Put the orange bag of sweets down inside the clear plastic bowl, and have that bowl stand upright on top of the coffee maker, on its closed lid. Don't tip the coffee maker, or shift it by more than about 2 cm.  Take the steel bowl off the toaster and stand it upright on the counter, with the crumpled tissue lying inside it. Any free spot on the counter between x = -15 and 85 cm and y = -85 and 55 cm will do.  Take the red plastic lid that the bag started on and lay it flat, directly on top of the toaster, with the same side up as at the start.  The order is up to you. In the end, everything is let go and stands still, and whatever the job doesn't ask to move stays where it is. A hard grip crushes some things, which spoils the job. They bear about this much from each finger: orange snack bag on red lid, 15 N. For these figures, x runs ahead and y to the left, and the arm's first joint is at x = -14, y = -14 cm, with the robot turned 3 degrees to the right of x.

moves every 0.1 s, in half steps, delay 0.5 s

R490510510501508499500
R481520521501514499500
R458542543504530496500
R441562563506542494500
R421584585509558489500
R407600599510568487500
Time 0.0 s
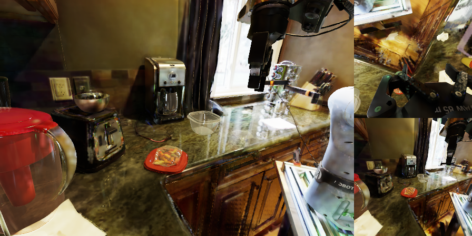C521 R550521348493597477445477420089e674460348

R397610609513574485500
R392614613512576483500
R392612610512576483500
R390604607510576485500
R395588596510576485500
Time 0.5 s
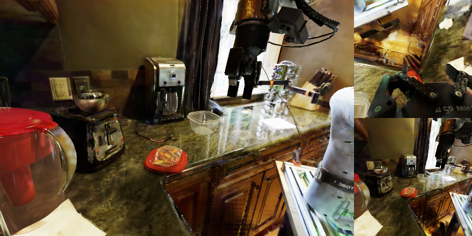C521 R542529357490597479429479433089e666457347

R401578585509574486500
R417560567507564487500
R430546551507556490500
R444530537506542494500
R454520531506530497500
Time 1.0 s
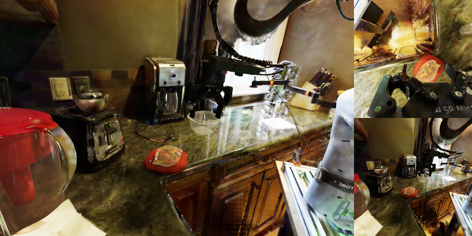C521 R526551377492599490404490473089e643451350

R453528538506522497500
R446538547506520497500
R436560560504526496500
R427576566504532496500
R431574559504532496500
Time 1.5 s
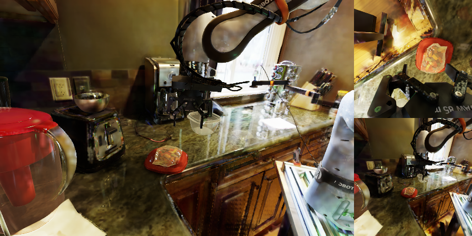C521 R515563388497600495400497508089e624451360

R440566547503530497500
R456540532503520497500
R467516521501512499500
R477498514503506500500
R483490511
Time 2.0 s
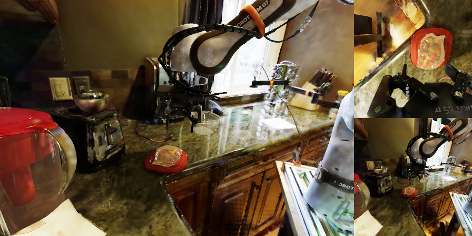C521 R507573397499600499403500524089e613454369

R490490510
R493492510
R496494507
R499498504
hold
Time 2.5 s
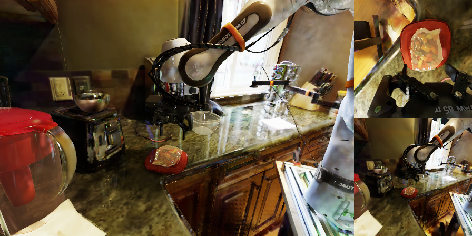C521 R502579399501600498405501531089e605457375

hold
hold
hold
hold
hold
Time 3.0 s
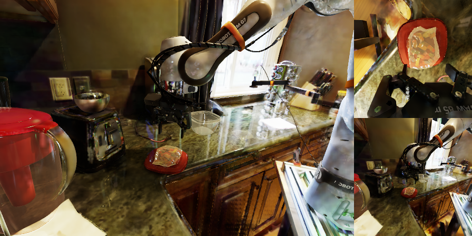C521 R501578401500600500405500532089e605457376

hold
R499508496500492500500
R497518494500484500500
R496536490500470500500
R493550487499460501500
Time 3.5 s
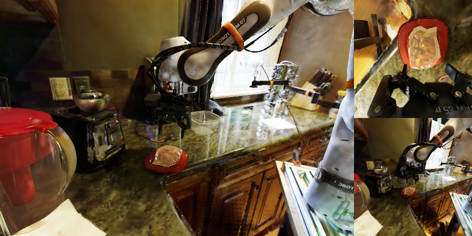C521 R501578401501600500405501532089e604457376

R490552487499458504500
R489548489497462506500
R490550490498472507500
R493554493500482506500
R496558493500488506500
R496560493500490506500
R497544494500494506500
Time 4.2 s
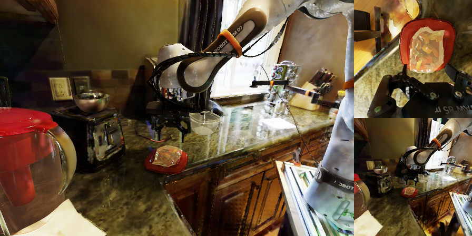C521 R502584400503600500402503518089e601459378

R499528499500496506500
R499512499501498507500
R497502500501498507500
R497500500501498507500
R499500499501498507500
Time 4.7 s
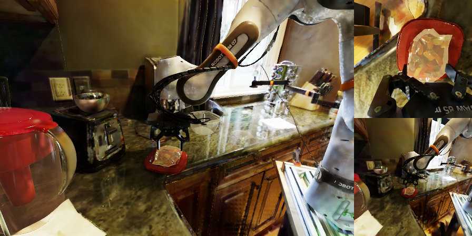C521 R501593399503600500400503509089e597462381

R501500499501498504500
R507500499
R507498499
R506496500
R504494501
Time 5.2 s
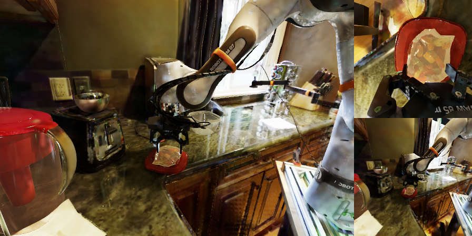C521 R500596399502600499400502509089e596463382

R504494501
R501504501
R500516500
R500526500
R499532499
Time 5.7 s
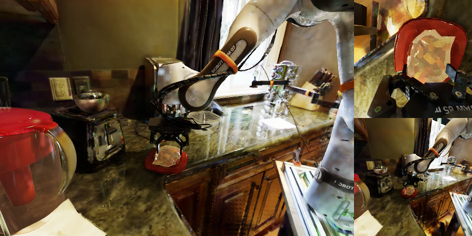C521 R500596398501600500400501508089e596463382

R496528499
R493524498
R492518500
R492516500
R492512500
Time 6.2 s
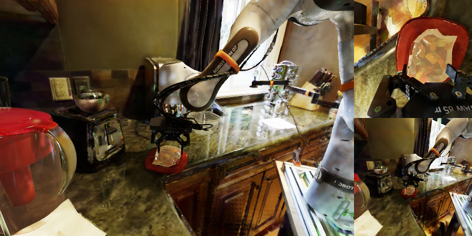C521 R501597399501600501400500508089e596463381

R490508501
R490504501
R492502500
R494502500
R494502500
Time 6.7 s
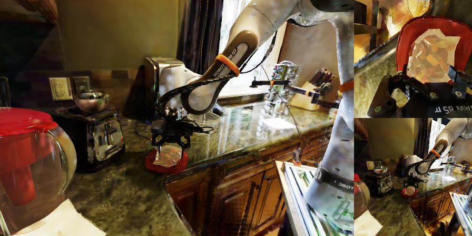C521 R502599398501600500400501507089e595463382

hold
hold
hold
R504502499
R504502499
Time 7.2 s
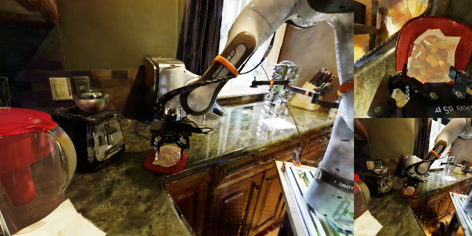C521 R501600398500600500400500507089e595464382

R504502499
R504502499
R504502499
R504502499
R504502499
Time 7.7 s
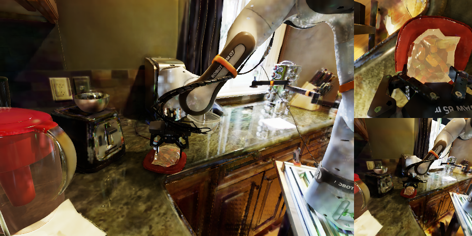C521 R500600399500600500400500508089e594464382

R504502499
R504502499
R501498499500500500495
R500494500500500500495
R500494500500498500495
R503496500
R503496500
R503496500
R503496500
R503496500
R503496500
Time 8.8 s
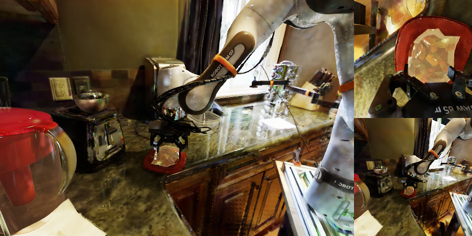C521 R500599399501600500400500508085e594464382

R503496500
R503496500
R503496500
R503496500
R503496500
R503496500
R503496500
R503496500
R503496500
R503496500
R503496500
R503496500
R501496499
hold
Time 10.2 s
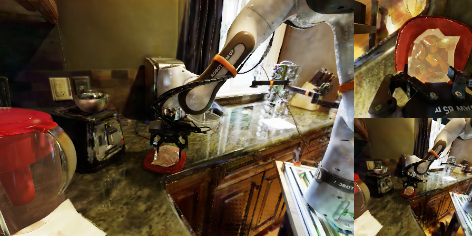C521 R500599399501600500400500507085e594464382

hold
hold
R497496500
hold
hold
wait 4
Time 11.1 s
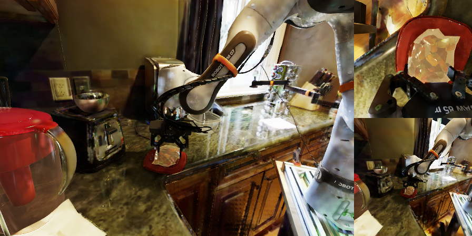C521 R500599399500600500400500507085e595464382

R500488500
R500472500
R500442500500498500500
R500416503500494500500
R506390511500492500500
R510374521500490500500
R512390527501490499500
R512410527503492500500
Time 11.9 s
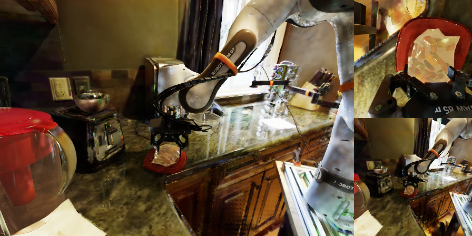C521 R500596398500600500400500507085e597462381

R507448518
R501478510
R497496506
R496504504
R494504503
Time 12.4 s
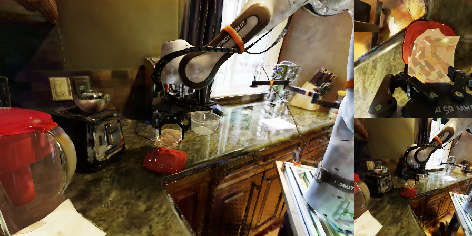C521 R502578401500600500400500503085e605457376

R494504503
R493504501
R493502501
R493500501
R493498501
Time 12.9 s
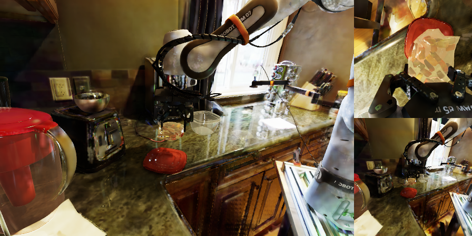C521 R503573402500600501400500501085e608456373

R494498503
R496500501
hold
hold
hold
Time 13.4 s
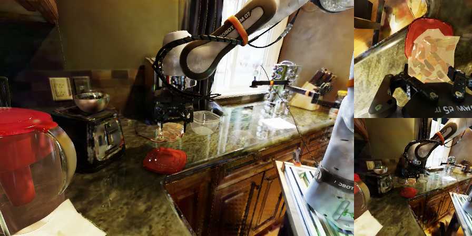C521 R503574402500600500400500501085e607456374

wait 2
R510496516500496500500
R519494529500492500500
R539486560501486501500
R555480583503480500500
R576474610504474501500
R595472623504470501500
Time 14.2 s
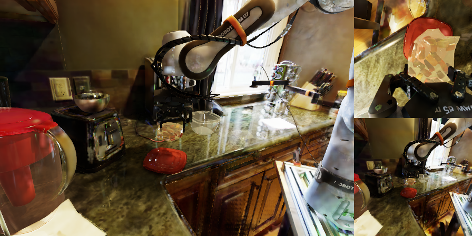C521 R502574402500600500400500500085e607456375

R607476630504468501500
R611478632504466501500
R610486630506464503500
R607492627506462503500
R602498624507462504500
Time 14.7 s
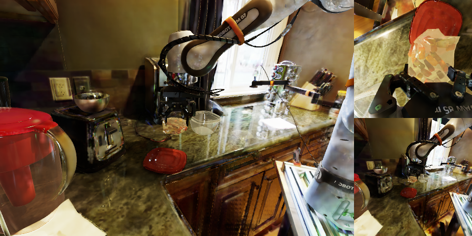C521 R508572416500600501401500489085e609455376

R596504624507462507500
R582506610507466507500
R571508599506470506500
R547510571506478506500
R529510553506482506500
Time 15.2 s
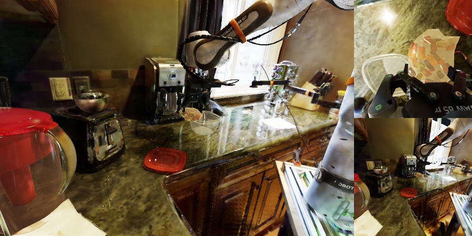C521 R529569447501600503406502465085e615454378

R510508530506490506500
R498506516504494504500
R494502508503498506500
R493502507503498506500
R493500507503500506500
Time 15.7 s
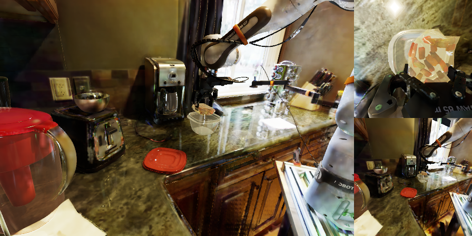C521 R542570464499600504413501450085e618454381

R493500507504500504500
R496502507
R499502504
hold
R503502497
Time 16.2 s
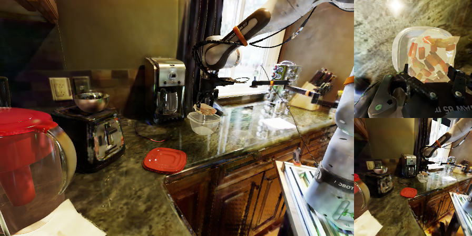C521 R543571466498600505415501447085e617454382

R503502497
R503502494
R501500496
R501500496
hold
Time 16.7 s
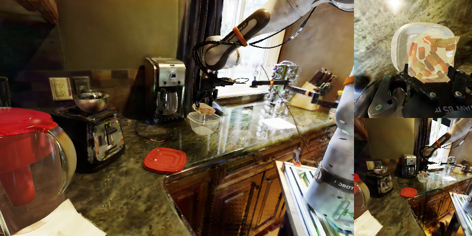C521 R542571468497600506415500447085e617455382

hold
hold
hold
hold
R501496499
R503496500
R503498500
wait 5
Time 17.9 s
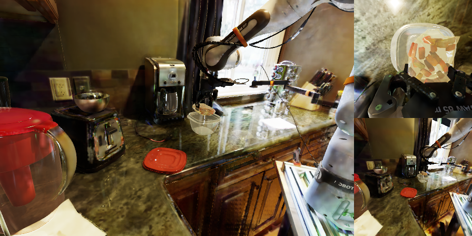C521 R542571467497600506415500447085e617455382

R503514497500502500500
R504530496500506500500
R504552496500508500500
R501568499500508500500
R494578503500508500500
R493582507500506500500
R490572510
R491560511
R491550511
R491544511
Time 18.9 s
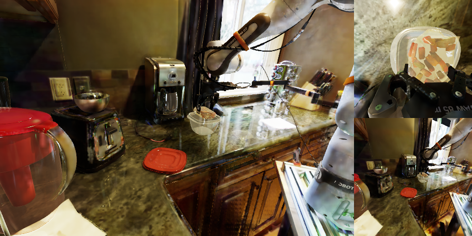C521 R544576466496600506415500448085e617455383

R493532510
R494522508
R496514510
R496510510
R496508510
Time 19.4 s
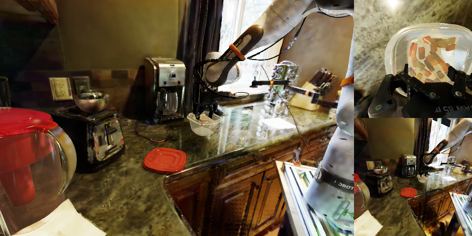C521 R544587466495600506414499448085e613457388

R494508508
R494508508
R494508508
R494504508
R496502507
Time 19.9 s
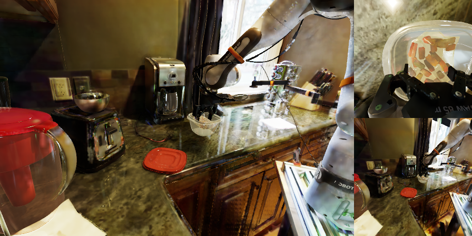C521 R544589466495600505414499448085e612458389

R497500506
hold
hold
hold
hold
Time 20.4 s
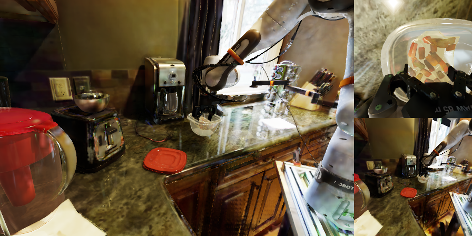C521 R543591467496600506413500450085e612459390

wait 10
R503488497499500499505
R503478497499500499505
R503452494
R504426493
R504404490506504506500
R504390490511508511500
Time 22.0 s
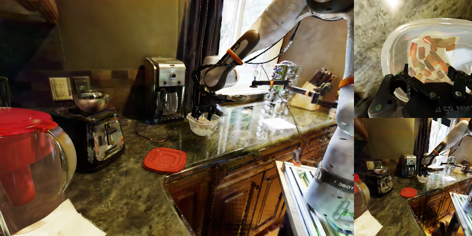C521 R543591467496600507413500450085e612459390

R516404482513512516500
R530426471513514516500
R537454467511514517500
R539474468511514517500
R554488467515516524500
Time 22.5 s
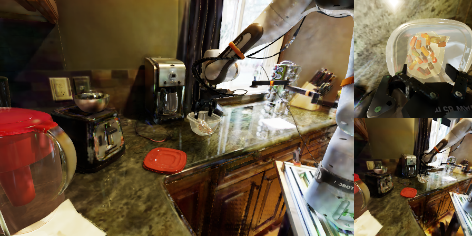C521 R542582469496600508413501450089e614457386

R571494464519520529500
R591498459524522530500
R608496453525522531500
R597496456525522529500
R583498461524520527500
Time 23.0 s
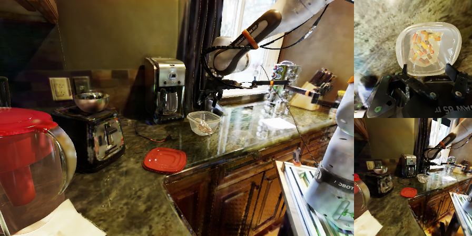C521 R546569467490598517410499456089e623452375

R558502474520518523500
R543510484517516520500
R524528505517516520500
R511546520520518523500
R500554525518518521500
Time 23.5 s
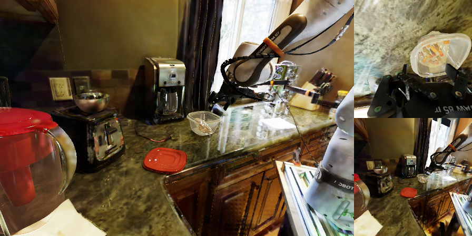C521 R560570463478592532407490465089e631450365

R493562527515518519500
R493548521510512513500
R497530517507508507500
R504512516504506504500
R504498516506506503500
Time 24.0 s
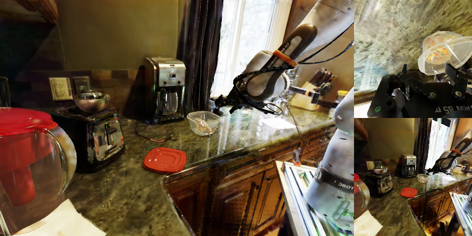C521 R566573462470584544406482470089e632450364

R504492516506504503500
R503492514504504501500
R504496510
R504498507
R501500504
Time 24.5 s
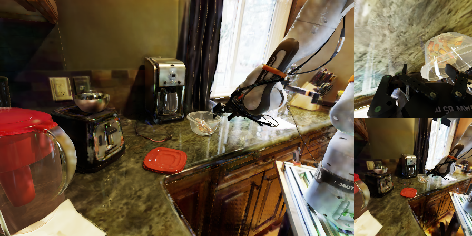C521 R565581463468581549406478474089e624452375

hold
hold
hold
hold
hold
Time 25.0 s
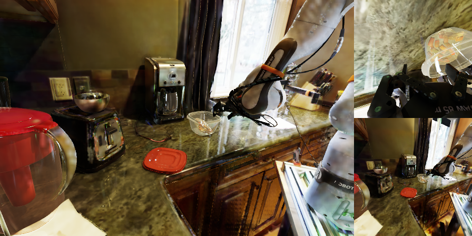C521 R565580465468580551406477476089e624452375

hold
R494510503500500500460
R489522506500500500460
R489520506500500500460
R490518504500500500460
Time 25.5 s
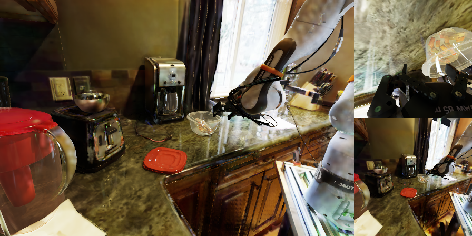C521 R565580465468580551406478476089e623452375

R493510504500500500460
R494504503500500500460
R496500501500500500460
R496498499500500500467
R497500497500500500477
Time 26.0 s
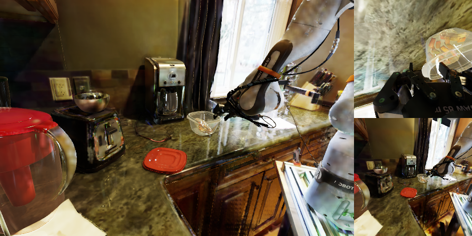C521 R564582466468580551406478476060e622452377

R499500496500500500480
R499500496500498500480
R499500496500498500480
hold
R500484497
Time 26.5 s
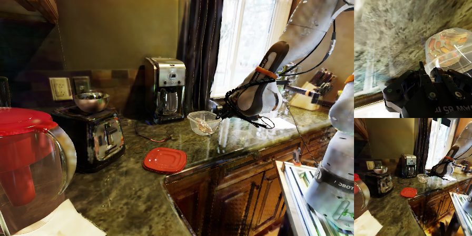C521 R564583467468580551405478476021e621453379

R500468497
R494440497
R492414494
R485374493497496500490
R478340488
R476314484500496500490
R479302481500496500490
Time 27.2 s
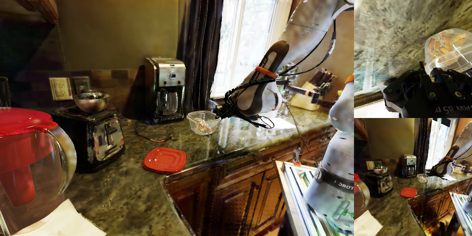C521 R563581466468580551406478475020e622453377

R483300480
R488304481499498499490
R487310484
R486314486497500497490
R486318491
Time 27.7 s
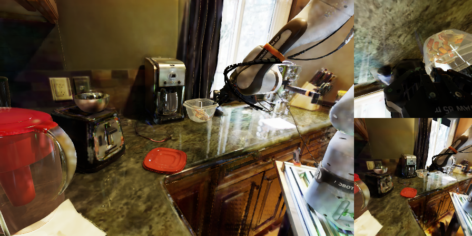C521 R557560467465579550407477472019e631450359

R485318496497500497490
R479322510
R476326521497502494490
R468342548497502494490
R458358569496502493490
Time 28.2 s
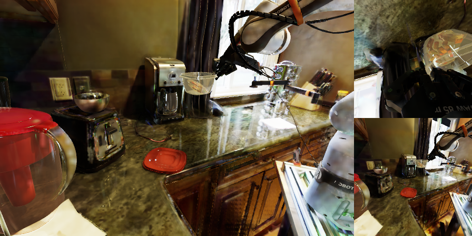C521 R550524463462579549409476466019e641453339

R445388604494502494490
R433414629494502494490
R424446657494502494490
R417468676494502494490
R416490686494502494490
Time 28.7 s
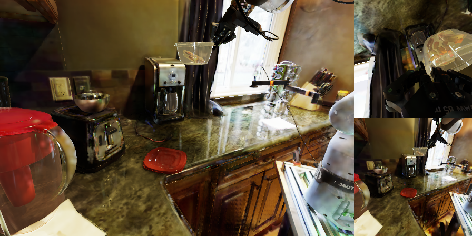C521 R542491462459578547411476461019e641453338

R414502690494502494490
R416510688494502494490
R416510686496502496490
R426506667
R433500649497502497490
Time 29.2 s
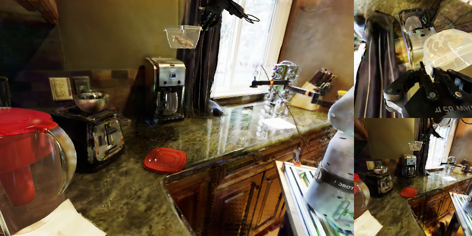C521 R528477482457578546412476458019e630451360

R450496615
R466490589
R486486561
R501484538501506499490
R511484526501506496490
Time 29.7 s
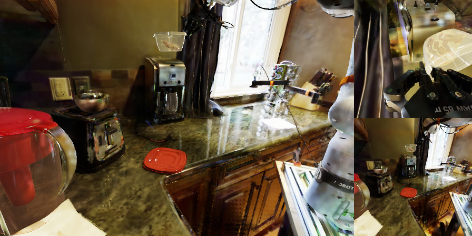C521 R513482511457579543413477456019e615458390

R517486517501506496490
R518488513500506494490
R520492512500506494490
R517496512500506497490
R511498509499506499490
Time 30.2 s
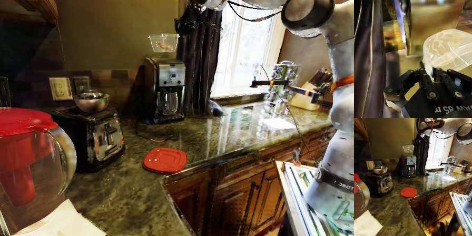C521 R505482522456579542414476455019e606469405

R507502504
R506502503
hold
hold
hold
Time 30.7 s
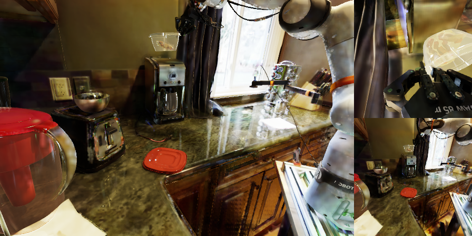C521 R506481524458580543413478456019e605471407

hold
R499506499
R497510500500500503490
R496512501
R494518503501500504490
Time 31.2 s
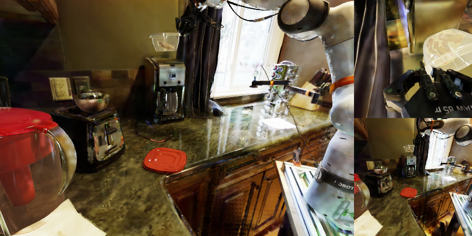C521 R507481524459580543412478457019e605471407

R491520503501500507490
R491520503503500509490
R490520501503498509490
R490520498501498510490
R492516494501498510490
R492514491500498511490
R492516489500498511490
R493512487498498510490
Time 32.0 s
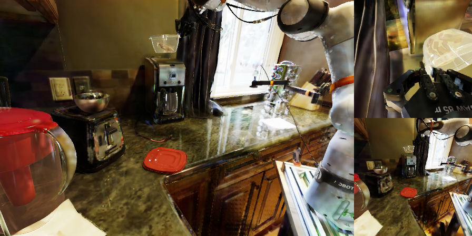C521 R506483526458580544412477458019e605472407

R495514486498498510490
R496514484498498510490
R497512486498498510490
R499516484500498508490
R499516484501498507490
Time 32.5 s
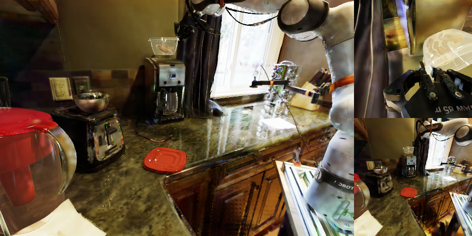C521 R505487528456578545413475458019e605471407

R500514483500496506490
R502516482500496506490
R503516483500496506490
R503514483500496506490
R503516483500496506490
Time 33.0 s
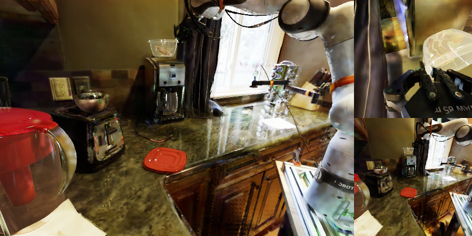C521 R504489528455577545413473458019e606471407

R504520482
R504522482
R504520482
R506518483
R506518483
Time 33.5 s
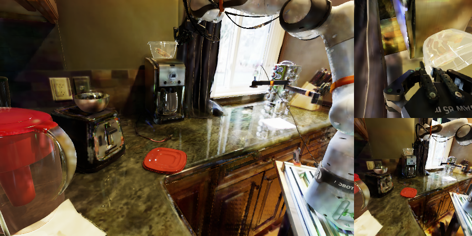C521 R503492528454577545413472458019e606470407

R506518483
R506518483
R504518485
R504518485
R503518489
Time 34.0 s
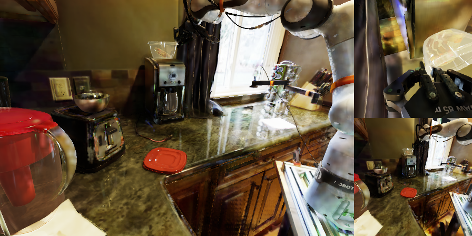C521 R503492528453576545414471458019e607470406

R502516493
R500514497
R499514499
R499514501
R499514501
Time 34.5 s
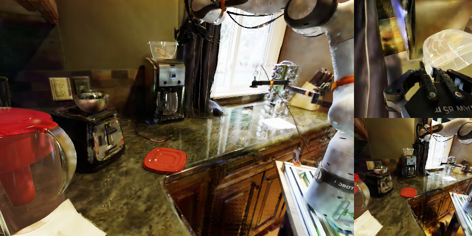C521 R504493527451575545415470457019e608468405

R500500500500500500490
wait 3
R500500500500500500540
R500500500500500500540
R500500500500500500540
R500490503501500501540
R500482503503500503540
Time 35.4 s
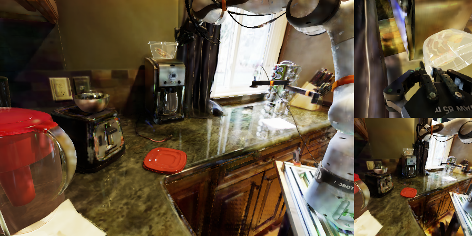C521 R504493526451575545415470457019e609467404

R499482504503502503540
R499484504501502501530
R499490504501502501521
R499494504501502501511
R497498506
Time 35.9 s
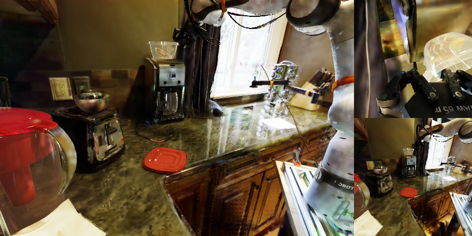C521 R504495525452576544415471457054e609467404

R499500504
R499500504
R499500504
R499500504
R499502504
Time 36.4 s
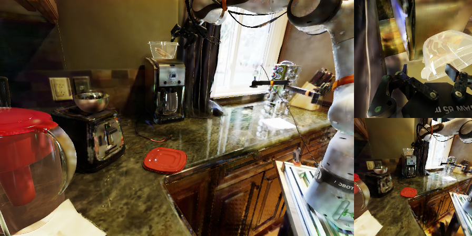C521 R504493525451575545415471456089e609467403

R499502504
hold
hold
hold
hold
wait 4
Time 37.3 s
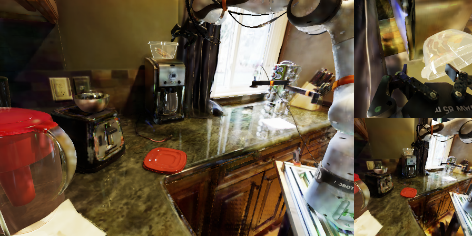C521 R504493526451575545415470457089e609467403

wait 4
R511484492
R520470480
R534448464
R547430448
R541434430497496497500
R529450413493492496500
R496476395492484494500
R465496381493476493500
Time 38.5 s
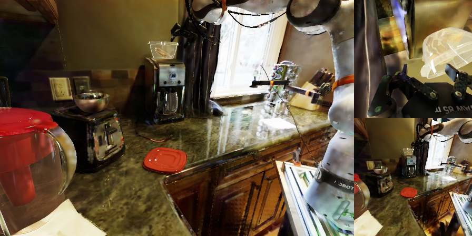C521 R504491526451574546415470457089e609467403

R428510360494468491500
R407518345494462489500
R400528335494460489500
R402536333497462489500
R410552336499458487500
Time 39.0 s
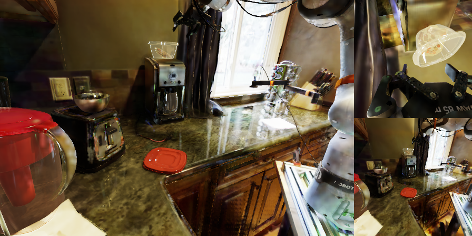C521 R506478518450573547416471454089e611462397

R417564341502456487500
R426578346502454487500
R428588352503456489500
R428592355503458492500
R426596355504458493500
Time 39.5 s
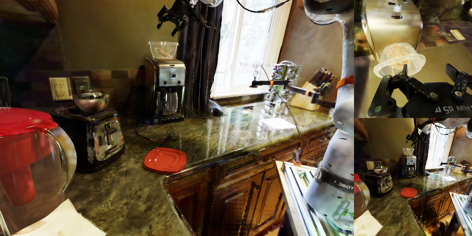C521 R485479493444575536425473439089e608461392

R424596356503458494500
R423598358503458494500
R421600362504456493500
R420600366504452493500
R420606374504456493500
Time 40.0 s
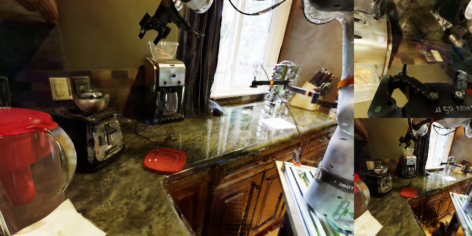C521 R467493466442579522441478423089e605461388

R418612384506460494500
R425612406504464496500
R429612421504466496500
R443590447504470499500
R455570465504474499500
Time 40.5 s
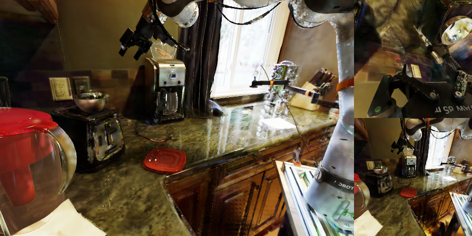C521 R449513437442581507463481409089e597465388

R461550483504482501500
R463538491503488503500
R463536494503490503500
R463538494503492503500
R472526497503492503500
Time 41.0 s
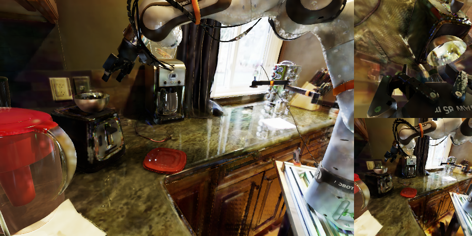C521 R438532423445584499477483404089e589471390

R482514498503494503500
R490500501501494501500
R497492503503494500500
R499492501503494500500
R501494499503494500500
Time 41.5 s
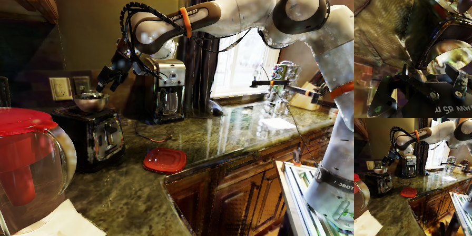C521 R432542421445584497481484403089e583477392

R503498497
R503500497
R503500497
R504500499
R504500499
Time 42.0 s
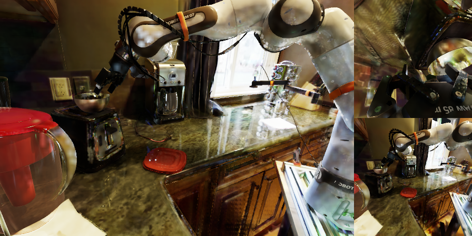C521 R430543421444583496482484403089e581479393

R504500499
hold
hold
hold
R492510491493500501460
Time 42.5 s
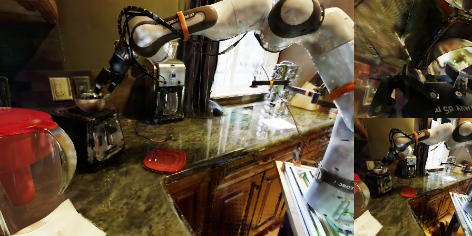C521 R430542421444583496484485402089e581479393

R482522484489500503460
R480522486490500501460
R483516488493500501460
R486508491494500503460
R489502494497500503460
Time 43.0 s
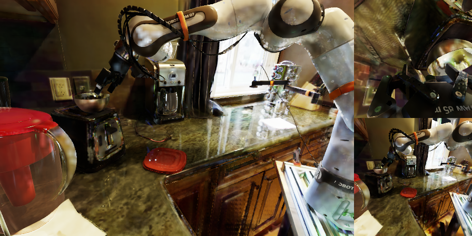C521 R430543421445583496484484403086e581480393

R490498496497500503460
R492498494497500503466
R492500494497500503477
R494502497499500501487
R497502500499500501493
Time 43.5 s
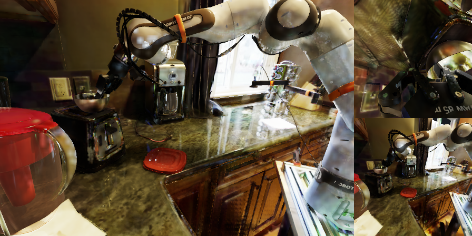C521 R429546420445583493484481403039e580481393

R499502501500500500493
R500502500500500500493
hold
hold
hold
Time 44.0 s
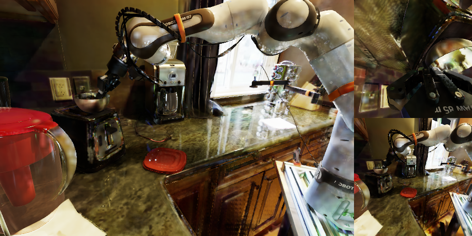C521 R428545419444583492484480403007e579482393

R503490500
R504478499500498500494
R513462493500494500494
R523444489501490499494
R536446482501488499494
R547450477501488499494
R567464463503484497494
R586480447504480496494
R618492424506474494494
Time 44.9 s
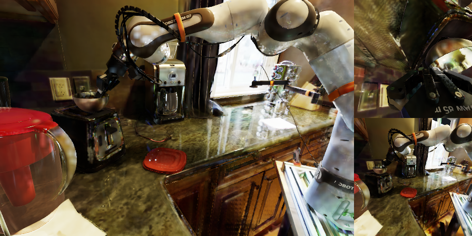C521 R428544418444582492485480403007e580482393

R644498407509470494494
R666506389510466496494
R680516381514466497494
R676540374517464497494
R667562371520464497494
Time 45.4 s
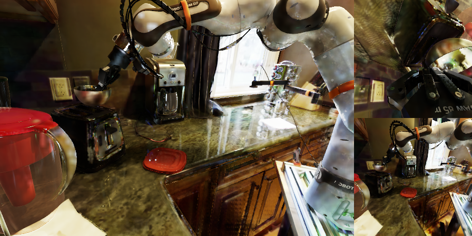C521 R432537412443581485496479402007e585476393

R643586369521464496494
R623600371520466497494
R596612375518466499494
R577618378517466500494
R560626381517464503494
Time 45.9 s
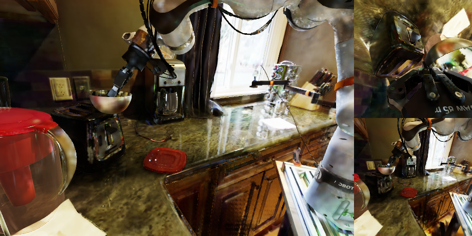C521 R453536388449580469523478405007e600462385

R548630380514462503494
R540634397511474503494
R535640418508486503494
R528628451508496503494
R524614473507500502494
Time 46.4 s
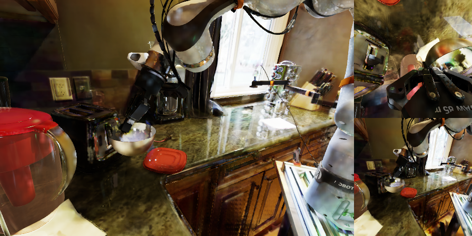C521 R470554359460583461548483414007e605457376

R517586497510500502494
R511564511508500503494
R508550517508502503494
R507542518508502503494
R508532517510502502494
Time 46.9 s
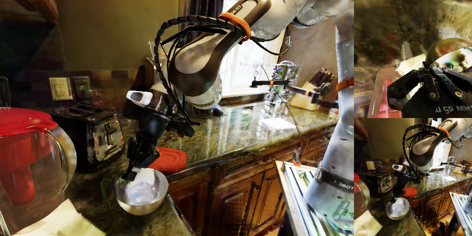C521 R477576338465583458560485421007e597462379

R507522516510500502494
R507512516511500503494
R505506517511500503494
R505506517511502503494
R505506517510502502494
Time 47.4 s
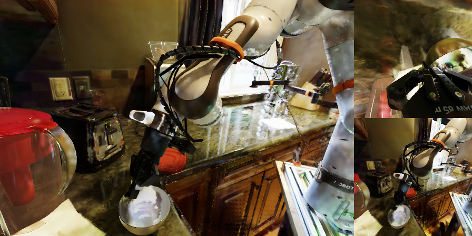C521 R478587336465583457560484421007e591467383

R508504514507502502494
R510502510
R510498507
R508496506
R507496504
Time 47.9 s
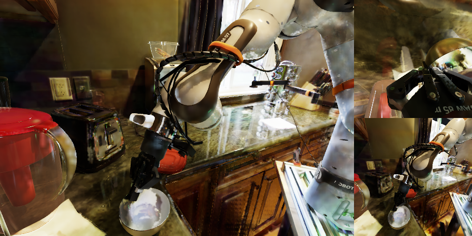C521 R478589337465584458560486421007e590468383

R504496501
hold
hold
hold
hold
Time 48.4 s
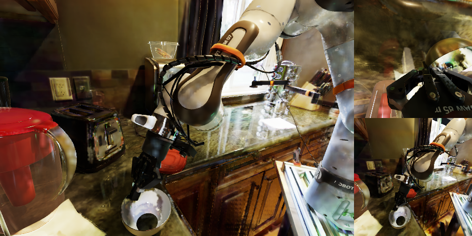C521 R479590338464584460560489421007e590467383

hold
R499500499500500500540
R499498499500500500540
R507480507500500500540
R515462516500500500540
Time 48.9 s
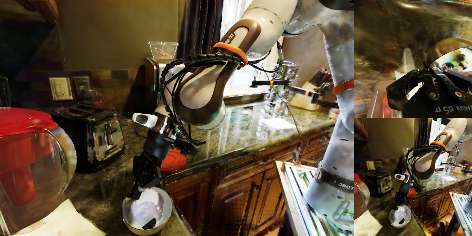C521 R479589338464585461559489420007e591467382

R525450514500498500540
R537444512499498499540
R541452499499490499540
R540462489499482499531
R547466468499468501521
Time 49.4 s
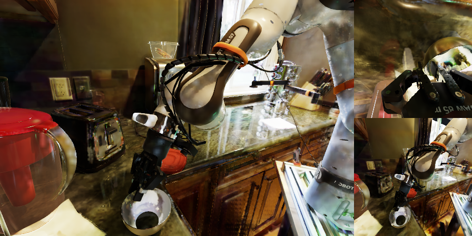C521 R479588339463585461559489420034e592466382

R553464451499456504512
R557466439497454506500
R562468434497456506500
R553476446497462506500
R542482460498468507500
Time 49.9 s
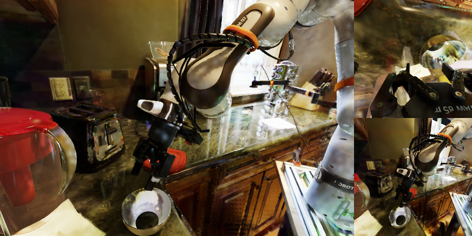C521 R484580339465585460563489423087e600461380

R540486461497462508500
R542486457497456508500
R559484437493442510500
R572484422494432511500
R585484409493424513500
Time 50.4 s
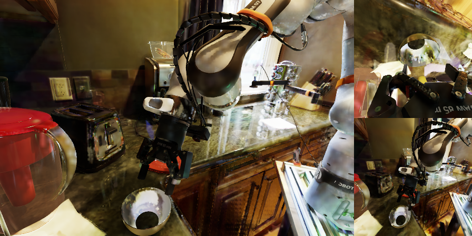C521 R493576330474584452579490439089e605458378

R589486405494422514500
R580488413494424514500
R569490425494428514500
R547490443493438513500
R529490452490448513500
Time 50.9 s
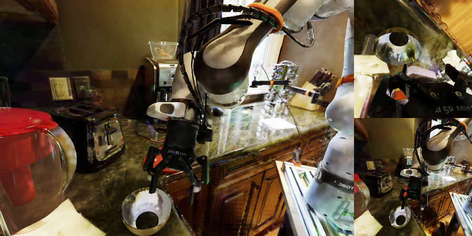C521 R504576320488583446594492466089e607457377

R519492454490462510500
R511492453487474507500
R514510439487482507500
R518528427489488506500
R512540429489490506500
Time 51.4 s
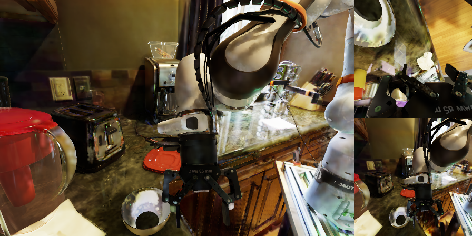C521 R520578307507584446600496507089e607456376

R507542435489492506500
R495526452490496504500
R488512467490498504500
R482500479490500504500
R480496483493500504500
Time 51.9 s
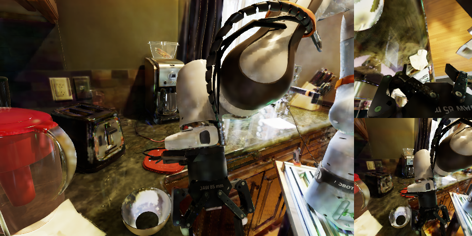C521 R525581299512583446598497518089e604458377

R482494484493498504500
R483492483493498504500
R483492483493498504500
R486492486494498503500
R489494491
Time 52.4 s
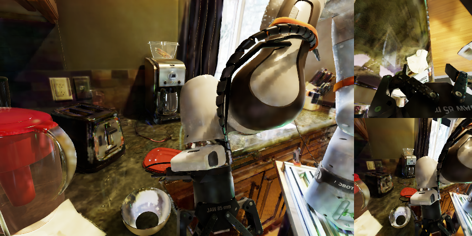C521 R527586295513582445598498520089e598461378

R494496497
hold
hold
hold
hold
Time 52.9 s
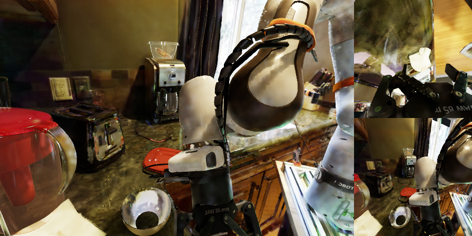C521 R526586293512581443598499520089e597462379

hold
hold
hold
hold
hold
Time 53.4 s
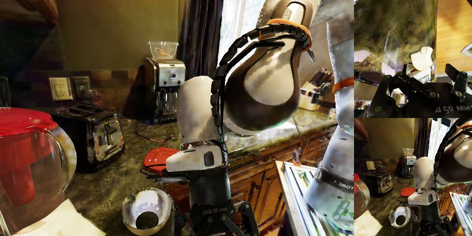C521 R525586292512581442598500521089e596462380

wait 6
R502514490
R502528479
R503546466
R501558455
R498558452
R496558453
R492542466497506500500
R489528477497506500500
R486516486497506500500
R485512487497506500500
R486510489500506500500
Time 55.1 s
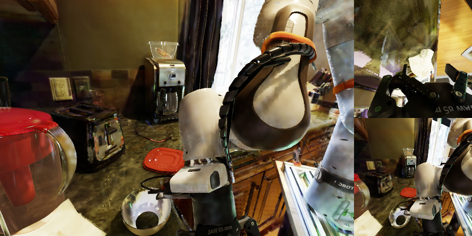C521 R527592288513582444597500523089e592465377

R486510489
R490510490
R494506491
R497504494
hold
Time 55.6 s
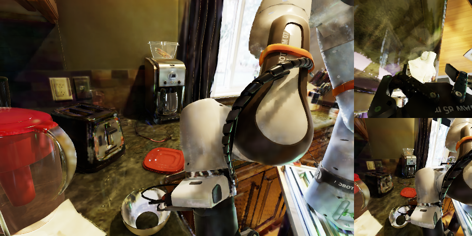C521 R527596286513581443597500523089e588468378

hold
hold
R500498503500500500460
R501498501500500500460
R501498501500500500460
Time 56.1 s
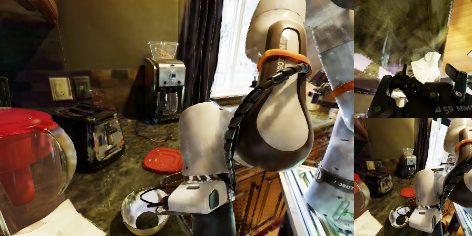C521 R526597284512581443598500521089e586469378

R501498501500500500460
R501498501500500500460
R501498501500500500460
R501498501500500500460
R501498501500500500460
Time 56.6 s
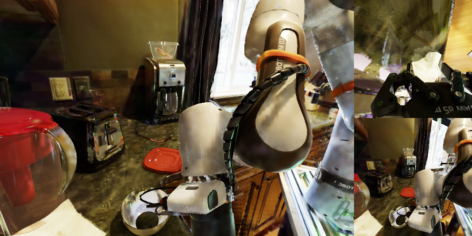C521 R526597284512581443598500520070e585469379

R501498501500500500460
hold
hold
hold
hold
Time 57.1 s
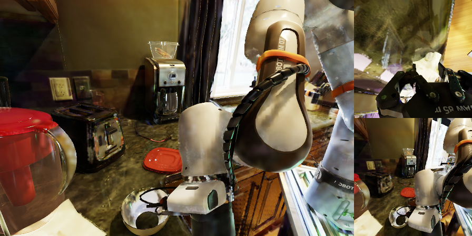C521 R526597284512581443598500520053e586469379

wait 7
R504500501
R504502501
R504502501
R504502501
R504502501
hold
hold
hold
hold
R499488501
R499478501
R493458507506504500490
R490444515510510499490
R477430531516516499490
R470420543521520499490
R447420571528528498490
R425422592534534498490
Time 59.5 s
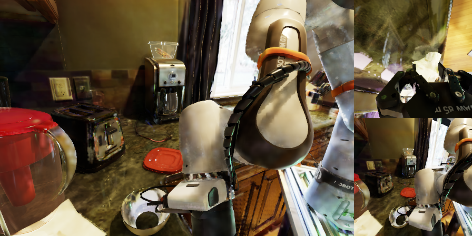C521 R526595284511581442598500520053e587468378

R402432612534538498490
R387442624534540498490
R379460634535540496490
R377476631535540496490
R390490613530536496490
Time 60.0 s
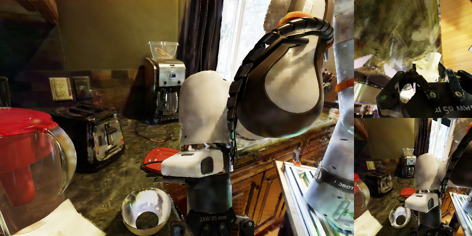C521 R521584291506586449600499509053e598460373

R400500595524532496490
R420508567517524495490
R434514547511518494490
R454516522506512494490
R469516508503506494490
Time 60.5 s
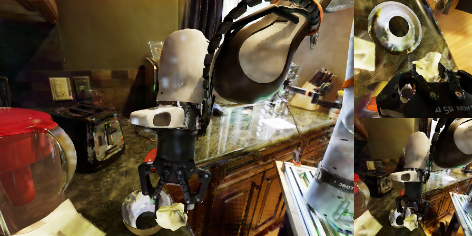C521 R502575315495595470599500483053e604456367

R479516501501504496490
R482514498
R483514500
R484514501
R486514500
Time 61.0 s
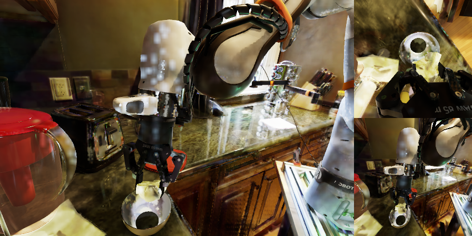C521 R491574327492598480595502470053e600458369

R489512500
R493508498
hold
hold
R503496500
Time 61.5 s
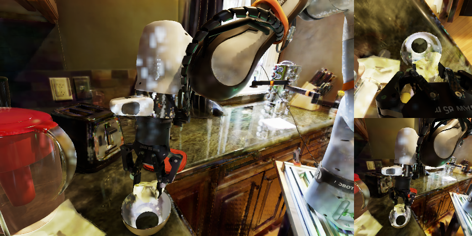C521 R489575327493598481595501469053e598460370

R504494501
R504496501
R506496503
R506496503
R506496503
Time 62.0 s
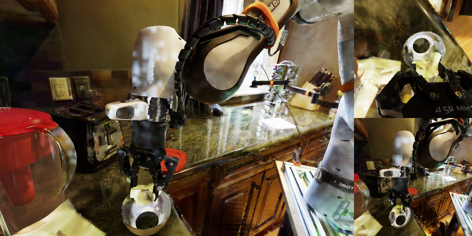C521 R488576327493598480595500469053e595461371

R506496503
R504498501
R504500501
R504502501
R504504501
R504504501
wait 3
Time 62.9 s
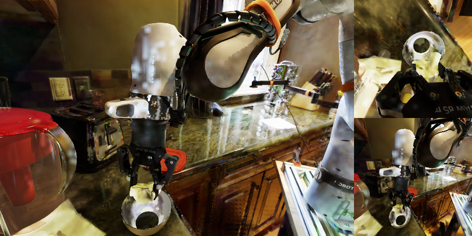C521 R488575327493598481595501469053e596461371

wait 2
R500514506
R501530510
R500546511
R494558508
R490564501
R487570496
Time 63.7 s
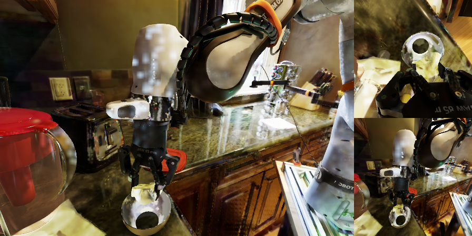C521 R489576327494598481595500469053e596461371

R485566490
R485562487
R485546487
R485532487
R485520487
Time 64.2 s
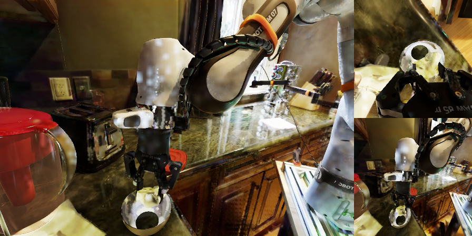C521 R491582330494598482595500468053e595462372

R485514490
R485512490
R485512490
R487510490
R490508493
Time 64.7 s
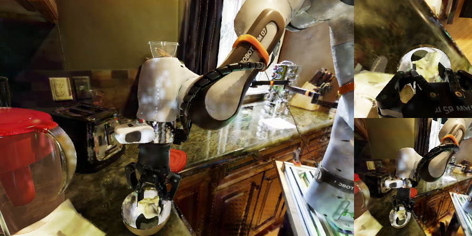C521 R491590330495598481595499468053e591465374

R490504496
R492500500
R493498501
R496496501
hold
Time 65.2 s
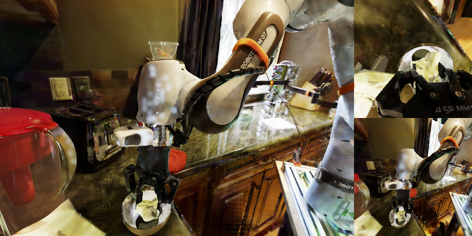C521 R490591329493598481595501469053e589465374

hold
hold
R504500499
R504500499
R504500499
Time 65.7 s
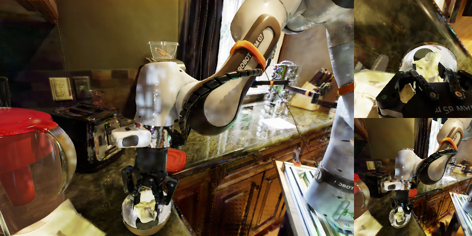C521 R488591329493598481595501469052e589466374

R504500501
R504500501
R504500501
R504500501
R504500501
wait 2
R501498501499500499514
R501496501500500500512
R501478501500500500512
R499460501500500500505
R498436510
R498420516
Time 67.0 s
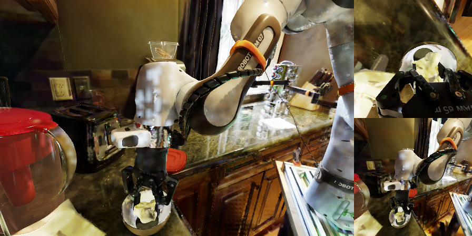C521 R489591329493598481595500469052e589466374

R498422541501498501500
R498432561504496504500
R493450596508496506500
R490466622510496507500
R487486647511494509500
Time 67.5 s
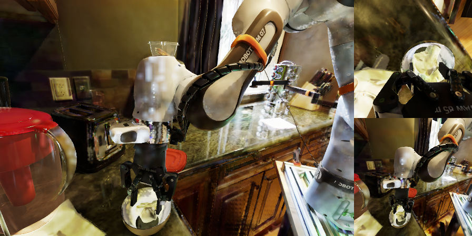C521 R488586330493598482595500468065e591464374

R484502664514494509500
R482514671517492509500
R478520669517492512500
R471520665517492514500
R465524659517492514500
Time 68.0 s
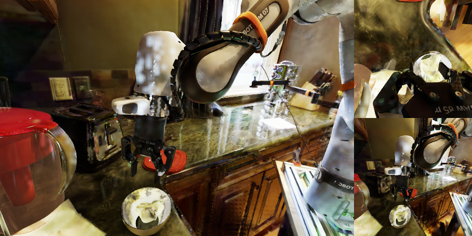C521 R485578344490599487595505468065e596461373

R463526640514492514500
R463526623513490513500
R465522590508490511500
R468518565504492510500
R473512535503492509500
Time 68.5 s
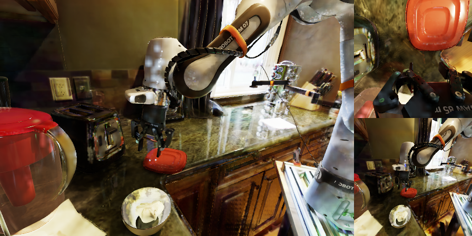C521 R484579377487599499595512470065e598461378

R476508515500494508500
R480506505498494507500
R482504501498494507500
R483504503500494506500
R484504501500494506500
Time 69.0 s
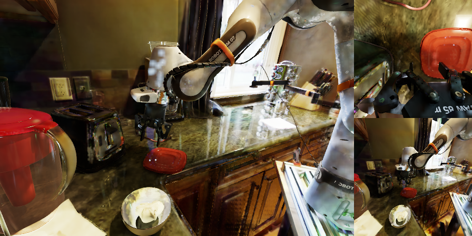C521 R481583398483598506595518473065e596464383

R487506501499494504500
R490506501
R494504503
hold
hold
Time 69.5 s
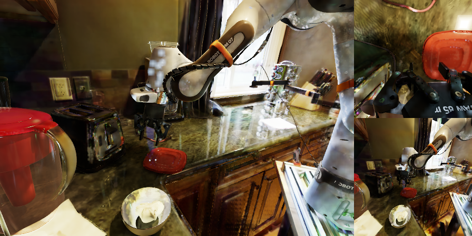C521 R480583399482598506595519474065e595464384

R501496499
R501496496
R501498496
R503498497
R503498497
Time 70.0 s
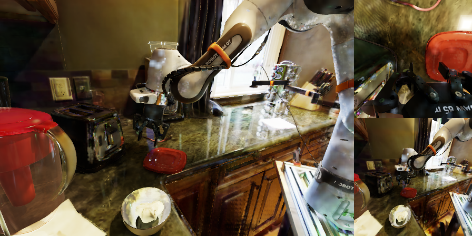C521 R478584400480598505595521476065e595465385

R504498499
R504498499
R504498499
R504500499
R504500499
R504500499
R504500499
R504500499
R504500499
R489516500500498500460
R472532500500496500460
R460548499500494500460
R448560501500492500460
R448562504501492501460
R453560506503494503471
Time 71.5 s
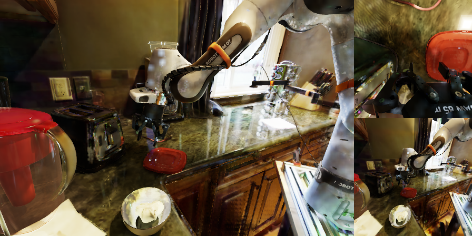C521 R478584399480598505595521476063e594466386

R460558508503496503481
R469554508503498503491
R487538504
R504522501
R525512498506500503500
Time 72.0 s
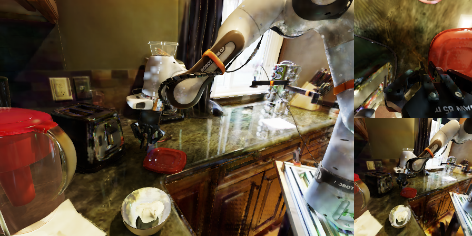C521 R474591398481598503596519479009e590470389

R545506492506500503500
R564504491506500503500
R576498493506502503500
R575498494506502503500
R571498492506502503500
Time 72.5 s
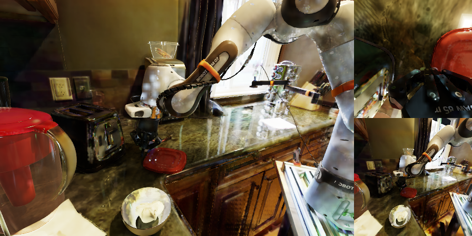C521 R474597398481598502596519479000e587472390

R551496492
R533496493
R517494497
R508494500
R504496501
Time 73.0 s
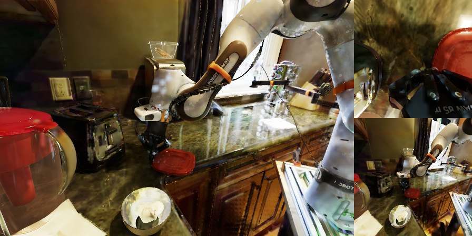C521 R483599396481598503596519481000e591469388

R503496500
R503498500
hold
hold
hold
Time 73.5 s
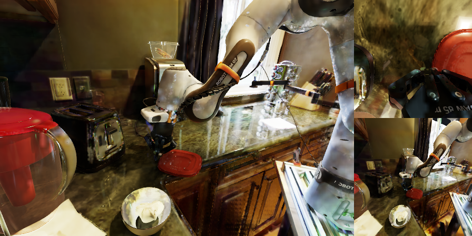C521 R488599395481598504596520481000e594466387

hold
hold
hold
hold
hold
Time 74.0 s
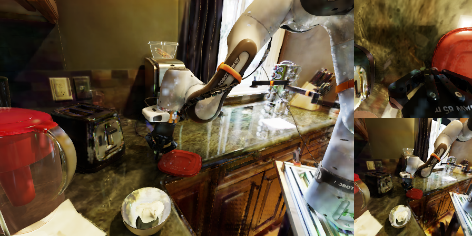C521 R488598395480598504596521480000e594466386

hold
hold
R501482499500502500540
R501462499501504501540
R516444490508520511540
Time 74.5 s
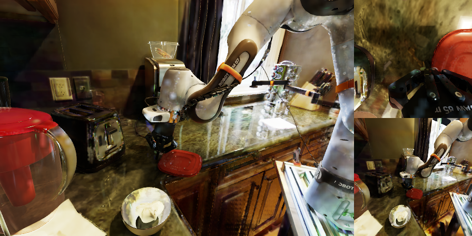C521 R488598396480598505596521480000e594465386

R534430481515534521536
R548438470521542524527
R560450464524542524517
R561462463524542524507
R558468465522542526500
R557474464522542526500
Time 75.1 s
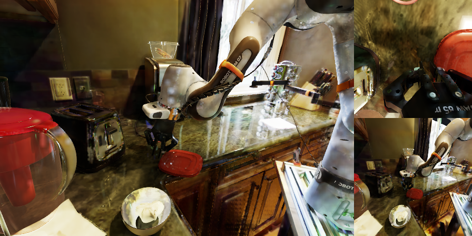C521 R488594396476597508594525476028e596464384

R544480474520534520500
R548478475525536520500
R563476464536544526500
R580476447548552535500
R591480425557550545500
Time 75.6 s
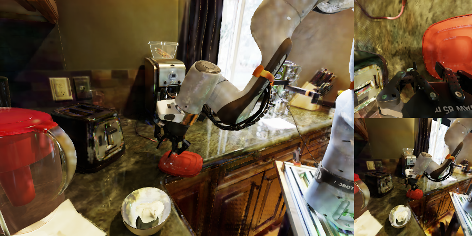C521 R496587390466589529580544460050e605457372

R597482411564546549500
R590492415569534556500
R580506422570524557500
R555534441567510560500
R533560457563502562500
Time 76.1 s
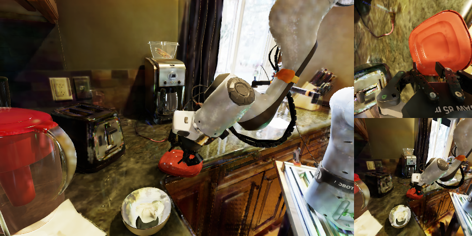C521 R507587381464576553560563451050e609454364

R500580492549498550500
R479594518538498539500
R463578542525502523500
R457552553517506512500
R463524545511506506500
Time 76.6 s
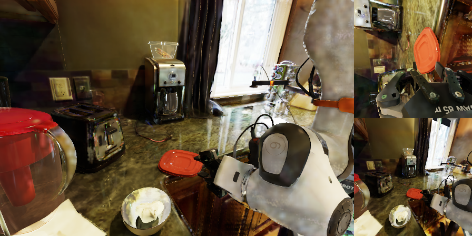C521 R525584367455531584523595477050e600459352

R471504531508506503500
R483494517508506500500
R493496507507504499500
R496498501507504499500
R497498503507504499500
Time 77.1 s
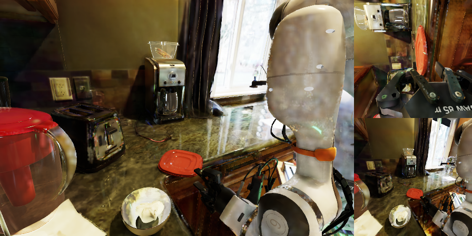C521 R522598372449506586502600494050e576478345

R497498503507504499500
R497498503507504499500
R499500501506504497500
R500502500504504496500
R500504500504502496500
R503502500
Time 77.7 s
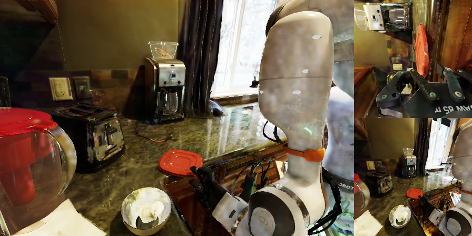C521 R520598374449505586501600495050e574480346

hold
hold
R503496500
R503496500
R503496500
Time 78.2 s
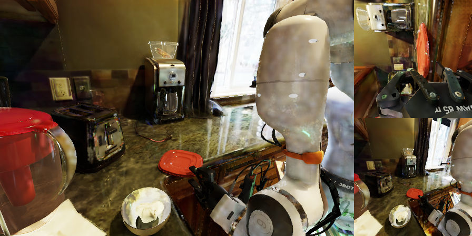C521 R519598374450503586501600497050e573481346

R503496500
R503496500
R503496500
R501496501
R501496501
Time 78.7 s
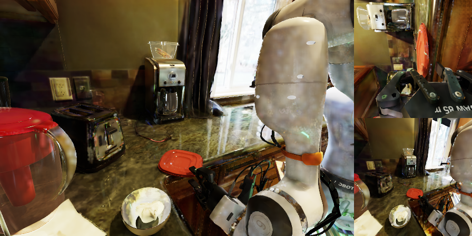C521 R520598374450503586502600498050e573482346

hold
hold
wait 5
R503500500499500499460
R503500500499500499460
R501500499499500499460
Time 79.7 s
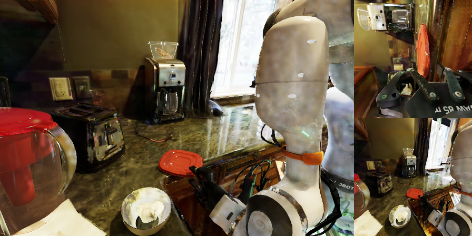C521 R520597374450503587502600498050e573481346

R501502499499500499464
R501502499499500499475
R500504500499500499485
R500502500497500500488
R500504500497500500489
R500504500499500501488
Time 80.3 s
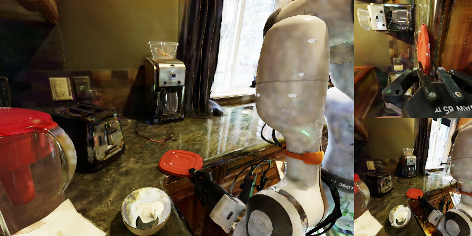C521 R520597374450503587502600498021e573481346

hold
R500504500
R500504500
R500504500
R500504500
R500504500
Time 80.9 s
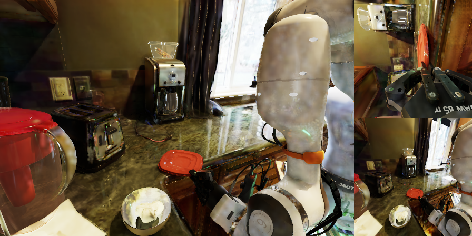C521 R520597374450503587502600498012e573481346

R500504500
R500504500
R500504500
R500504500
R500504500
R500504500
R500504500
R500504500
R500504500
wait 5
R499492499
R497478500
R494456500500498500490
R489432500500496500490
R477392497501492499490
R469354497503488497490
R445324489504484496490
R427306482506480497490
R406302478506476497490
R394308475509474497490
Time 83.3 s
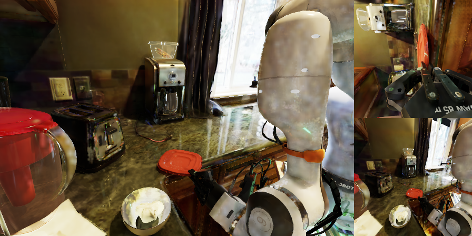C521 R519595374450504587501600496012e576478347

R383328483510474499490
R371348491510476499490
R351378514511478497490
R337402533511478497490
R328434559511480497490
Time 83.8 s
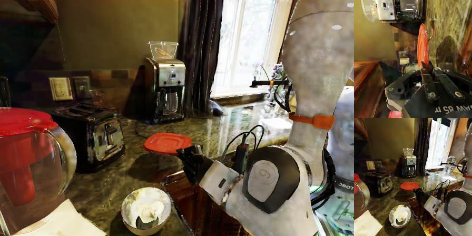C521 R506571370444506583501600493012e592464350

R324456574511480497490
R331478576511482497490
R339490570511484497490
R366496552511486500490
R388494537511488500490
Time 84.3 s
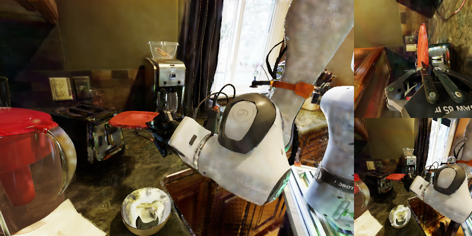C521 R482549370433506574501600493012e601458355

R416496520511490500490
R438496511510492499490
R455500505510494499490
R466504502510496499490
R476512501510496499490
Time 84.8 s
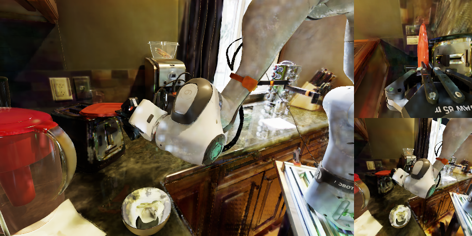C521 R456548384426505567502600494012e591463361

R482518501510496499490
R484512501510496499490
R487506501508498500490
R489504500506498500490
R490504498506498500490
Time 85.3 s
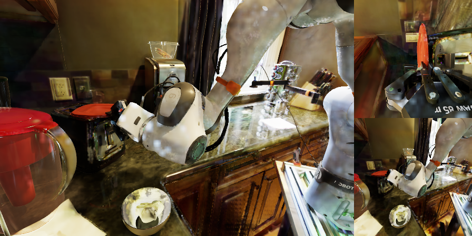C521 R448551386425505566502600495012e585467363

R492504500506498500490
R492504500506498500490
R492502500506498500490
R493502498
R496502499
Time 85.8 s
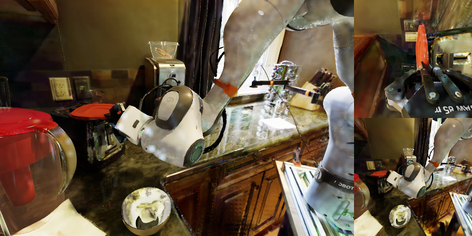C521 R448552387424504565502600496012e584468363

hold
hold
hold
hold
R503498500501500499528
R503494500501500499528
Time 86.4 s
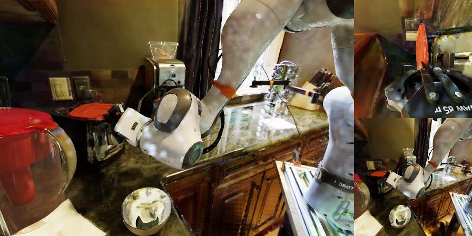C521 R446552387424502565501600498012e583469363

R517492486501500499527
R531482475501500499518
R551470458501500501508
R573462449
R596452440
R611446434501504504500
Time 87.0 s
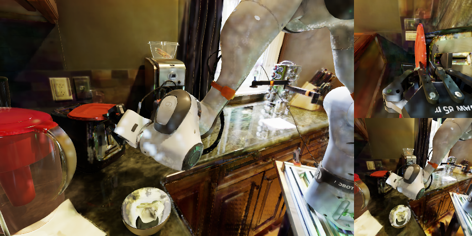C521 R446554386424503565502600498027e582470363

R607444443501506504500
R597446456503506506500
R572450480503506506500
R552454499503506506500
R538458510503506506500
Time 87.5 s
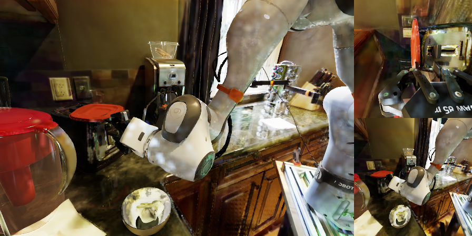C521 R452556378422505563504600498040e584468361

R530460513501506507500
R527462513501506507500
R525462512500506506500
R523466509500504506500
R517474503
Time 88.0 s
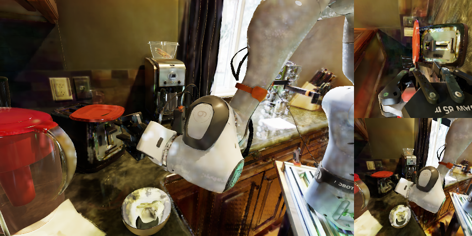C521 R462554369422505562505600498040e591463358

R511484500
R506496500
R500504500
R496508501
R494506500
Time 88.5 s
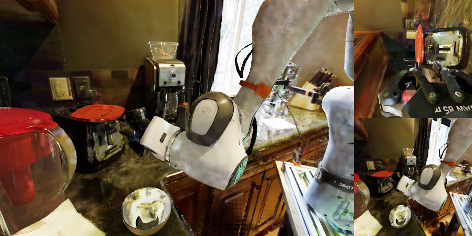C521 R465550371423503564503600499040e593462358

R493506498
R493506498
R493506498
R493506498
R493504498
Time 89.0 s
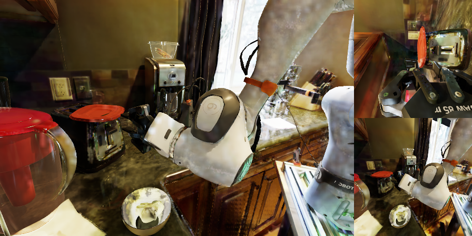C521 R466549371424502564502600499040e595460358

R493502498
R493500498
R493498498
R493498498
R496498499
hold
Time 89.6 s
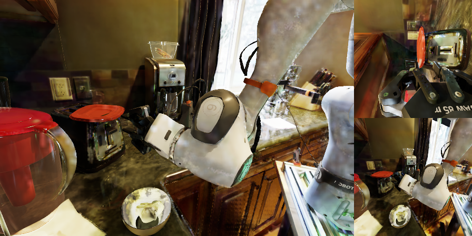C521 R467549371424503564502600499040e595461358

hold
hold
hold
hold
hold
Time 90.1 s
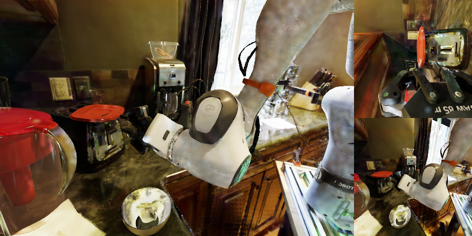C521 R466549371424502565502600498040e594461358

hold
hold
hold
hold
hold
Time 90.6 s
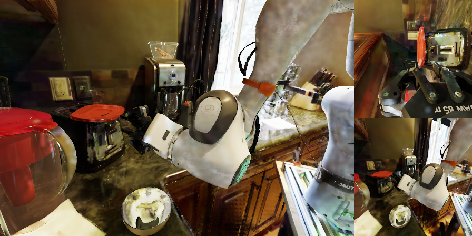C521 R466549371424502565502600498040e594461358

hold
hold
hold
hold
hold
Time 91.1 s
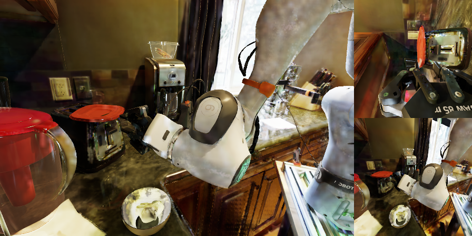C521 R465549371424502564502600499040e594461358

done
